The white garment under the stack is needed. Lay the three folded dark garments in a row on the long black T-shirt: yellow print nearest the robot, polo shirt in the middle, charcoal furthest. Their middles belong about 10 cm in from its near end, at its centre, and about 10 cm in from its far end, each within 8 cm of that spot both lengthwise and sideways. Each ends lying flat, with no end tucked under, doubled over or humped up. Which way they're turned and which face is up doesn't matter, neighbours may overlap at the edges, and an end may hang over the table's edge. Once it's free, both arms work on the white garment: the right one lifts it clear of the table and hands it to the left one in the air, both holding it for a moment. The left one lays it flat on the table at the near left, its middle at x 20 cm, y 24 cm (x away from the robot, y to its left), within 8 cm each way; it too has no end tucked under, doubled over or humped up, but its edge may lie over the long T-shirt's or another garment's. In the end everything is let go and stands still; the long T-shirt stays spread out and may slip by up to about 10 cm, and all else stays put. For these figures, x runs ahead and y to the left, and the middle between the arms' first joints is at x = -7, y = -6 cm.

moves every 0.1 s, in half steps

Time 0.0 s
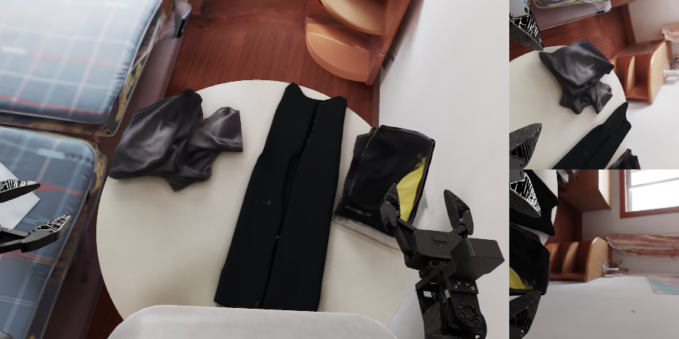C565 R580657317511524597599502488093e551653172 L410662310553558562577498436093e409643196

R498504499500506508500
R495510495501514518500
R490514494501518527493e472500497
R488516493499520529493e476498496
R488516493499520529490
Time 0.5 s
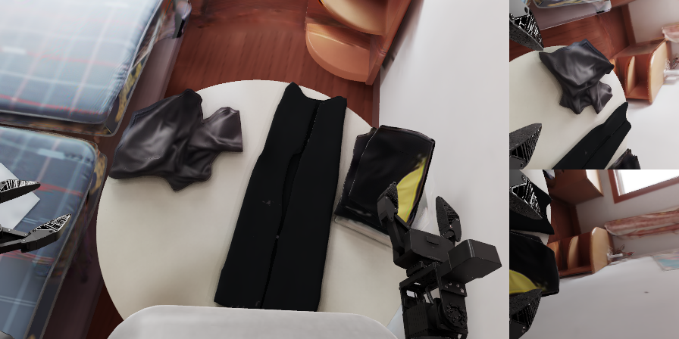C565 R579660316520526594594521474087e546653172 L410662310553558562577498436092e409643196

R484514494500522531493
R486516493499522529492e496498493
R486514493501520529495e506498490
R485522491499520529493
R485522491499520529495
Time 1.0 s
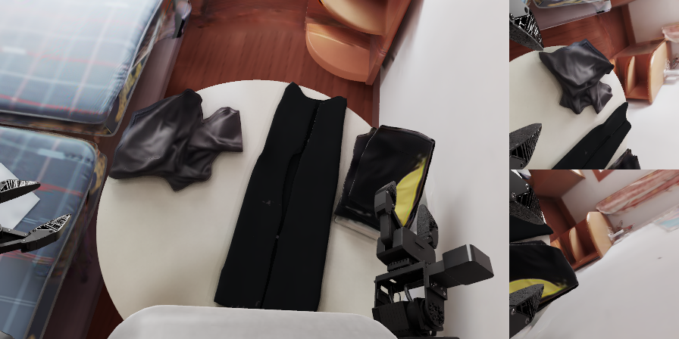C565 R576664314531533589578545456077e541652172 L410662310553558562577498436092e409643196

R486520493500520531492e504500499
R486520493500520531494e508502500
R486518495499520529492
R484518496499520529494
R486516495501522529492e504504509
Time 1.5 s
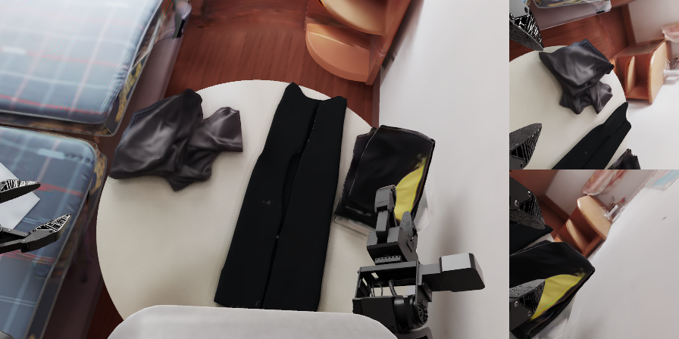C565 R574668312538543582551564443066e540653173 L410662310553558562577498436092e409643196

R484518496501520529495e511504510
R481518497499518529493
R484516496499520529495
R486514495502522531492e507506519
R484516496499520529494e513506519
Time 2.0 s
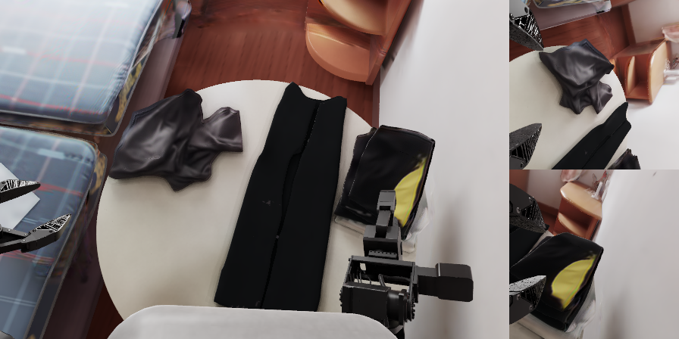C565 R571672310541554574520574436056e540654177 L410662310553558562577498436092e409643196

R483516496499518527492
R485514498501520529495
R484518496502522531493e510506524
R485516498501520529495e515508527
R488508501500510515500
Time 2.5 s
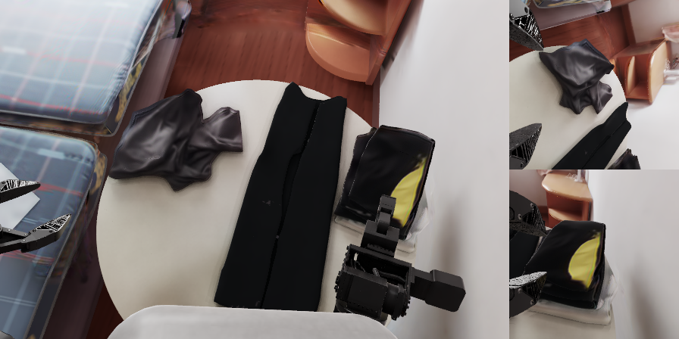C565 R568676308539563567490575435048e541655182 L410662310553558562577498436092e409643196

R492506500499508513494
R493510496499514521495e507504519
R493510498501514520500e514504521
R490508501500512516500
R491512496499514519500
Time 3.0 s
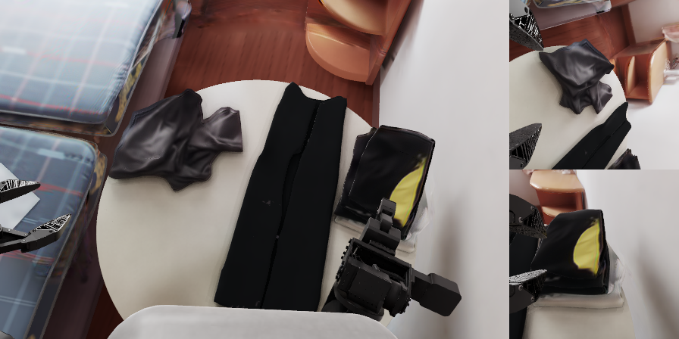C565 R567679307536570562469572437042e542656186 L410662310553558562577498436092e409643196

R494506500501508512500e508502514
Re514502505
hold
hold
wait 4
R507522511495500503500
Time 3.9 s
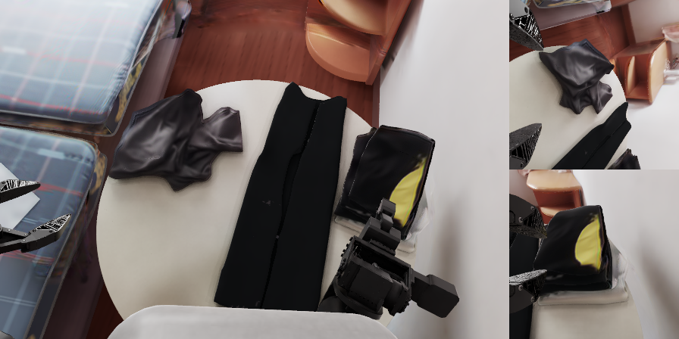C565 R566680308534571561465570438042e543656188 L410662310553558562577498436092e409643196

R513542517491500506500
R519536518493502504500e541504529
R515526517494502502500e549502531
R511518520
R507516519498498501500
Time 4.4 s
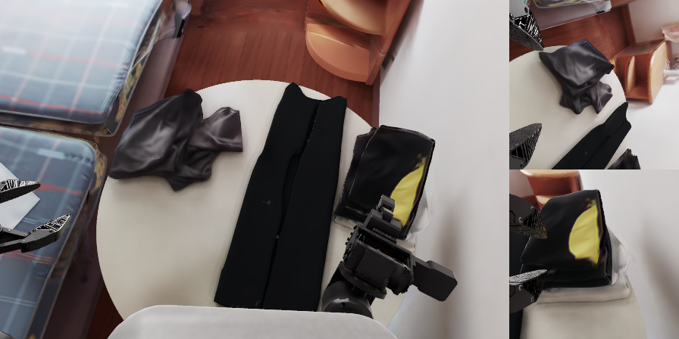C565 R569689312532576557463565434042e550657195 L410662310553558562577498436092e409643196

R507516513e537498521
R511510512498500501500e545498521
R505508511
R503508512
R504510509e533496516
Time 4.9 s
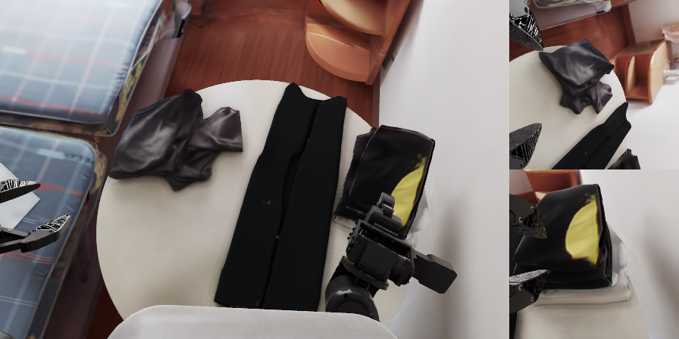C565 R570692314531577556462564433042e556656198 L410662310553558562577498436092e409643196

R506510509e540494519
R504502507
R499500504
hold
hold
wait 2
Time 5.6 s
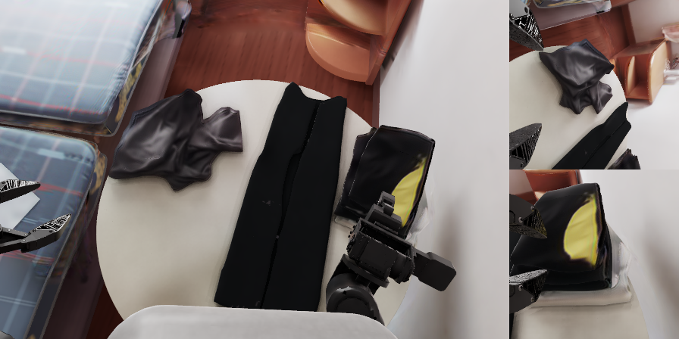C565 R571693315532577556462564433042e561656200 L410662310553558562577498436092e409643196

R500500500500500500460
R500500500500500500460
R500500500500500500468
R500500500500500500488
R500500500500500500490
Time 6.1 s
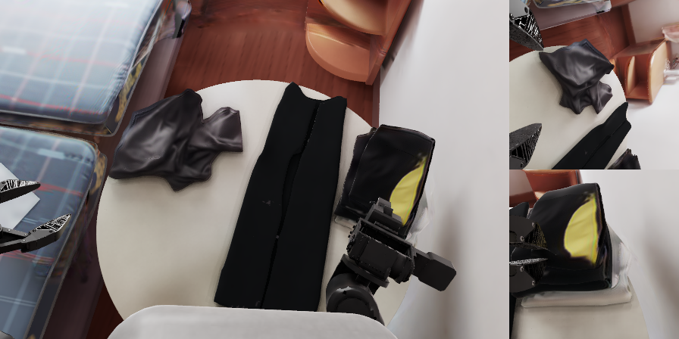C565 R571693315532577556462564433011e561656200 L410662310553558562577498436092e409643196

R500500500500500500490
R500500500500500500490
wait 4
R501478504503500497490
R504456507509500496490
R506422517516500492490
R511400520522500488490e526494512
R508388523524498488491e529494515
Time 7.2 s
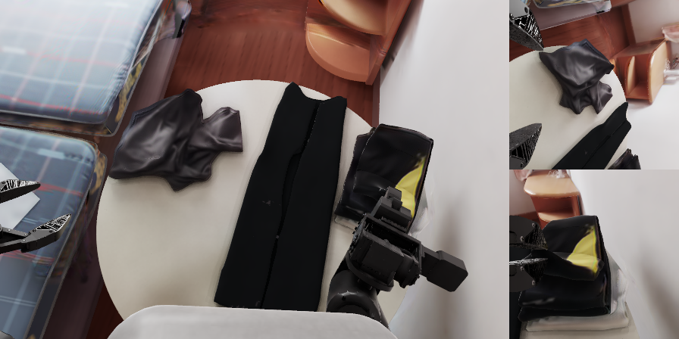C565 R573676318537567564467574442010e563655201 L410662310553558562577498436092e409643196

R506386523524496488491
R501386527524496490491
R499386529524494488491
R497386530524492488491
R499386529524494488491
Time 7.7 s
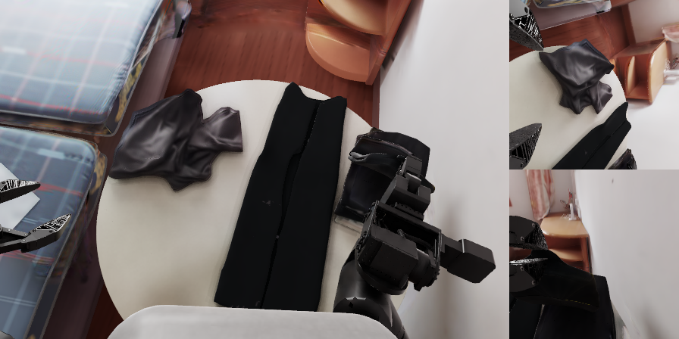C565 R574649325540549578478587457010e568654206 L410662310553558562577498436092e409643196

R501384529526494487491
R499384529526492489491
R499410521520494491491
R502430516514496492491
R502462508507498496491
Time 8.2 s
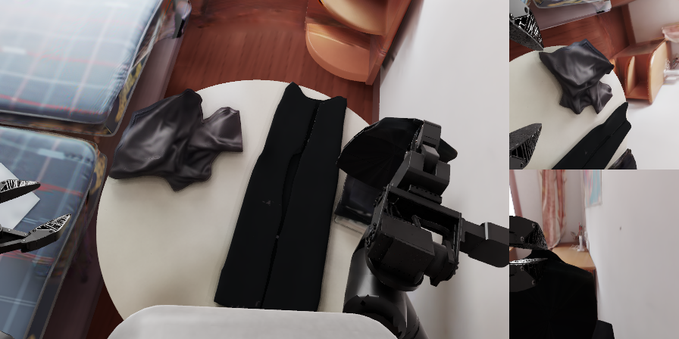C565 R573628330539533586487595470010e571652211 L410662310553558562577498436092e409643196

R503480503
R502494499
R502494499
R502494499
R502494499
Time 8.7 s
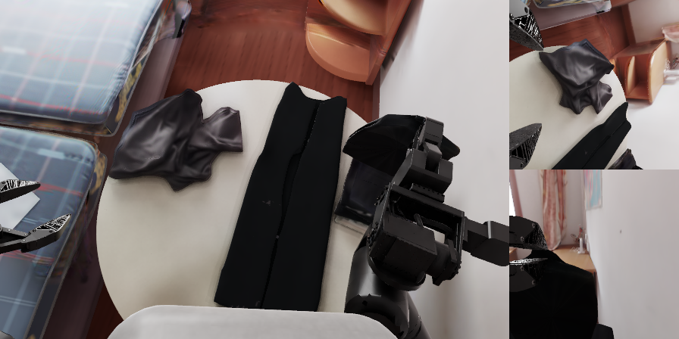C565 R574627331539532586487595471010e572651212 L410662310553558562577498436092e409643196

R502496499
hold
hold
hold
hold
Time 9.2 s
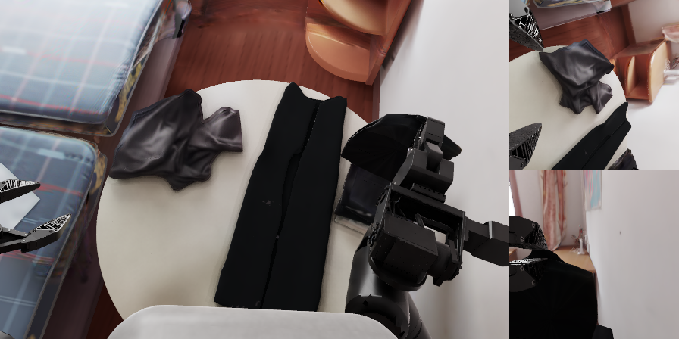C565 R574626331539531587487595471010e572651212 L410662310553558562577498436092e409643196

hold
hold
R486502504500496500491e498500501
R450508513497482497491e497502497
R396518523494464491491e498502492
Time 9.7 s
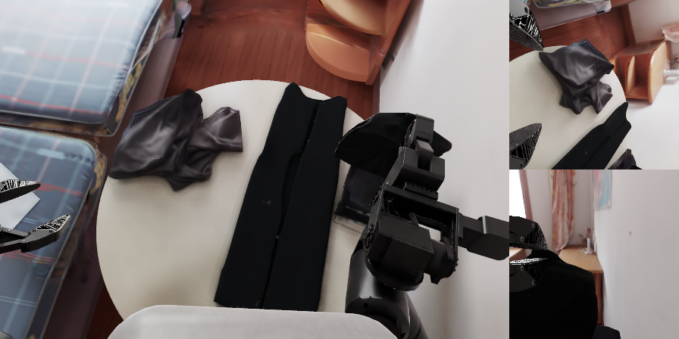C565 R570626332535531588490595470009e572652212 L410662310553558562577498436092e409643196

R348526521491448490491e499502488
R304530508494434491491e500502484
R268526482497424495491e501504481
R244520447500416500491e501504479
R241504408504414507492e501502479
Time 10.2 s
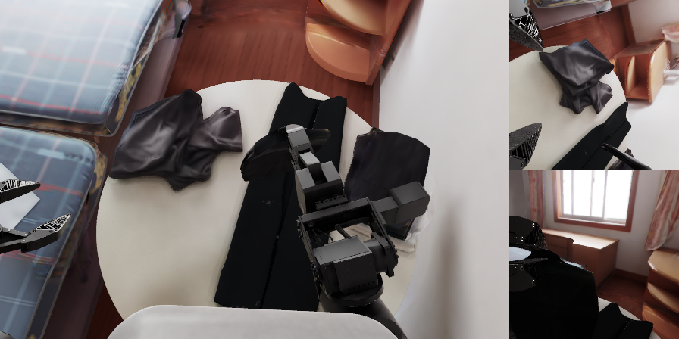C565 R516632331478533592516594470009e572652208 L410662310553558562577498436092e409643196

R261492374505416511491e501502479
R290478354506424515492e501502481
R337468358505436517491e500502485
R384468379504450515491e499502488
R437478425503472510491e500500492
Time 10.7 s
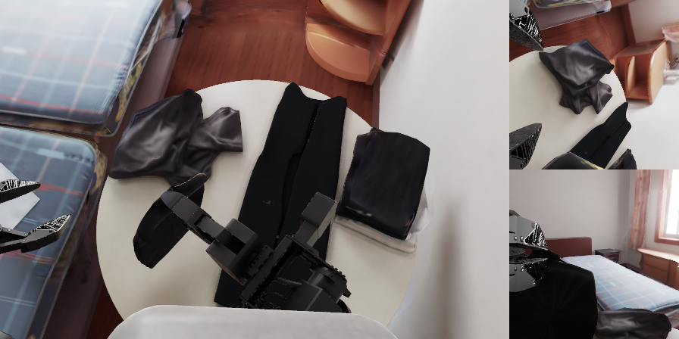C565 R466625296423521560517598488009e572653204 L410662310553558562577498436092e409643196

R475494469499490504491e501500496
R491500490
R497500497
hold
hold
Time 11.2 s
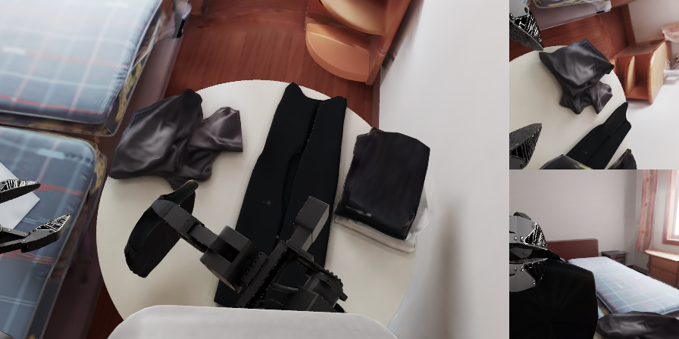C565 R464625293421521558517598488009e572653203 L410662310553558562577498436092e409643196

hold
R502502501e499500496
R513508511502504499491e496502485
R531520525504508499491e492504469
R550536534503512497491e488506455
R568556540502516493491e485506442
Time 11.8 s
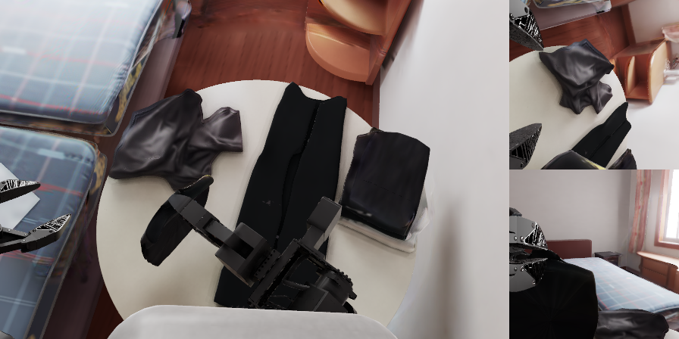C565 R471629298424520562518598490009e571653196 L410662310553558562577498436092e409643196

R582576537501516489491e480504431
R596600527496516486491e477500421
R609626513492518484491e477494413
R617648490487516481491e478486409
R620662462480512480492e478480407
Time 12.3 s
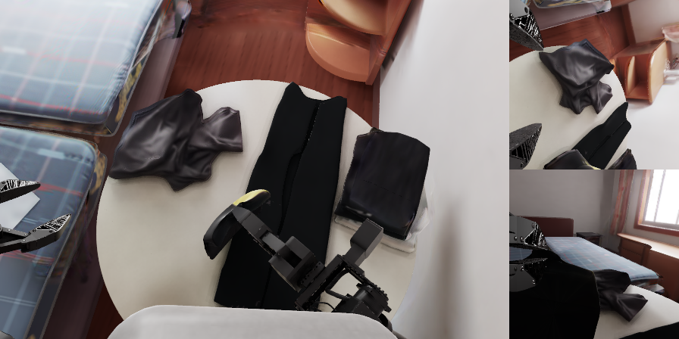C565 R496657299435532569530594485009e565652176 L410662310553558562577498436092e409643196

R624676437474510478492e480472406
R619672409472508480492e481466410
R611660386470506481491e480462414
R601646372467504484492e482460422
R586620370470502487492e485462436
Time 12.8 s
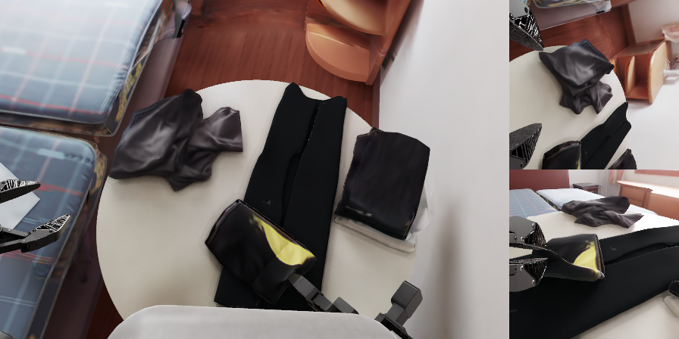C565 R522696274445557560544582463009e561644156 L410662310553558562577498436092e409643196

R570596380473502491491e488466447
R551570404478502493491e492472461
R532542440486502495492e494482477
R514520474493500498491e497492490
R504508491
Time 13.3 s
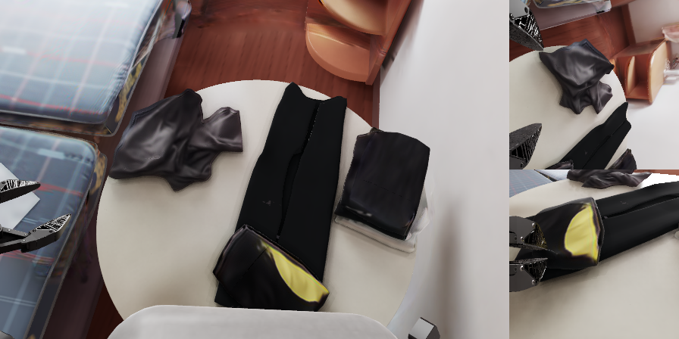C565 R530707258448566553547575453009e560639149 L410662310553558562577498436092e409643196

R503506495
R503506495
R503506495
R503504497
R501504498
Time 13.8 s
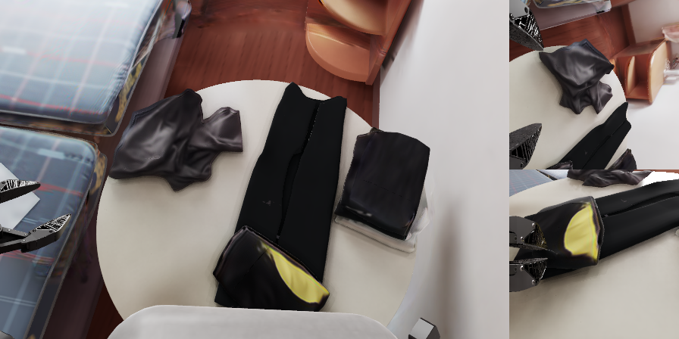C565 R531708257448567553547574453009e560639149 L410662310553558562577498436092e409643196

hold
hold
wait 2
R500500500500500500514
R500500500500500500513
R500500500500500500511
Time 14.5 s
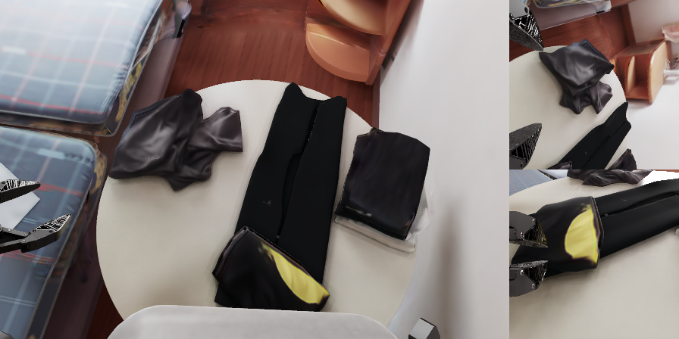C565 R531708257448567553547574452019e560639149 L410662310553558562577498436092e409643196

R500500500500500500505
hold
hold
hold
hold
R508466492500500500508
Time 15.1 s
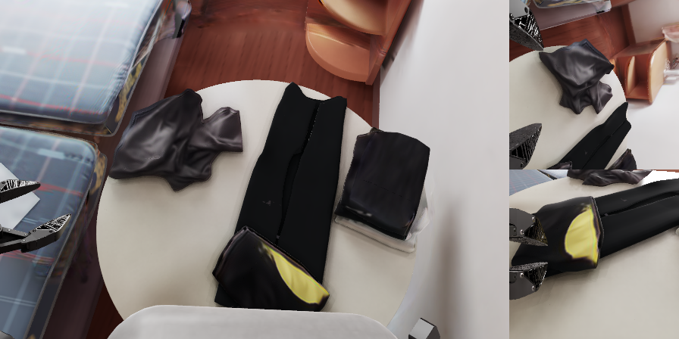C565 R531707257448567552547574452023e559638148 L410662310553558562577498436092e409643196

R518432481500500500508
R517404487502516499516
R509394494500532500513e455434431
R497434495500522500508e471452452
R494482491
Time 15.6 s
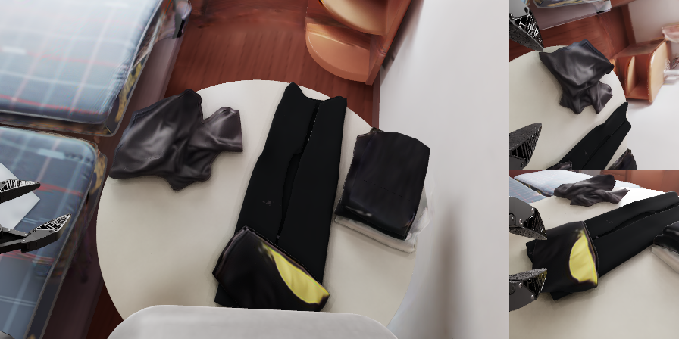C565 R534688255456567560540574446039e555629138 L410662310553558562577498436092e409643196

hold
hold
hold
R501500504e498500501
R508504516499506498500e497506505
R521510534499514496500e494512510
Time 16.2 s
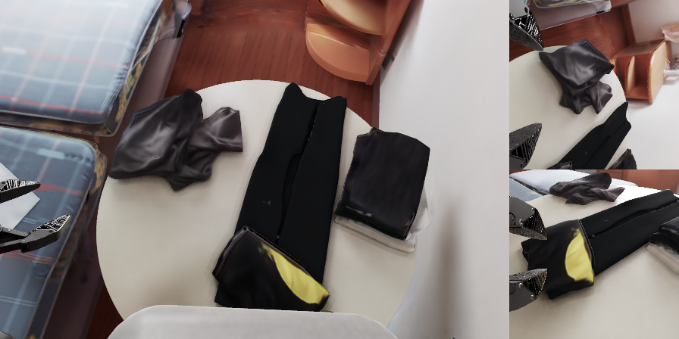C565 R535689257459568561539573445039e555630139 L410662310553558562577498436092e409643196

R532514550501520496500e494520516
R541514562500526494500e493526522
R548516566498530494500e493530529
R550512572499532496500e493536535
R555510575498534494500e492538539
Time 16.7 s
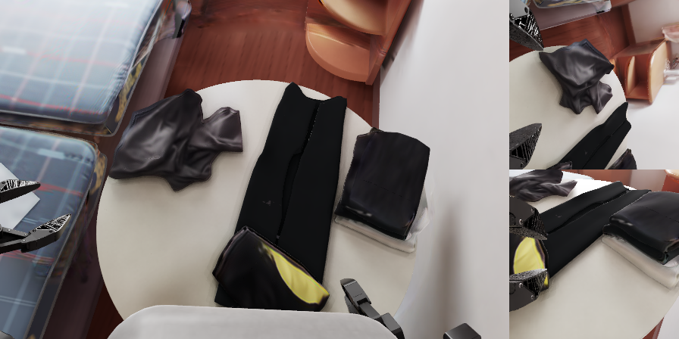C565 R547693272478571567529571435039e554636145 L410662310553558562577498436092e409643196

R554504573501536496500e491538544
R551500569501538498500e489536546
R547496562499538498500e490536548
R538488560500538500500e493536551
R533484554501536504500e493534553
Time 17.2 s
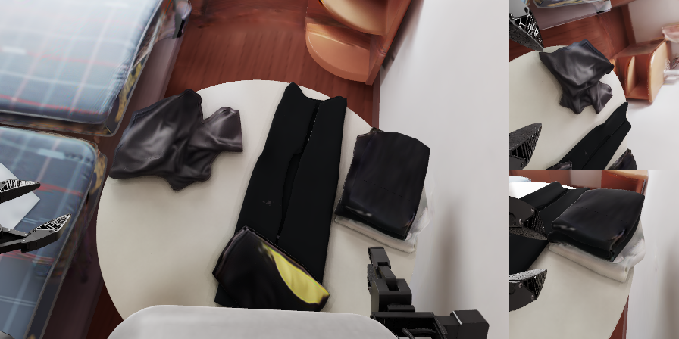C565 R564693289508572569503569428039e551646157 L410662310553558562577498436092e409643196

R525482547503532505500e493530551
R522480538503532505500e492526550
R514478531502528506500e494522547
R505478528503524505500e495520543
R504478524506522507500e495516536
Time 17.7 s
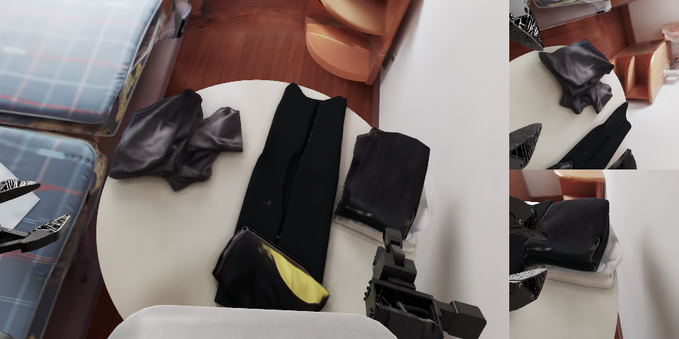C565 R570688297524571566480570432039e550651168 L410662310553558562577498436092e409643196

R498484517504516507500e495512530
R497488513501510504500e498508523
R498492507501506502500e500506515
R497496505e500502506
hold
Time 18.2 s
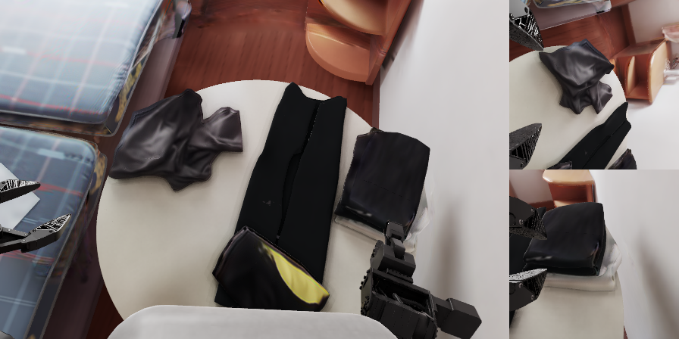C565 R570685299527571565473571434039e550653173 L410662310553558562577498436092e409643196

hold
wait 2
R510522516497498503500
R518540528493498504500
R524538529492498500500e555508544
R513518517e559502528
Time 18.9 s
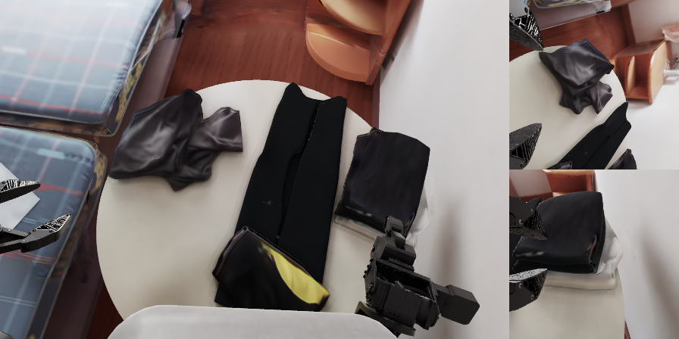C565 R573692303525574562472567431039e555654178 L410662310553558562577498436092e409643196

R508514516496498499500
R503520518
R506520517496500501500e531500525
R506516515e537498523
R505510513498498501500
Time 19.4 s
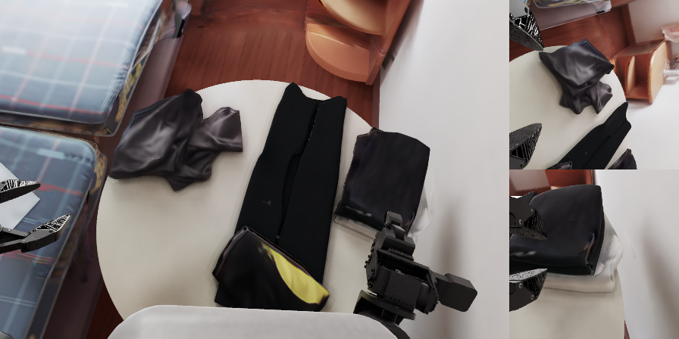C565 R574696306524576560472565429039e562654184 L410662310553558562577498436092e409643196

R503510510
R505510511
R507510511e522498513
R505510511e524496514
R504504507
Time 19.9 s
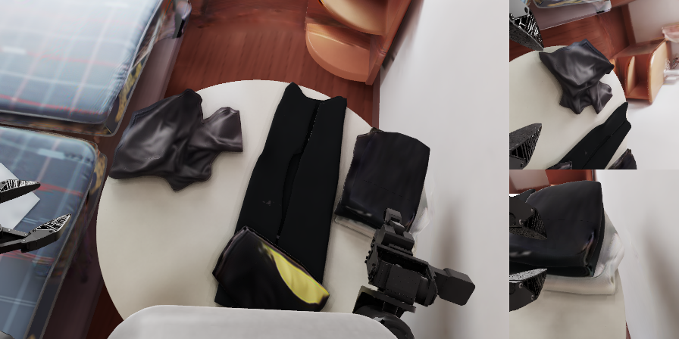C565 R575699309523577560472564429039e566654187 L410662310553558562577498436092e409643196

hold
hold
hold
hold
R500500500500500500461
R500500500500500500461
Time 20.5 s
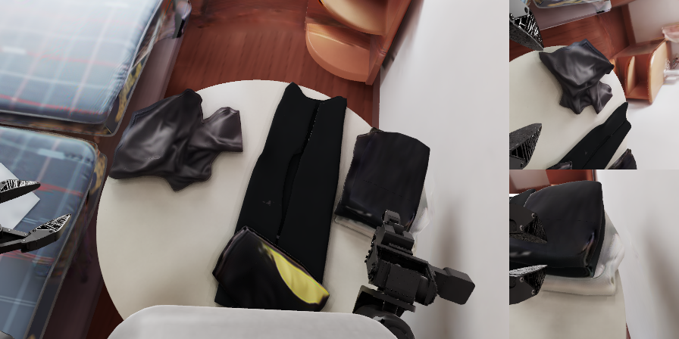C565 R575699309523577560472564429020e566654187 L410662310553558562577498436092e409643196

R500500500500500500471
R500500500500500500491
R500500500500500500491
R500500500500500500491
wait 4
R501480504505500497491
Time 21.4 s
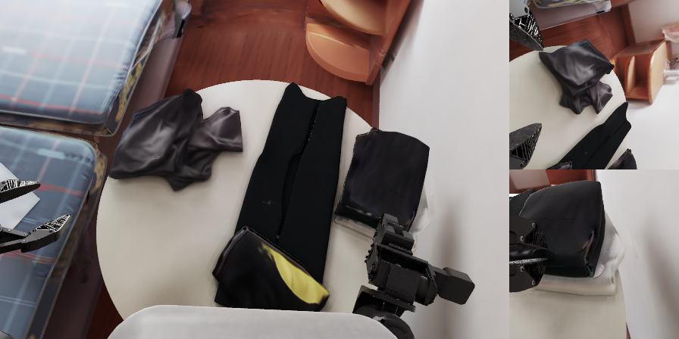C565 R575699309523577560472564429010e566654187 L410662310553558562577498436092e409643196

R502458508509500496491
R504424515517500494491
R507400519521500493491
R506390521525498492491e521494501
R504390522525498492491e522494505
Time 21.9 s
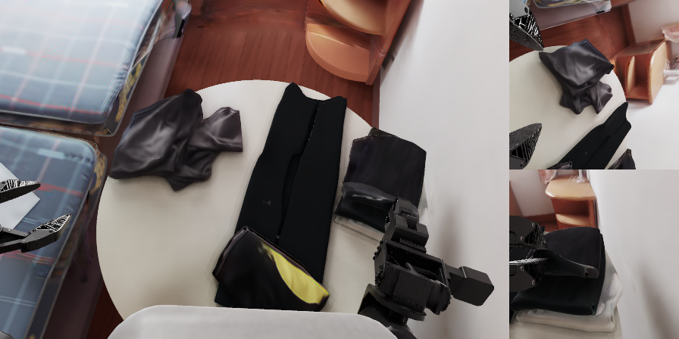C565 R577677313528564572477577441010e569653186 L410662310553558562577498436092e409643196

R501386527525496492491
R495386530525494492491
R496386532527494491491
R496386532527494491491
R497386530527492491491
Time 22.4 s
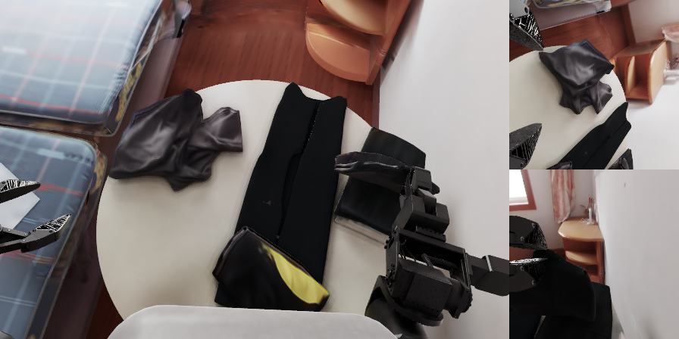C565 R576650321528544585486590458010e572653190 L410662310553558562577498436092e409643196

R497384530527492491491
R500408523521496493491
R500428516517498494491
R500462508510498497491
R501482504
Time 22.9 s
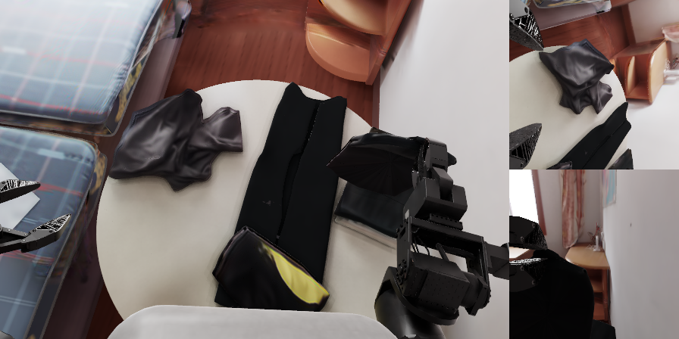C565 R575633325526532591491595470010e575652194 L410662310553558562577498436092e409643196

R502494501
R502492499
R502492499
R502494499
R502496499
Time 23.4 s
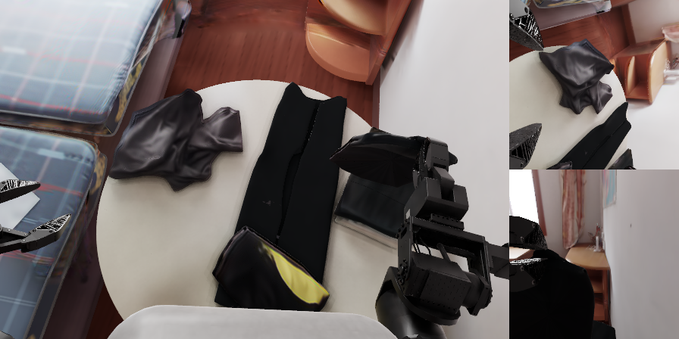C565 R575633325526531591491595470010e575652194 L410662310553558562577498436092e409643196

hold
hold
hold
hold
R481502513499494498491e499500511
R424510551499476498491e500500533
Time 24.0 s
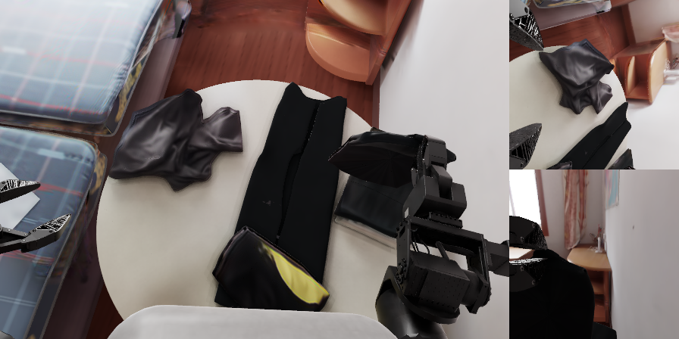C565 R572633327523531592493595470009e576651196 L410662310553558562577498436092e409643196

R350518589501454498491e500498562
R285520603505436497491e501494584
R243518592508424498492e503486598
R229516562508422500492e504476604
R245508529507426502492e504470602
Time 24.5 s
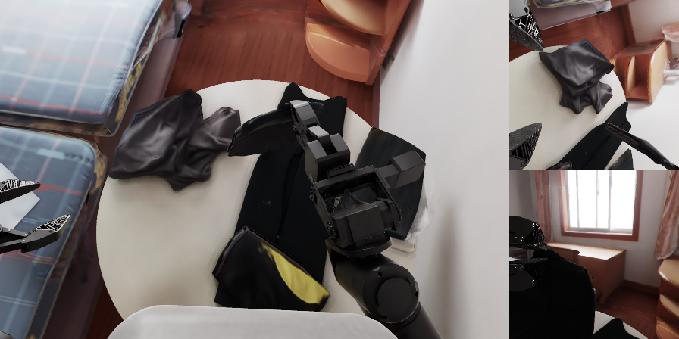C565 R519637347471525592509597477009e576649214 L410662310553558562577498436092e409643196

R284506503505434505492e501468591
R344500489503450505492e502470570
R413504490501472504492e501478543
R467500498501490502492e501490518
R492504500
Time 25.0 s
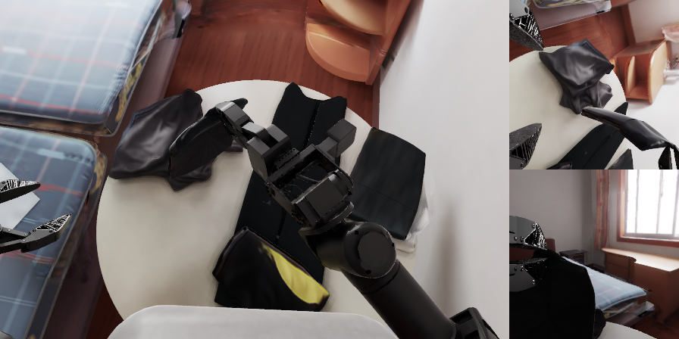C565 R484637345438521575513598484009e577643229 L410662310553558562577498436092e409643196

hold
hold
hold
hold
hold
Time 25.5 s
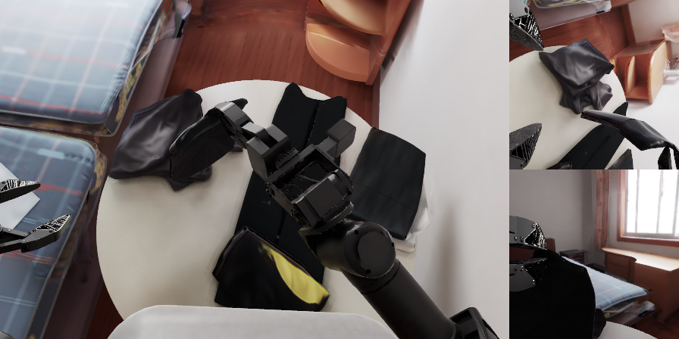C565 R484638345438521575513598484009e577644229 L410662310553558562577498436092e409643196

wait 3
R502500501e500500500
R512506505501500496492e498504494
R527516509500500494491e497508488
R544532511498500492491e495512481
R561548511497500488491e495514472
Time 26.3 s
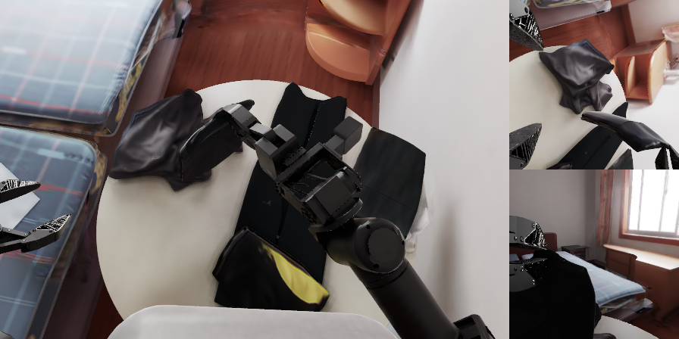C565 R487640346437523574517597485009e576645227 L410662310553558562577498436092e409643196

R574564508495502487491e494516469
R587582502492502486491e492518463
R594600490488502485491e491518459
R604616479483502482491e491518457
R610632461480500480492e492518454
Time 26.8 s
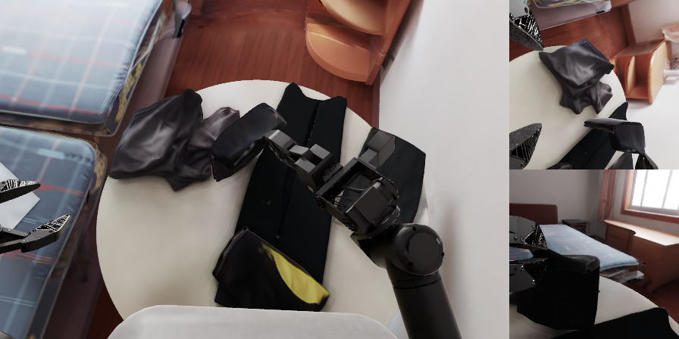C565 R510664343440539570534591478009e574649217 L410662310553558562577498436092e409643196

R610636447477502483492e492516453
R608642431473502484492e494514452
R596636417474498486492e492512454
R586624409474498488492e493510456
R573608409477498491492e494508460
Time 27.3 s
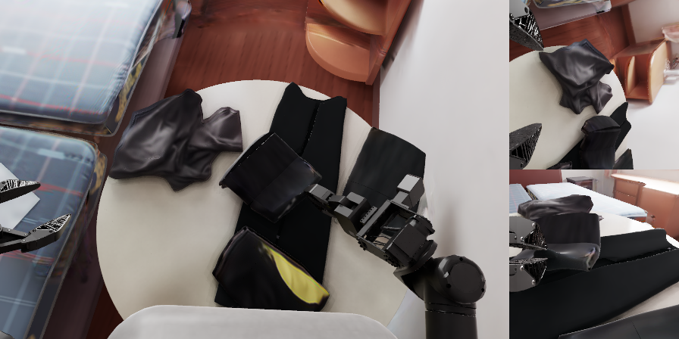C565 R533697323445560557546580461009e572652207 L410662310553558562577498436092e409643196

R557588417480498493491e493506467
R541566436483500496491e495504474
R524540459489500499491e498502484
R513522478e499502490
R506510492
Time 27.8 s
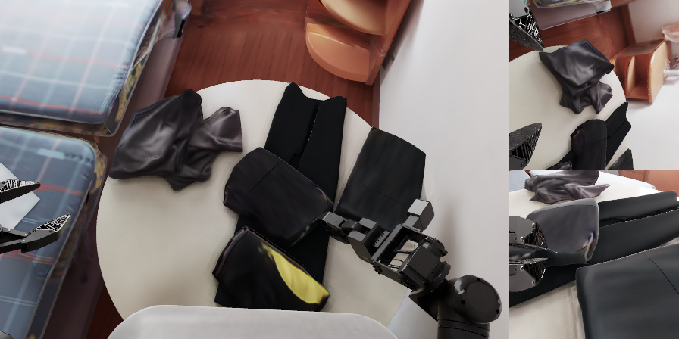C565 R539707312445566551548575455009e571653203 L410662310553558562577498436092e409643196

R503506495
R503506495
R503506495
R503506495
R503506495
R503504497
R501504498
hold
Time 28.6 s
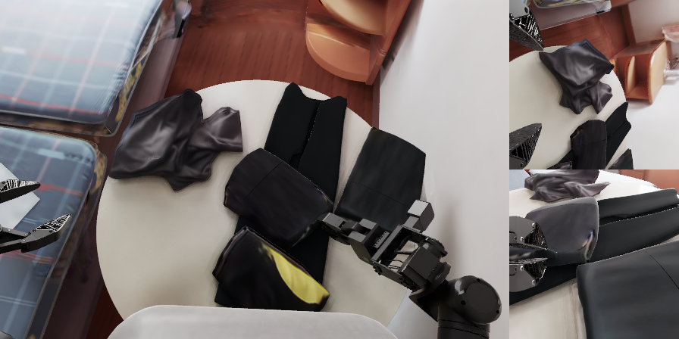C565 R540708312446567551549574454009e571653203 L410662310553558562577498436092e409643196

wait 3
R500500500500500500514
R500500500500500500513
R500500500500500500511
R500498500500500500505
hold
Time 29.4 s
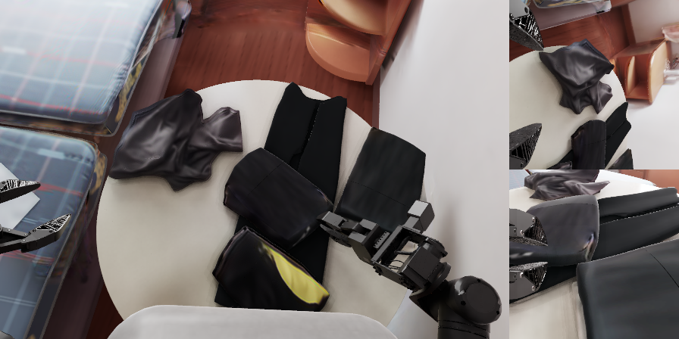C565 R540708312446567551549574454021e572653202 L410662310553558562577498436092e409643196

hold
hold
hold
R508466492500500500508
R518432483500500500508
R518404491502518499516
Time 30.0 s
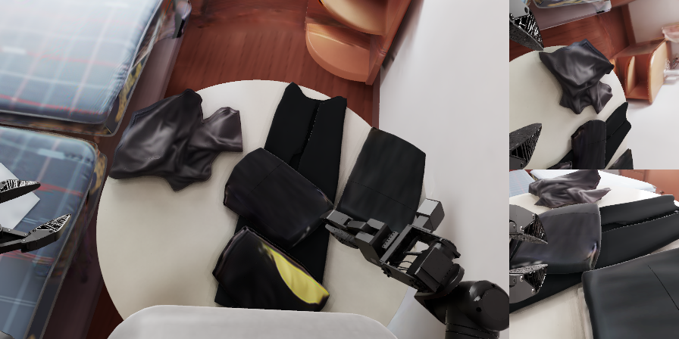C565 R543699310447568551548574452029e571653200 L410662310553558562577498436092e409643196

R508394500502532499512e471510435
R491386498502536501508e464508435
R492390494502534499500
R486432495502518501500
R494476500e496500491
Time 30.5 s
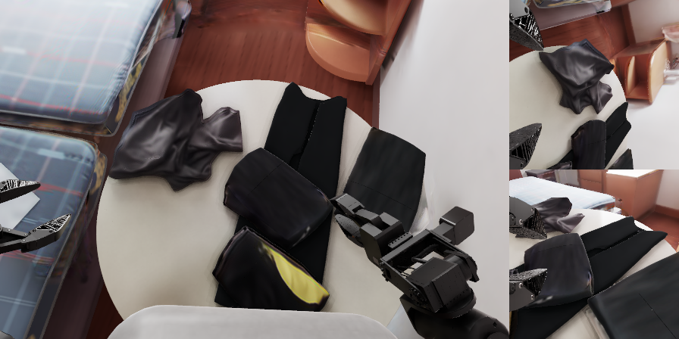C565 R543677310462567564534574443039e562655189 L410662310553558562577498436092e409643196

Re509498496
hold
hold
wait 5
R500502500500502500500e498500499
R503510503498508501500e495500495
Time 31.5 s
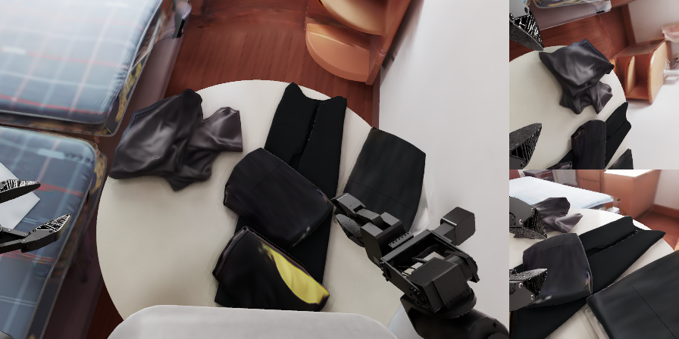C565 R543677310463567564533574442039e563655188 L410662310553558562577498436092e409643196

R505522505494514502500e492500492
R507532504490518503500e489500490
R510538506490524501500e486500487
R514542505490528501500e483500484
R514542498490532501500e480500480
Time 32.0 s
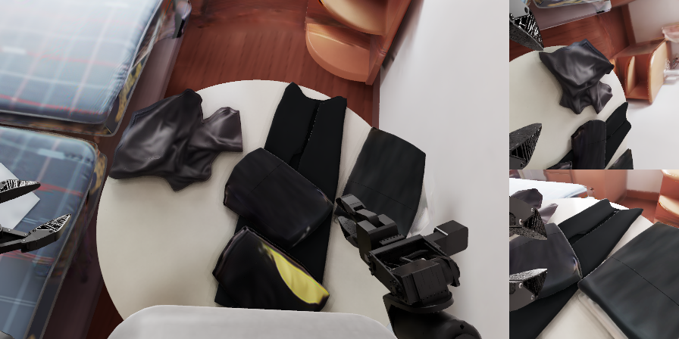C565 R548686312477572565518569430039e560655185 L410662310553558562577498436092e409643196

R523542494492536500500e477500477
R522536490494536500500e476498477
R529532484495538497500e477498477
R530524480497538497500e477498477
R528516474499538498500e477496475
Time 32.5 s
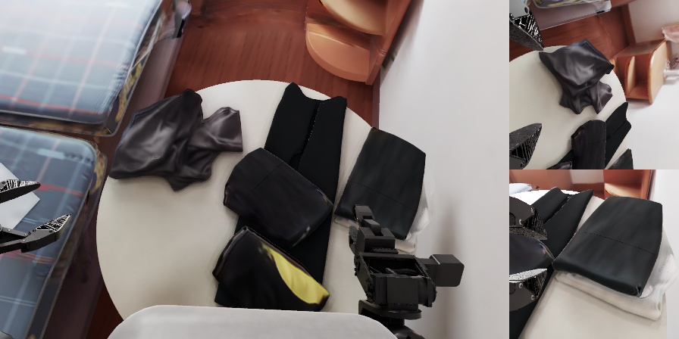C565 R557694309503575566492566425039e555655180 L410662310553558562577498436092e409643196

R528506472503536497500e477496477
R527500468503534495500e478496479
R524496467503530495500e480496480
R519492470505526497500e483496482
R518492473506522498500e486496485
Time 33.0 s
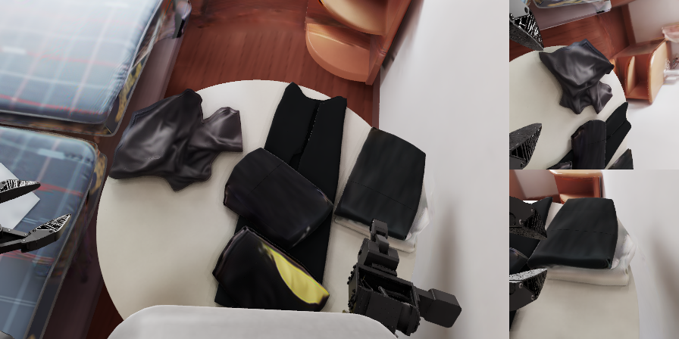C565 R565693301525572565474569433039e550654175 L410662310553558562577498436092e409643196

R511492479504516499500e491496488
R507494488501508498500e494498493
R501498496e497500497
hold
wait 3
R508520516497500503500
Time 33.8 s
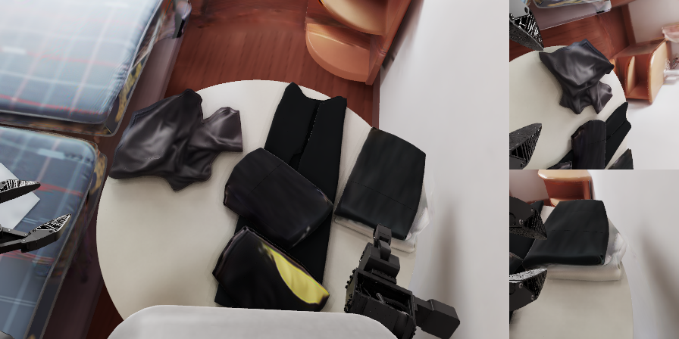C565 R567693299528571564471570435039e549653174 L410662310553558562577498436092e409643196

R512538530493500504500
R519538532492500502500e544510549
R513532528494500502500e553506544
R512524524496498499500
R505520519496498501500
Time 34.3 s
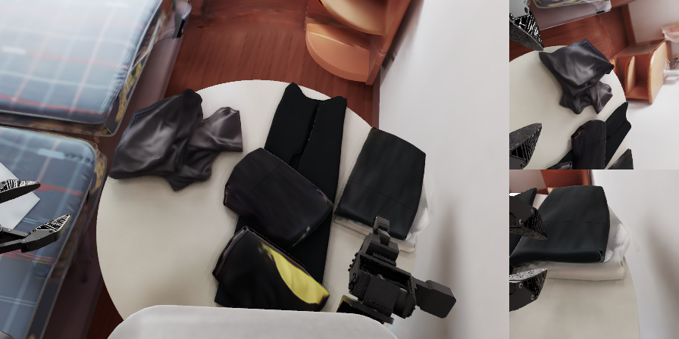C565 R569701306526575560469566431039e556655183 L410662310553558562577498436092e409643196

R508516514496500501500e532500527
R509512512e538498525
R505510513
R503510512
R504512509
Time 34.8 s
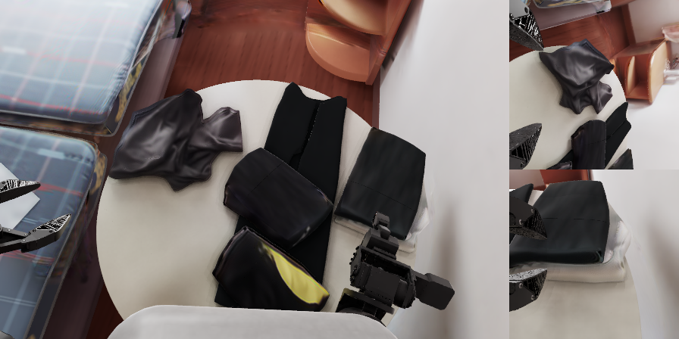C565 R571704308526576559469565430039e561655187 L410662310553558562577498436092e409643196

R504512509e525498516
R503508505e524496514
R503500505
hold
hold
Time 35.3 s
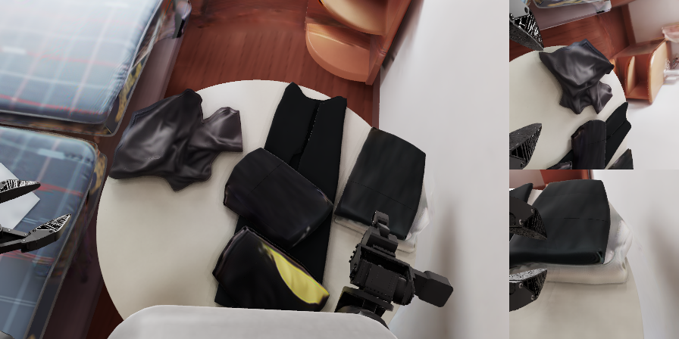C565 R571705309526576559469565430039e564655189 L410662310553558562577498436092e409643196

hold
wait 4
R500500500498500501461
R500500500498500501461
R501500502500500500471
R500500500500500500491
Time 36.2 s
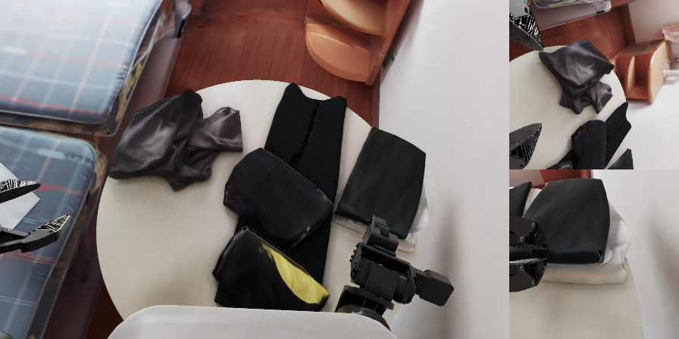C565 R571705309526577559469564430010e564655190 L410662310553558562577498436092e409643196

R500500500500500500491
R500500500500500500491
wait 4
R501476504505500497491
R504452509511500495491
R506416515519500493491
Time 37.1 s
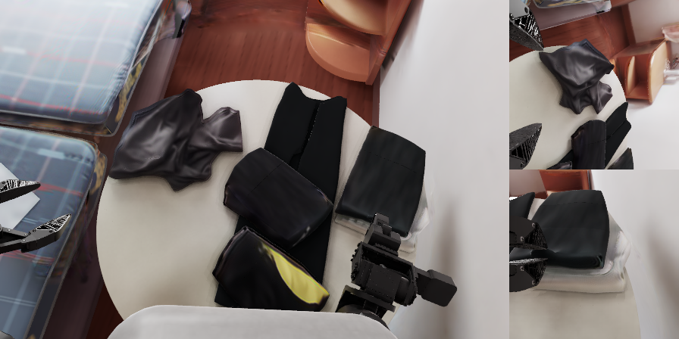C565 R572701310528574561470567432010e564655189 L410662310553558562577498436092e409643196

R509392520522500490491
R504382524524498490491e528494503
R502382524525496492491e529494507
R499378529525494492491
R497378530525494492491
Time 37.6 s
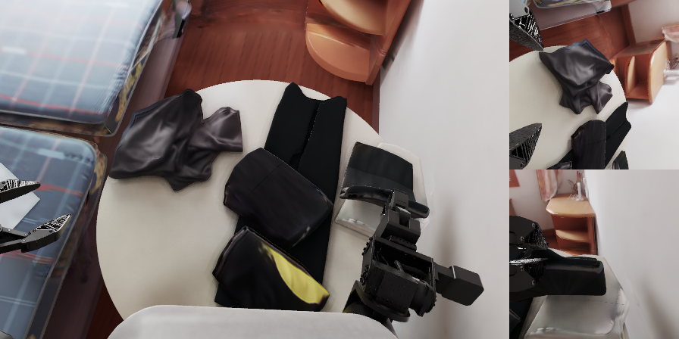C565 R573669316532556577478583449010e569653190 L410662310553558562577498436092e409643196

R497376530527494491491
R497378530524494490491
R497376530524494490491
R497374530525494492491
R500400523521494493491
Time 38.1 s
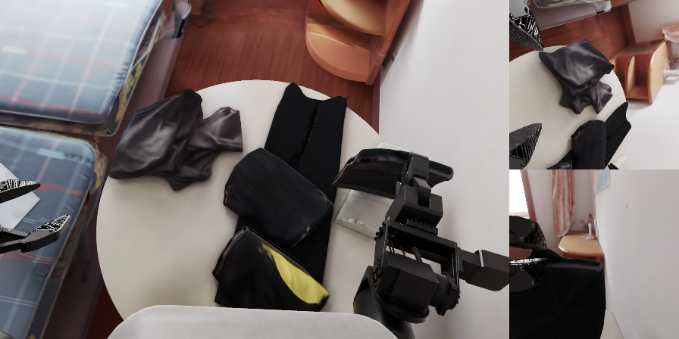C565 R572640323531537588488593466010e573653196 L410662310553558562577498436092e409643196

R503420518517496494491
R502458508508498498491
R501480504
R502494501
R502494501
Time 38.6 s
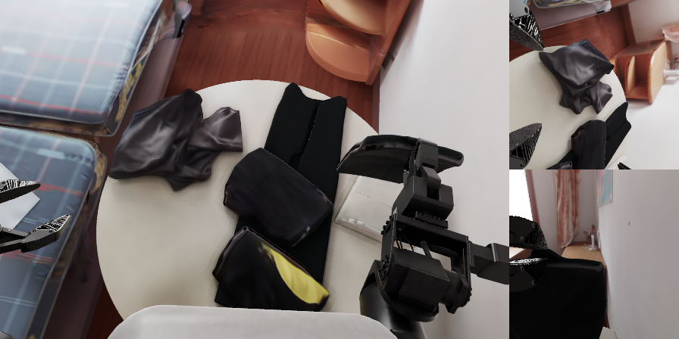C565 R572634325530532590489595470010e575652198 L410662310553558562577498436092e409643196

R502494499
R500494500
R500494500
R500496500
hold
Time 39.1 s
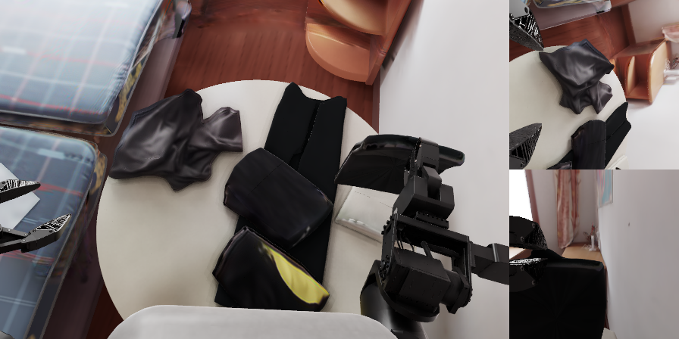C565 R572633325530532590490595470010e575652198 L410662310553558562577498436092e409643196

hold
hold
hold
hold
R500500506e499500502
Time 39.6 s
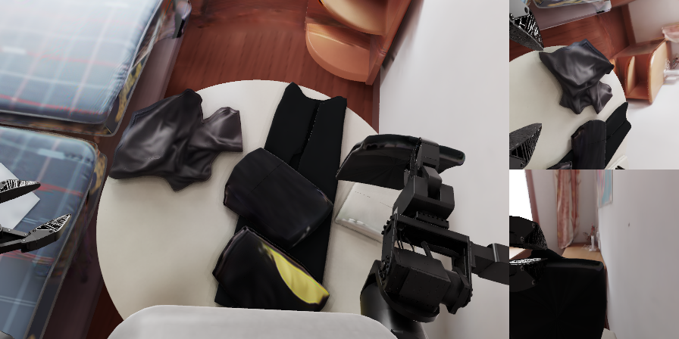C565 R572633325530531590490595470010e575652199 L410662310553558562577498436092e409643196

R499506519501500496491e499500511
R499514537500498494491e497500521
R496524555498494492491e496500532
R495528569497494490491e493498543
R497530583497494490491e491496554
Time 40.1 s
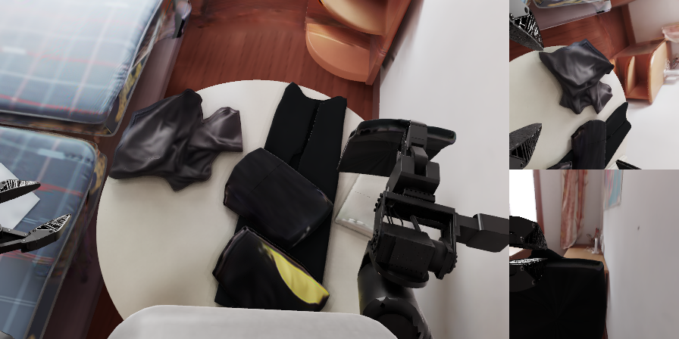C565 R571637338529529591498595470009e574652206 L410662310553558562577498436092e409643196

R492534595497490490491e491492562
R490534604497490490491e491488568
R491534610497490490491e489484575
R484530614498486492491e488478580
R484530614497486497491e488472580
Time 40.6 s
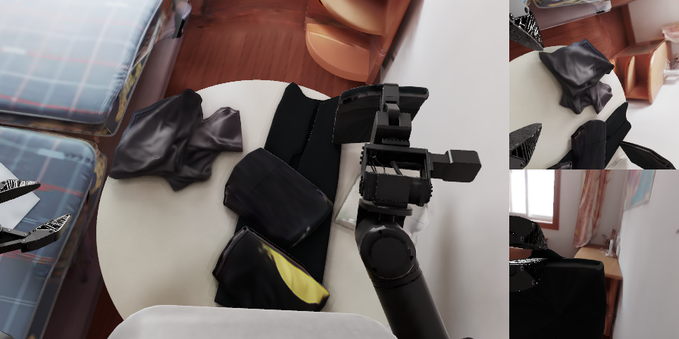C565 R567645366520528594509595470009e571648224 L410662310553558562577498436092e409643196

R486524611499486498491e486468582
R478522607501486502491e486462580
R474518600499486504491e485458576
R470510592502486506491e484454574
R474502583504488507491e485452568
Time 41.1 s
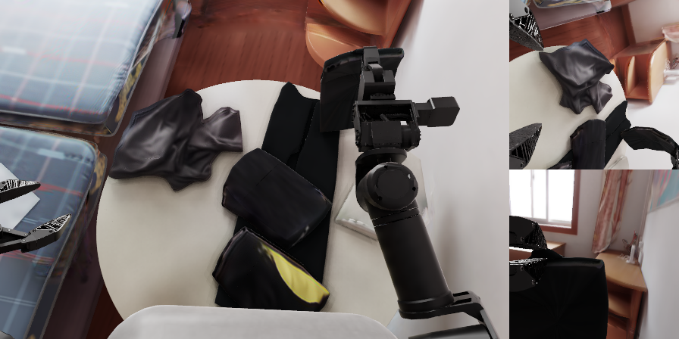C565 R561648391506526596510596473009e567638243 L410662310553558562577498436092e409643196

R476496574502488508491e485450562
R475490564502488508491e484450556
R481484555504490509491e484452550
R485484545504494509491e486456541
R487484537503496510491e486460535
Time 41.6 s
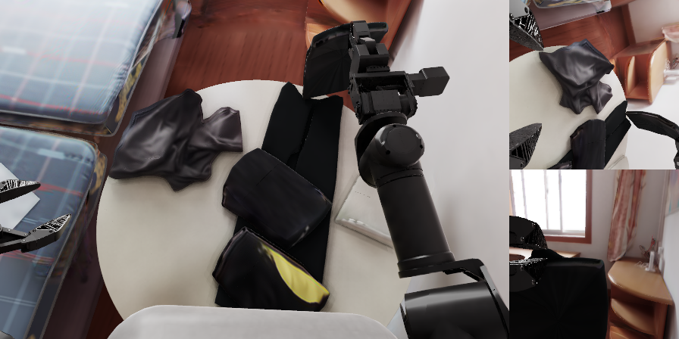C565 R555645406495522597504597478009e564627255 L410662310553558562577498436092e409643196

R484484527502494508491e489468528
R490488519503496505491e492476519
R501494510e497486511
R499502504e499494504
R496502501
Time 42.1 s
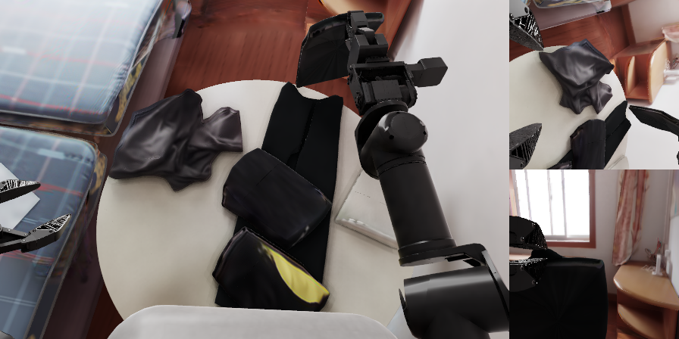C565 R553642409493520598502598480009e562622259 L410662310553558562577498436092e409643196

hold
hold
hold
hold
hold
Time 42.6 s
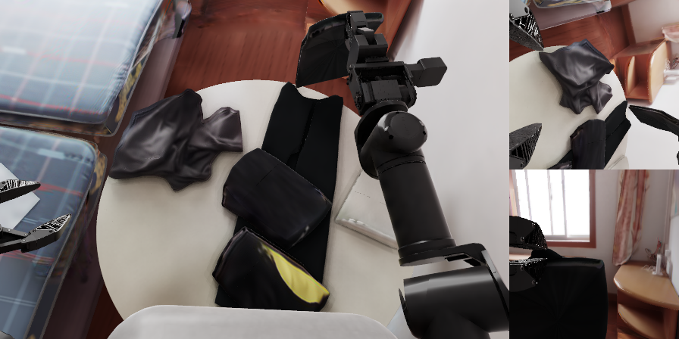C565 R553642409493520598502598480009e562622259 L410662310553558562577498436092e409643196

hold
hold
hold
R496514493496500501491e499506496
R488552476490498501491e499526482
R481600449482496501491e498552461
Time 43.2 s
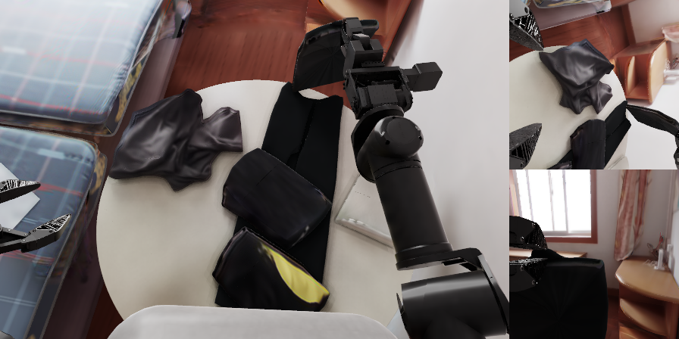C565 R551648406491525596502597475009e562626255 L410662310553558562577498436092e409643196

R479642419473496501491e498574438
R478666392469498502491e495586419
R485672370465500501491e491588403
R493666355465500499491e488582391
R504650348467502498491e487572386
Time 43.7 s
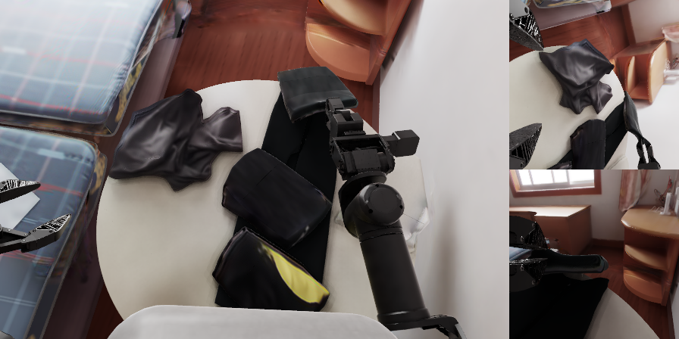C565 R546683380490549587504587452009e560644237 L410662310553558562577498436092e409643196

R512632348468504496491e487558388
R516604362472504495491e488544400
R514574389478504495491e490528420
R511544431487504497491e493516450
R506520469494502500491e498506478
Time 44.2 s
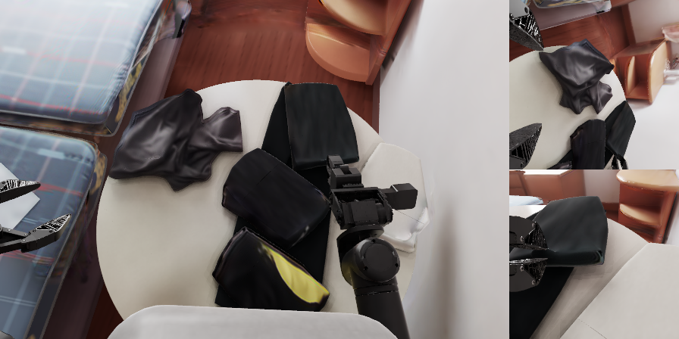C565 R549706350495566575504575434009e558654216 L410662310553558562577498436092e409643196

R506510490
R505506497
R505506497
R505506497
R505506497
R503506497
R501506498
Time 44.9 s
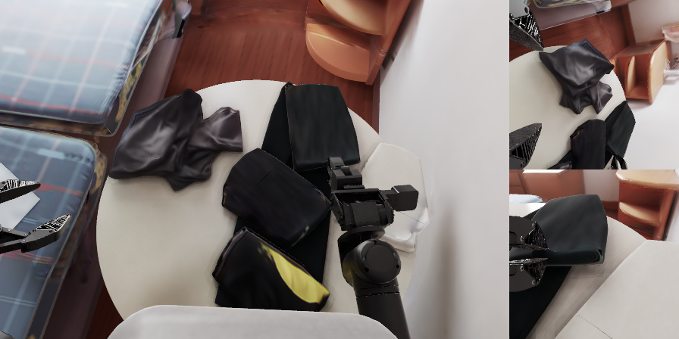C565 R549707350495567574504574433009e558654215 L410662310553558562577498436092e409643196

R501504498
hold
hold
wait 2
R500500500500500500514
R498500501500500500513
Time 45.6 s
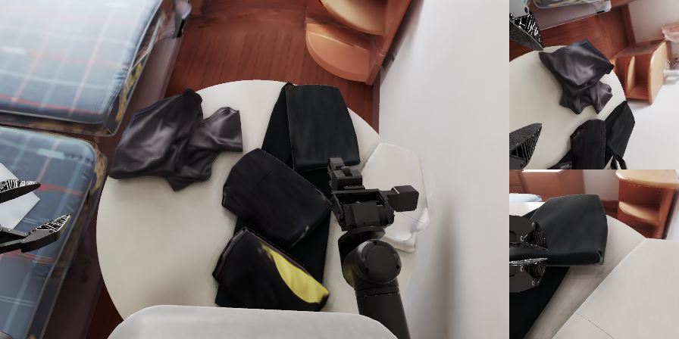C565 R550707350495567574504574433014e558654215 L410662310553558562577498436092e409643196

R498500501500500500511
R498500501500500500505
hold
hold
hold
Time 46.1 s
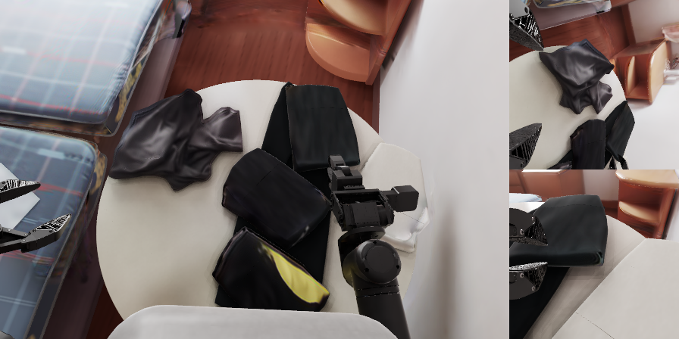C565 R550707350495567574504574433022e558654215 L410662310553558562577498436092e409643196

hold
R500466485500500500508
R501430473500500500508
R504398484504516499516
R505388497502532499512e490500509
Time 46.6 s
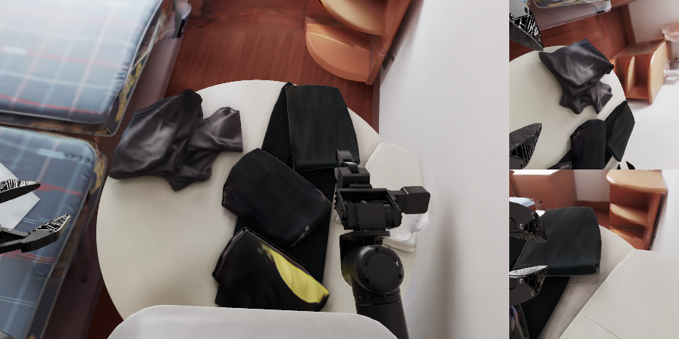C565 R552694346503568573498573432034e557655211 L410662310553558562577498436092e409643196

R486428504503518503508e502496514
R486468508
hold
hold
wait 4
R504506491500504500500e496502491
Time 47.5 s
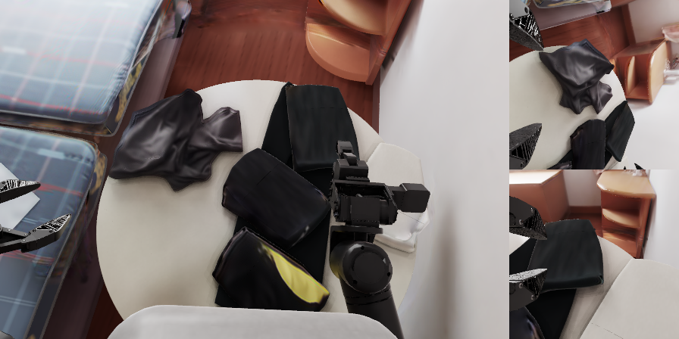C565 R550687346506567574495574433039e557655211 L410662310553558562577498436092e409643196

R515520463499510502500e490508463
R527536423497516503500e484512430
R541546388497524503500e480512398
R551548363495530503500e475504378
R555542347495530503500e473494371
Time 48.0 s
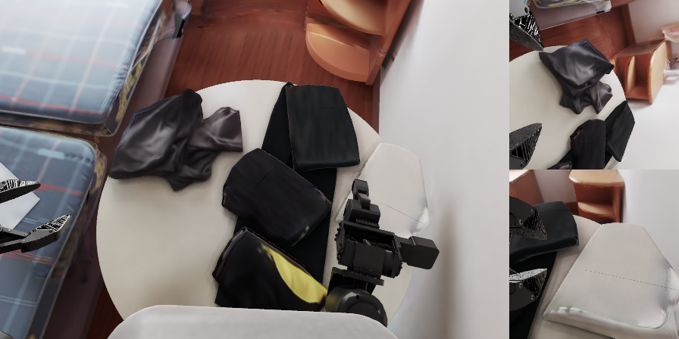C565 R560695322518569570480573434039e552656192 L410662310553558562577498436092e409643196

R557528347494530502500e475484372
R554518358494528500500e477476388
R541508388496522499500e482476414
R527504429498514499500e488482445
R511500470e496492476
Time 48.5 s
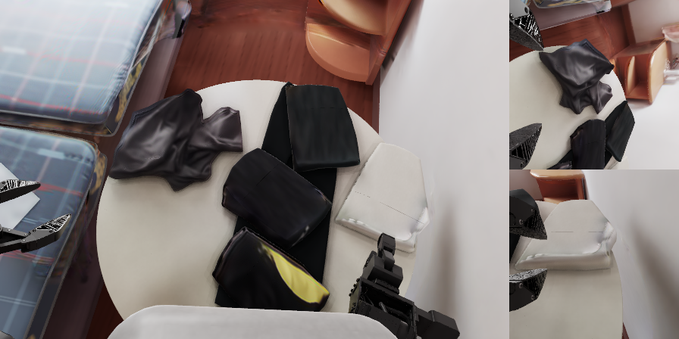C565 R571698295531571563468571437039e548652171 L410662310553558562577498436092e409643196

R502500493
hold
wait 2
R509520518496500501500
R515538533493498504500
R518536537493498504500e547514554
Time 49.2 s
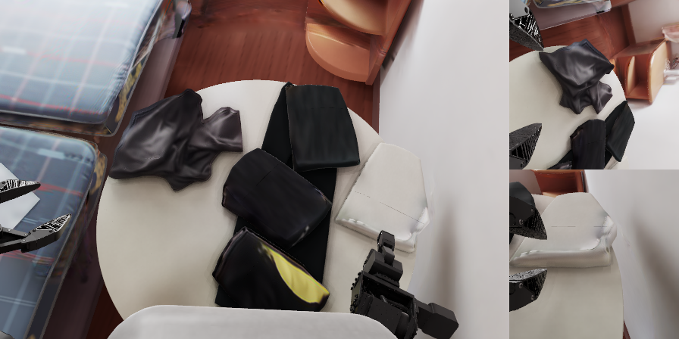C565 R572703298529573561467568434039e550653174 L410662310553558562577498436092e409643196

R514520523e553508538
R507516521496498499500
R503520518494500502500
R506520517
R506516515499500502500e538500525
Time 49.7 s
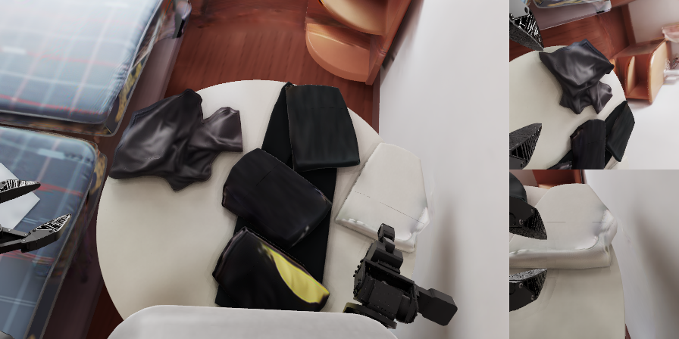C565 R574708302529576558466565432039e556655181 L410662310553558562577498436092e409643196

R507514513e545498523
R505508513
R501510510
R504512509
R503512512e520500520
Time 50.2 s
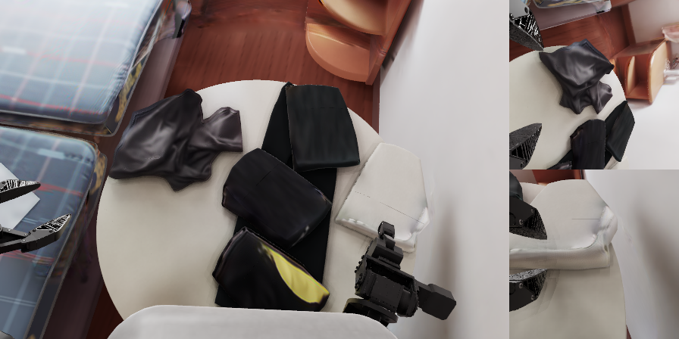C565 R576711305528576558466565432039e562655184 L410662310553558562577498436092e409643196

R502506508e519498516
R501500504
hold
hold
hold
R500500500498500501461
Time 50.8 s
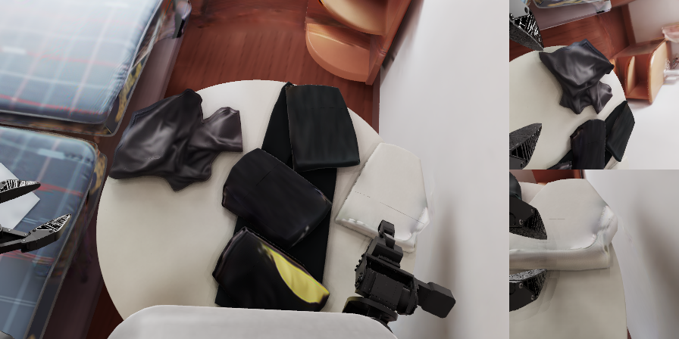C565 R576712305528576558466565431034e564654186 L410662310553558562577498436092e409643196

R500500500498500501461
R501498502500500500471
R501500502500500500491
R500500500500500500492
R500500500500500500492
R500500500500500500492
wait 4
R503478503503500497492
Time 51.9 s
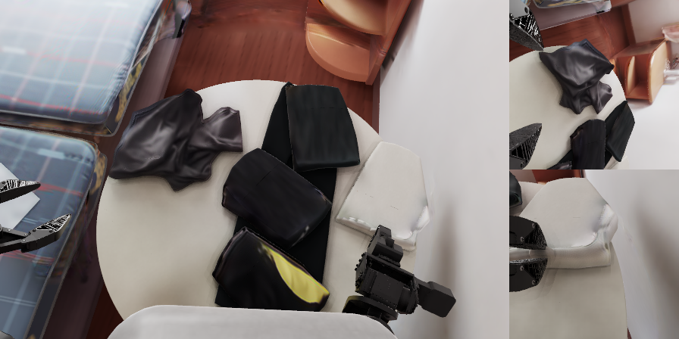C565 R576711306528576558466565432009e564654186 L410662310553558562577498436092e409643196

R504458509509500496492
R506424515516500492492
R508400516520500491492
R505390519522498490492e524494496
R505390519522498490492e523494500
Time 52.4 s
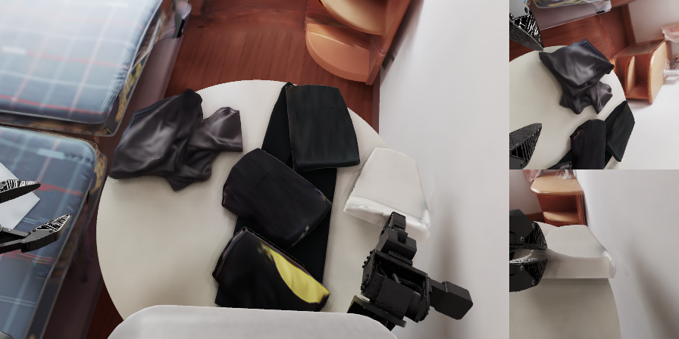C565 R578689310534564569472577443009e567653184 L410662310553558562577498436092e409643196

R500388525520496491492
R498386525521496493492
R498384525521494493492
R496384526521494493492
R498382525520494491492
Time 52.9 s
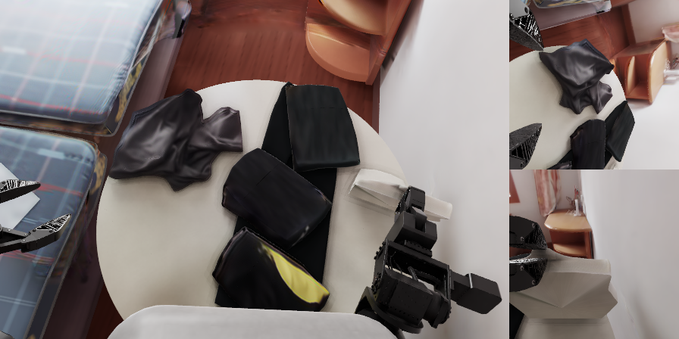C565 R578664315535550579479587454009e571653186 L410662310553558562577498436092e409643196

R498384525520494491492
R500382525521496493492
R502382524521496493492
R503402520519496493492
R504426514513498495492
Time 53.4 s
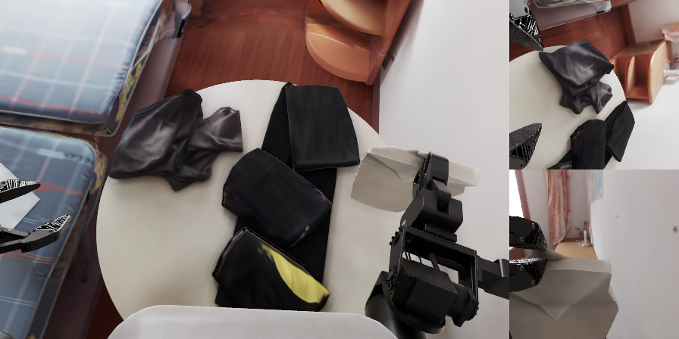C565 R578637321534534588488594469009e575652193 L410662310553558562577498436092e409643196

R502462506507498496492
R501480504
R500494500
R502496499
R502496499
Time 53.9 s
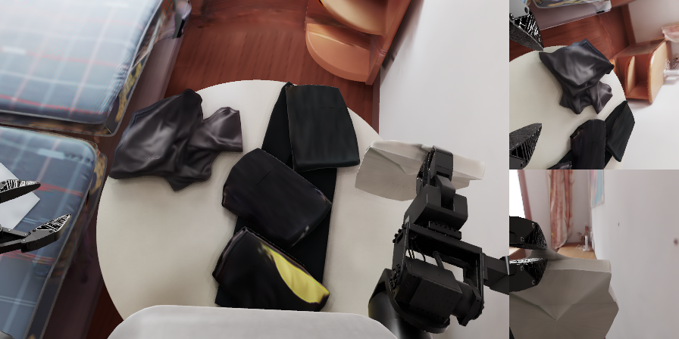C565 R578634321534532589489595471009e576652194 L410662310553558562577498436092e409643196

R502494499
R500494500
hold
hold
hold
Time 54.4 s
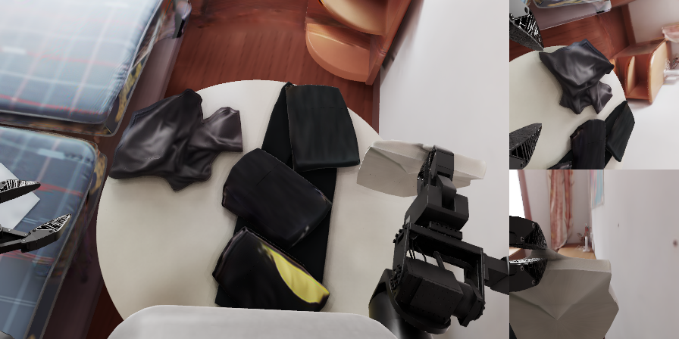C565 R578633321534531589489595471009e576652194 L410662310553558562577498436092e409643196

hold
hold
hold
R469504516501494502492e491504513
R383512551501474504492e476508541
R274518584501450504492e459512573
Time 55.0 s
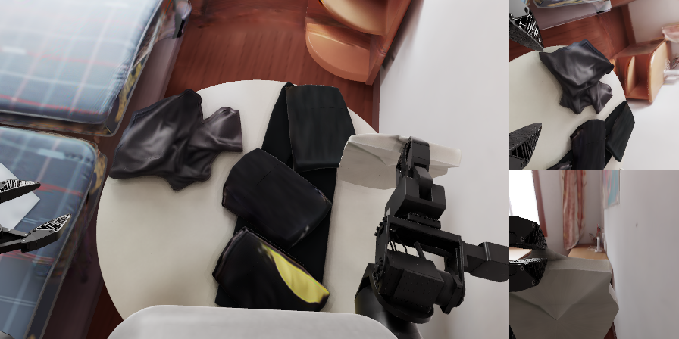C565 R562634328522531593491595471009e573652199 L410662310553558562577498436092e409643196

R191508583503432503492e449508596
R299498544502456501491e469502562
R301488521506456498491e470496559
R269486510509450496491e464492567
R292490494505456497491e465492557
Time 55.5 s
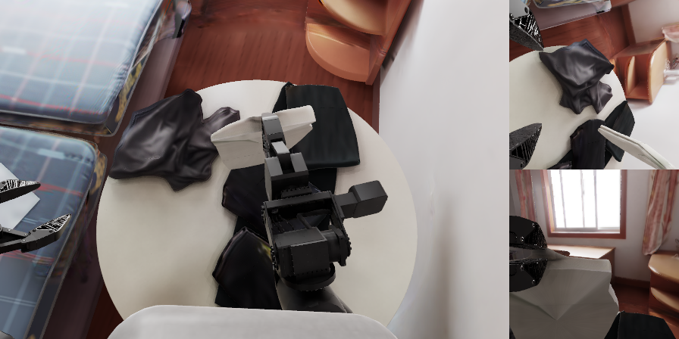C565 R502632337478526594505596474009e563653216 L410662310553558562577498436092e409643196

R416498495501482498491e486496526
R484500500
hold
hold
hold
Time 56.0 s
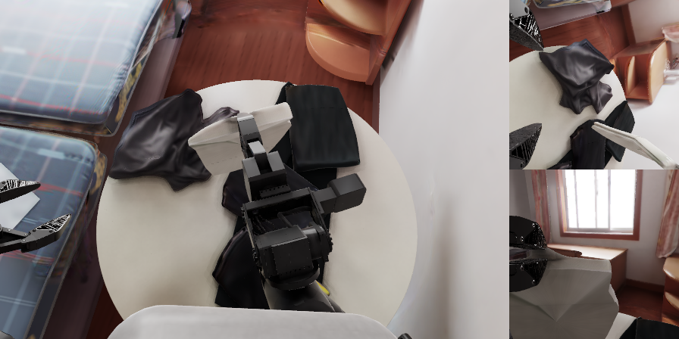C565 R495632337474526593507597475009e562652219 L410662310553558562577498436092e409643196

hold
hold
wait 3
L511492512502502499500e494502510
L546470542508510498500e480508534
L592438577516522498500e460512570
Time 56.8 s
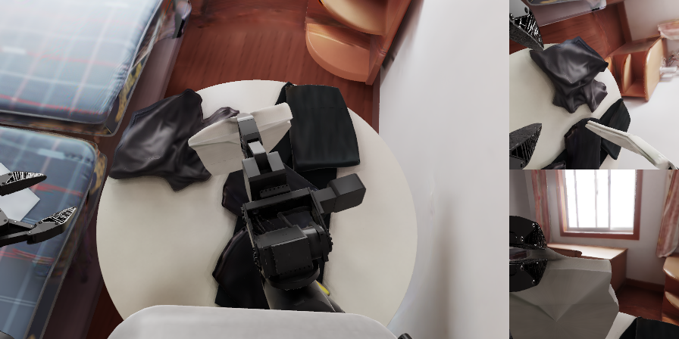C565 R495632337474526593507597475009e562652219 L416658316556555562574500433092e406643202

L634412595523532500500e446510601
L664396590524538504500e438500626
L681394567521542509500e433486641
L677406539519544518500e433466648
L655430509517540527500e438446642
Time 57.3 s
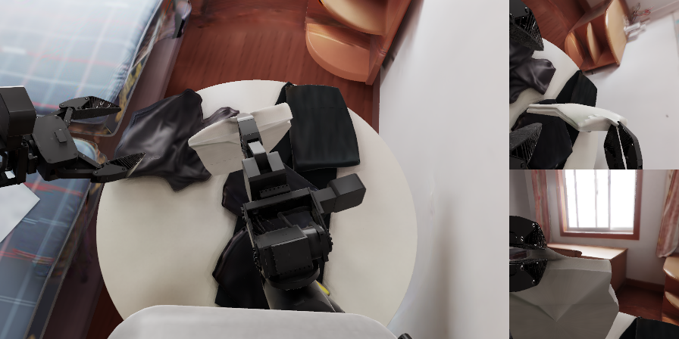C565 R495632337474526593507597475009e562652219 L456635332570551550548517414092e391640232

L623458489512532532500e444432626
L587484477509526535500e453426607
L552500478509520535500e463428582
L527508483508512529500e473440557
L510506489505506519500e484460533
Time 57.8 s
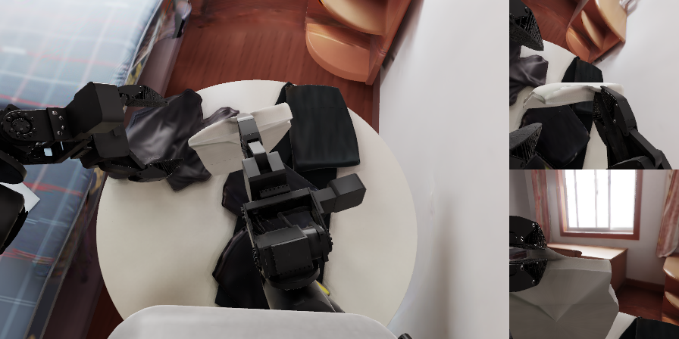C565 R495632337474526593507597475009e562652219 L471633329563565542527533409092e382625254

L503502495502504508500e493482514
hold
hold
hold
hold
L507508504e502498506
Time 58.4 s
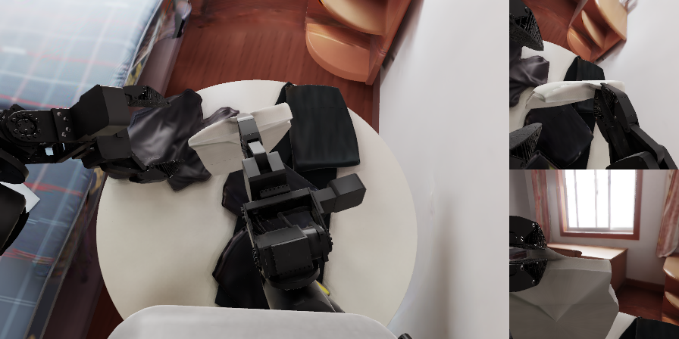C565 R495632337474526593507597475009e562652219 L472633328562566542525534409092e381623256

L529524517e505494519
L549542531500502500500e507488533
L554554533e508484537
L545558530e506482531
L528544520499498502500e504488522
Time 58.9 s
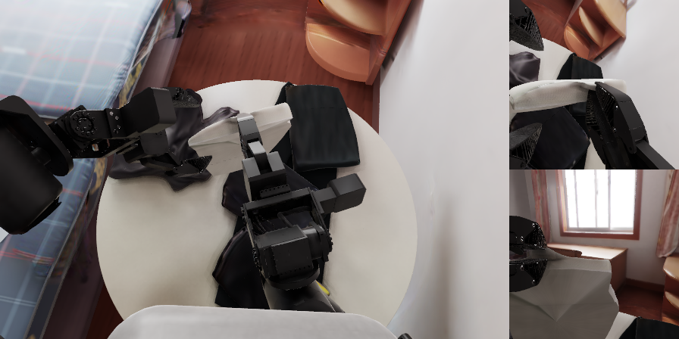C565 R495632337474526593507597475009e562652219 L482643335563566542524535409092e382620262

L510520508e503494510
hold
hold
hold
hold
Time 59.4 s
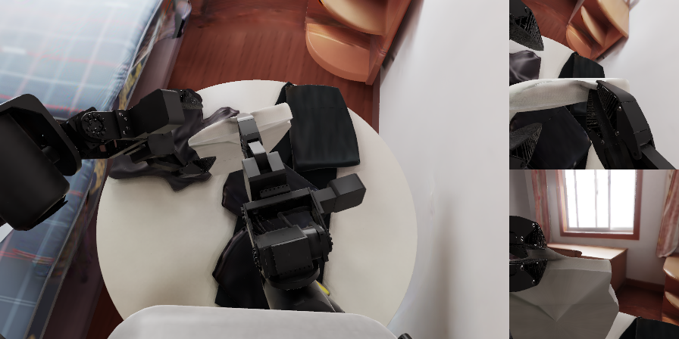C565 R495632337474526593507597475009e562652219 L484645336561567542525534409092e383619264

L498500501500500500460
L500500500500500500460
L500500500500500500460
L500500500499500498460
L500500500499500498460
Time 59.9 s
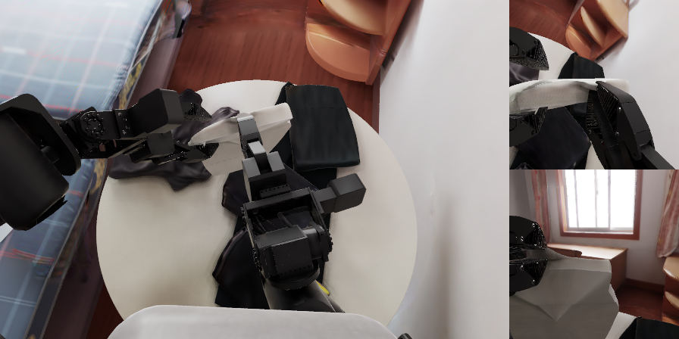C565 R495632337474526593507597475009e562652219 L483645336562567542525534409038e382619264

L500502500500500500460
L499498502502500499469
L499498504502500499479
L499498504502500499479
L499498502500500500479
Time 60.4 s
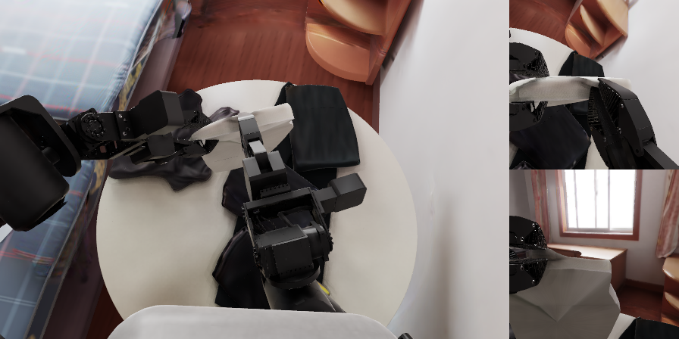C565 R496632337474526593507597475009e562652219 L484646335562566541524534409021e382619263

hold
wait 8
R499502498500500500540
R499502498500500500540
R500504500500500500535 L499498504
R500514500498500499517 L500494506
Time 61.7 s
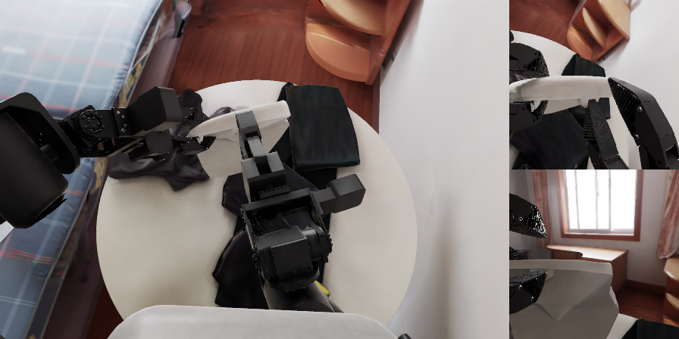C565 R495631336474526593506597475046e562652219 L482645337561567543526534410021e382619263

R505506503499502498507 L508498492
R505500503 L508502490
L504504493
L502504493
L503502495
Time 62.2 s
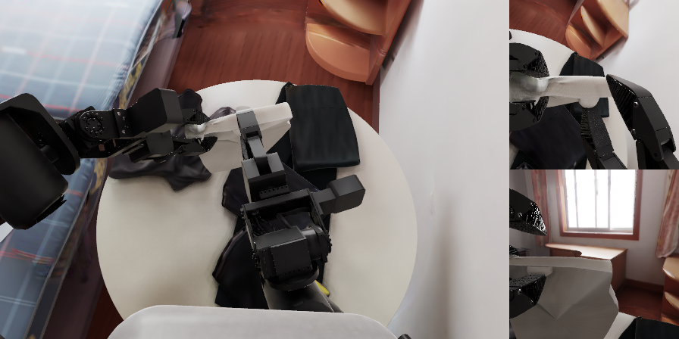C565 R495632336474526593507597475050e562652219 L483646336562567542525534409021e382619263

hold
hold
hold
hold
R521494503501504502500e498502492
R583482503501518504500e495510466
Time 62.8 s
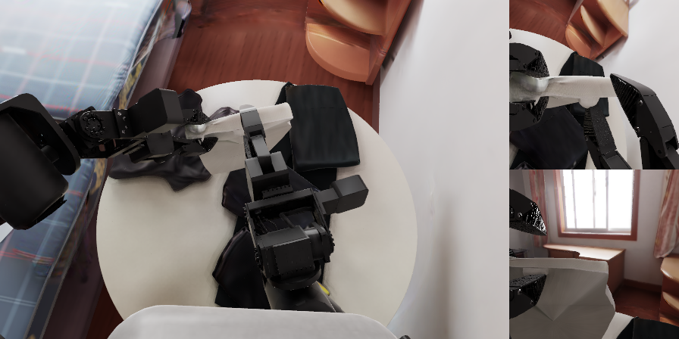C565 R500631337477525594506597475050e561653216 L483645336562567542525534409021e382619263

R660476496502538506500e489518435
R720484478500550506500e485520411
R735500457498554501500e485516403
R713510445495550497500e488508412
R638512452495532497500e493504442
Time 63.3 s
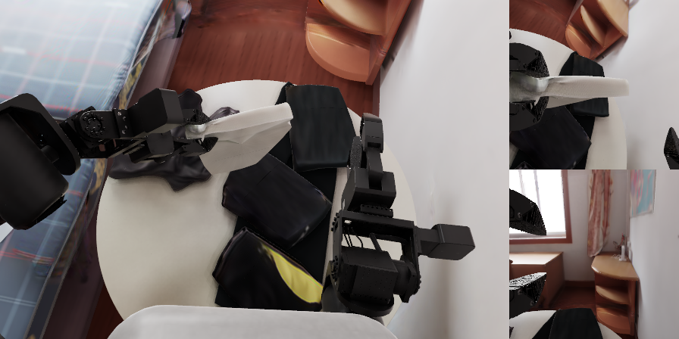C565 R547628330514525596495597475050e558656199 L483645336562567542525534409021e382619263

R558506477498512499500e497500472
R511504493
hold
hold
hold
L498502501502500501490e498498499
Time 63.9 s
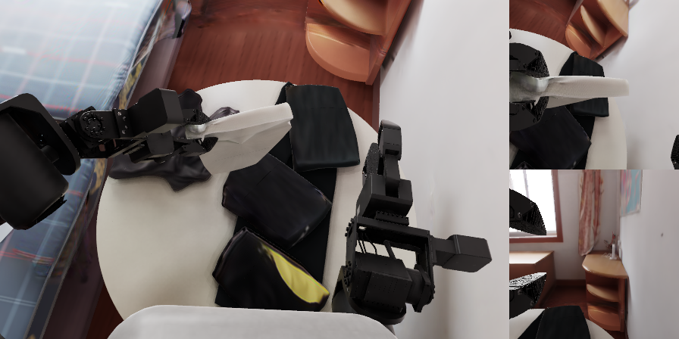C565 R554629327520526595495597475050e558656196 L483645336562566542525534409021e382618263

L497504505505500503490e493490498
L494508508508502506490e485478498
L492514508512506507490e476464496
L488518511515506509490e469452494
L484526508515506511490e469442494
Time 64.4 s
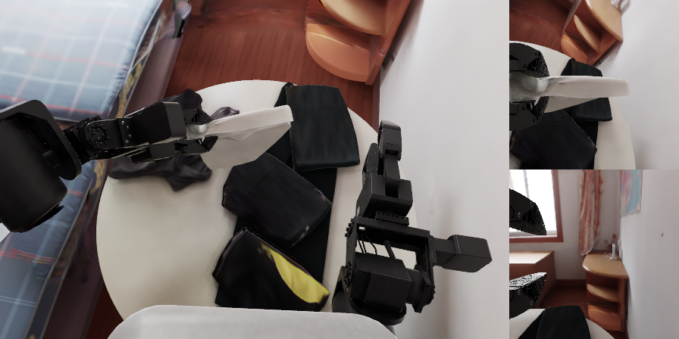C565 R554629327519526595495597475050e558656196 L483647338561564546519544413021e377611262

L483526506516508512490e468432496
L482530501516510512490e470422495
L481532497515512511490e472414495
L477534490513512509490e478406495
L471534485512510507490e484400496
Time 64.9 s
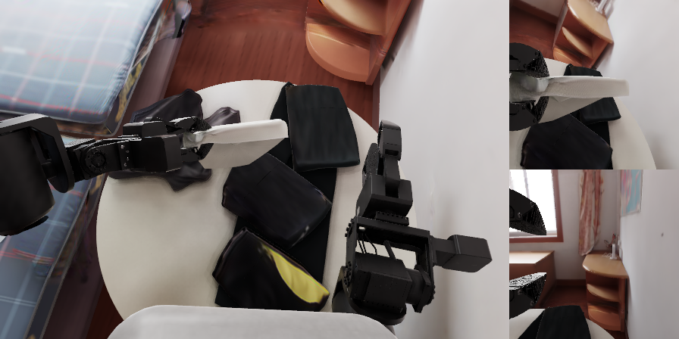C565 R554629327519526595495597475050e558656196 L481652337562561549507558419021e371590261

L466530480510510506490e491398498
L461524477507508504490e499394498
L459520478507506504490e509396504
L457516476505506503490e517398504
L452510475502504501490e524404506
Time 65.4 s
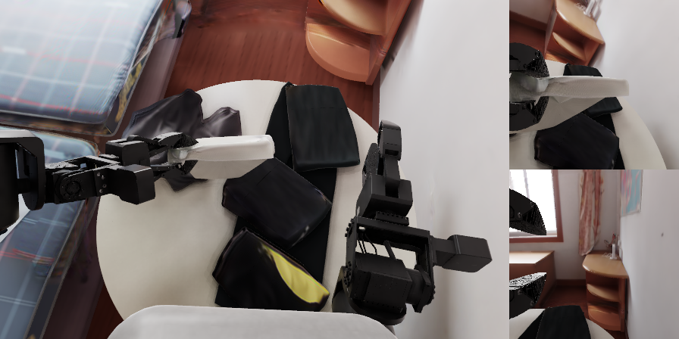C565 R554629327519526595495597475050e558656196 L473655331566557549502564423021e373566262

L449502480502500499490e530410505
L450498484502498499490e535418507
L451494488e537426507
L456490489500498500490e537436507
L462486496502496499490e535448507
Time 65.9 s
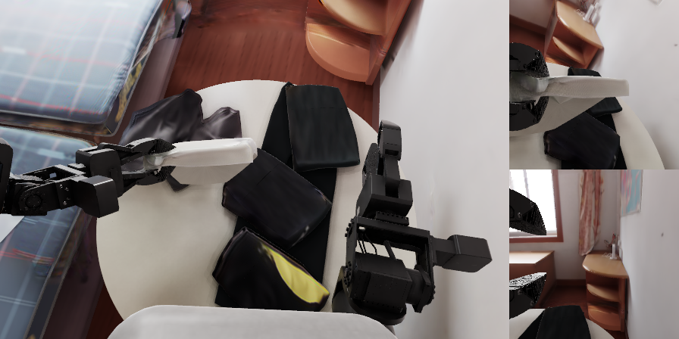C565 R554629327519526595495597475050e558656196 L464651327568554550505565424021e380547263

L468490496e531460506
L477492498500498500490e524470504
L484494500e514484505
L488500503e507492502
L495500503
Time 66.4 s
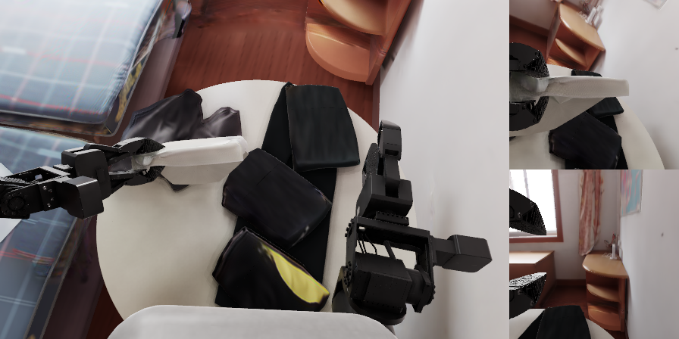C565 R554629327519526595495597475050e558656196 L460649326567554551506565424021e385541264

L497500503
hold
hold
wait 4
L495502503502498501490e501502504
L481508513509498502490e508502514
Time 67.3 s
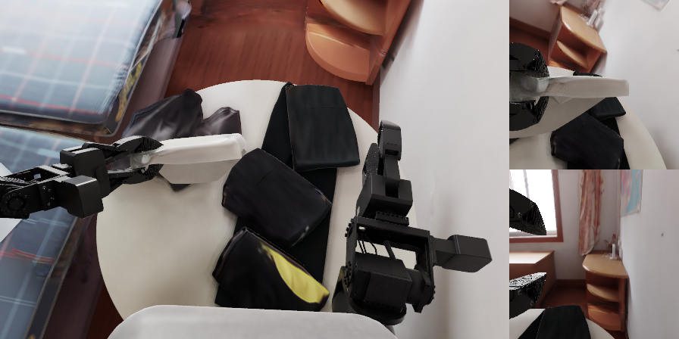C565 R554629327519526595495597475050e558656196 L459649328567553553506567426021e386542265

L462518522514502505490e516506531
L445530527519504508490e524510545
L436534525520504507490e531516554
L435538513518510506490e536524561
L438540500514514507490e539532564
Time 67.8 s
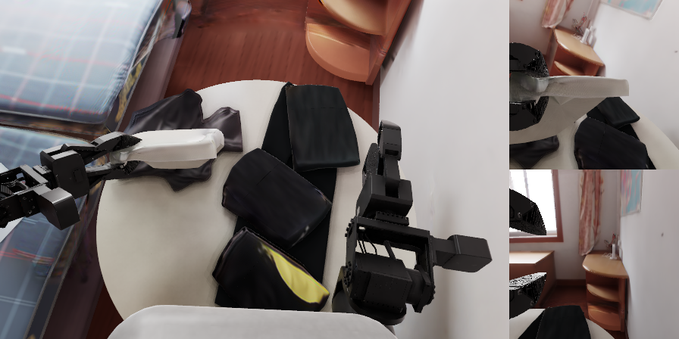C565 R554629327519526595495597475050e558656196 L446655333568544558500579439021e392546276

L441540487512516505490e539538562
L450538474506520500490e536546559
L457536470502518499490e532548552
L463534470498516501490e528544542
L476524473498514499490e523536531
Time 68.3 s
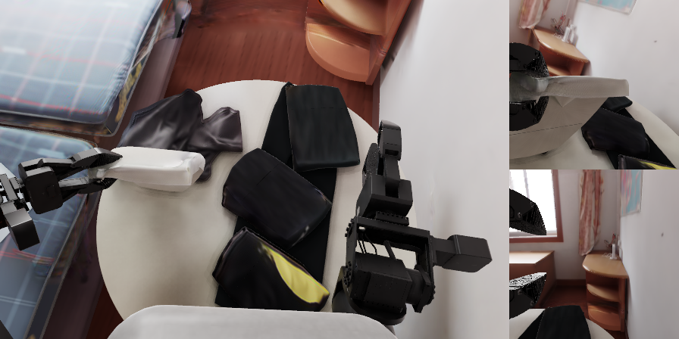C565 R554629327519526595495597475050e558656196 L436661327577540549493582444021e400555289

L483516484498508499490e513524519
L492508492e506510507
hold
hold
hold
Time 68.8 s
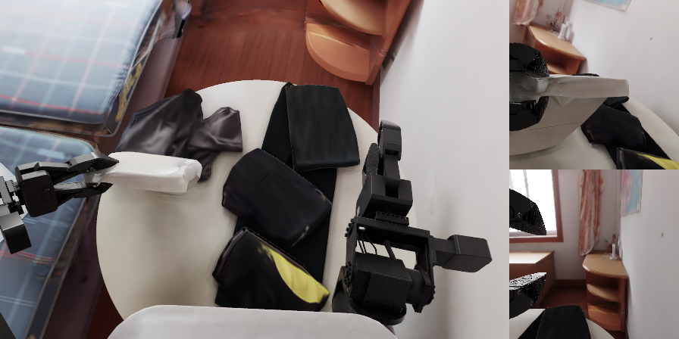C565 R554629327519526595495597475050e558656196 L434663326579540547492582443021e402558291

hold
hold
L499504496e498502499
L496514486499502498490e484510494
L492528469497502497490e463524485
L488542455497502495490e446536475
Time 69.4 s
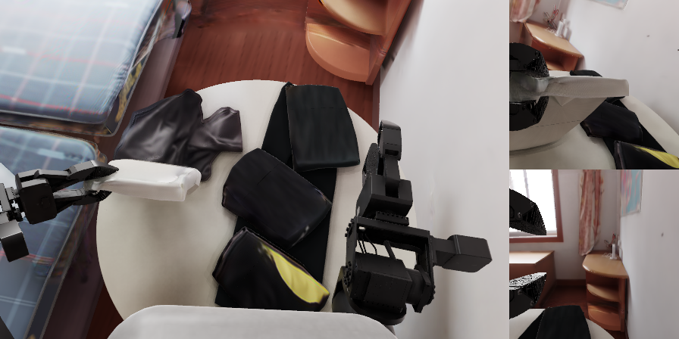C565 R554629327519526595495597475050e558656196 L433666321580540544492581442021e397562288

L488548445498504492490e433548466
L486556439500504492490e426558453
L484564432500502492490e423566442
L486566429502500493490e424572429
L485568427503498495490e429574417
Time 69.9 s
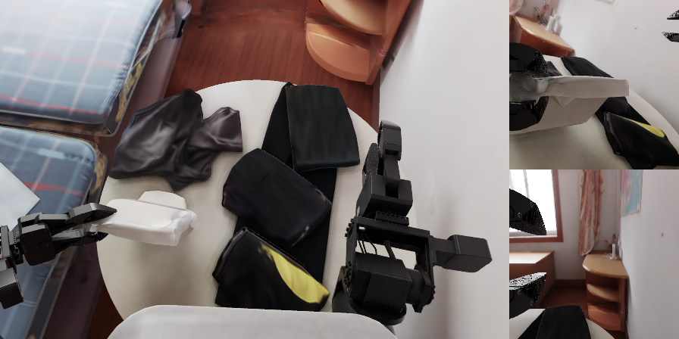C565 R554629327519526595495597475050e558656196 L430682303584535541493582443021e379577275

L485568427505496497490e435574409
L484570430508496498490e446574403
L484568432506494500490e457572398
L481572435506492507490e467562399
L490560445507490504490e478556407
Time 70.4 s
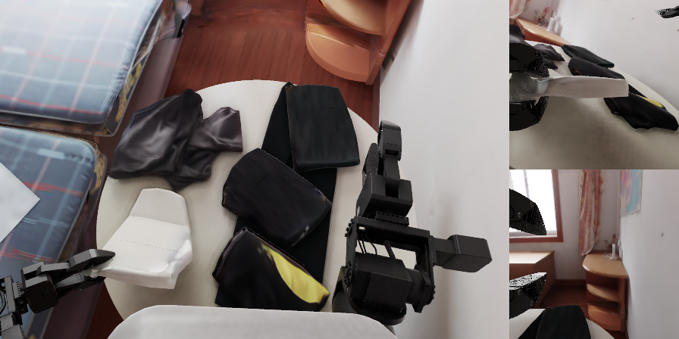C565 R554629327519526595495597475050e558656196 L426699285583534545493585448021e368593252

L491552451505490505490e488548412
L489544459503490505490e493536425
L492532471503494505490e499526447
L495520483e500516467
L498508494e500508485
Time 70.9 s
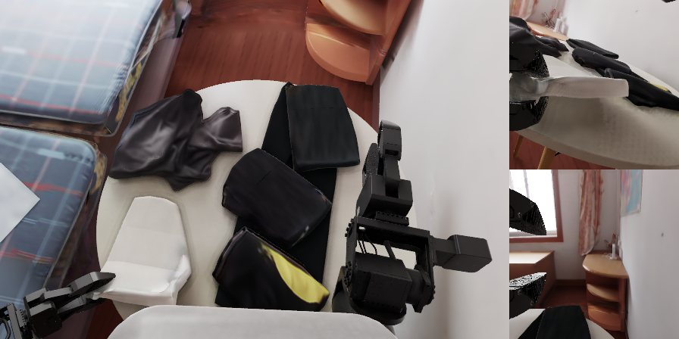C565 R554629327519526595495597475050e558656196 L424707277580535549492587451021e366601238

hold
hold
hold
hold
L500500500500498500534
L500500500500498500534
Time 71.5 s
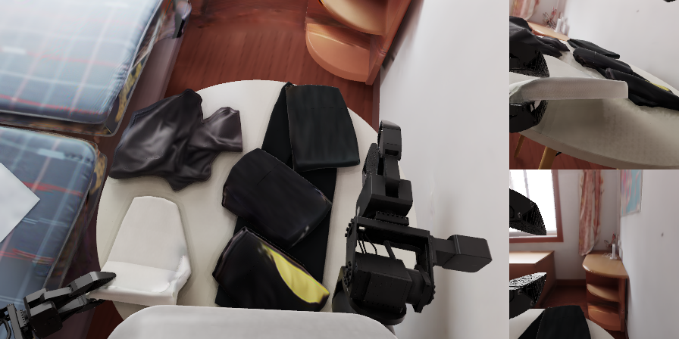C565 R554629327519526595495597475050e558656196 L424707277579535550492587451033e366601237

L502500499500500500530
L500500500500500500513
hold
hold
hold
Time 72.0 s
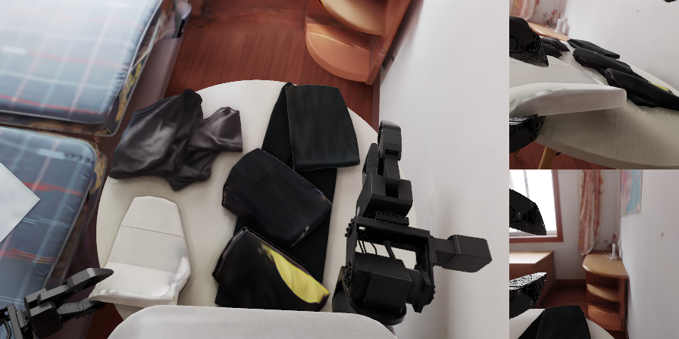C565 R554629327519526595495597475050e558656196 L424707277579535550492587451054e366601237

hold
hold
hold
hold
hold
L471500483e499502490
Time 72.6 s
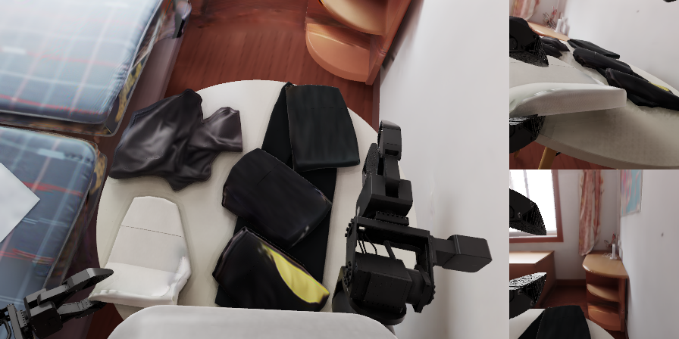C565 R554629327519526595495597475050e558656196 L424707277579535550493587451054e366601236

L405494444502500499500e499502471
L347488405e497500457
L363492412495498505500e499498463
L431500456495498505500e499498482
L481500492
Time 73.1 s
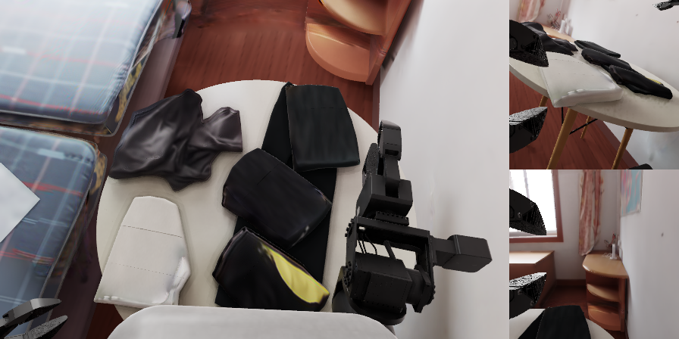C565 R554629327519526595495597475050e558656196 L400705262579536550492586450054e365601230

hold
hold
hold
hold
hold
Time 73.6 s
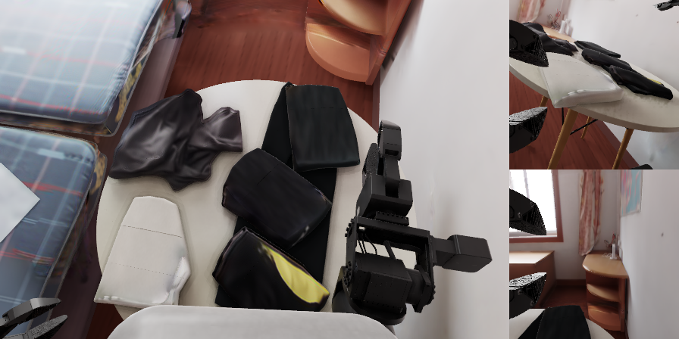C565 R554629327519526595495597475050e558656196 L400705262579535550493587450054e365601230

hold
hold
hold
hold
hold
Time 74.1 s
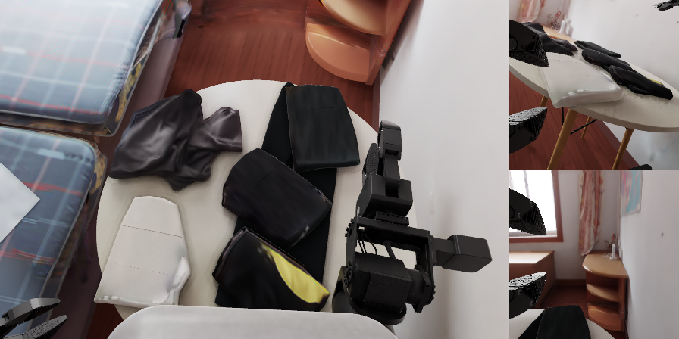C565 R554629327519526595495597475050e558656196 L400705262579535550493587450054e365601230

hold
hold
hold
hold
hold
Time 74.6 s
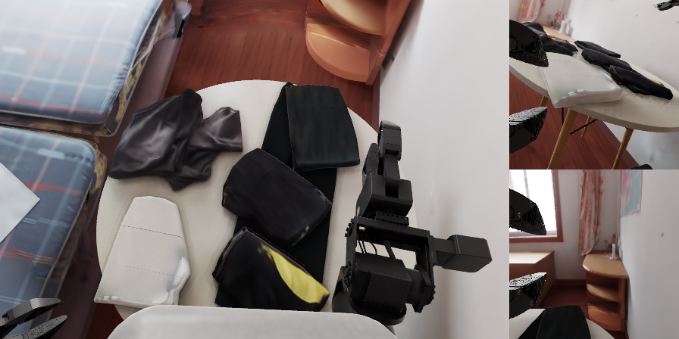C565 R554629327519526595495597475050e558656196 L400705262579535550493587450054e365601230

done
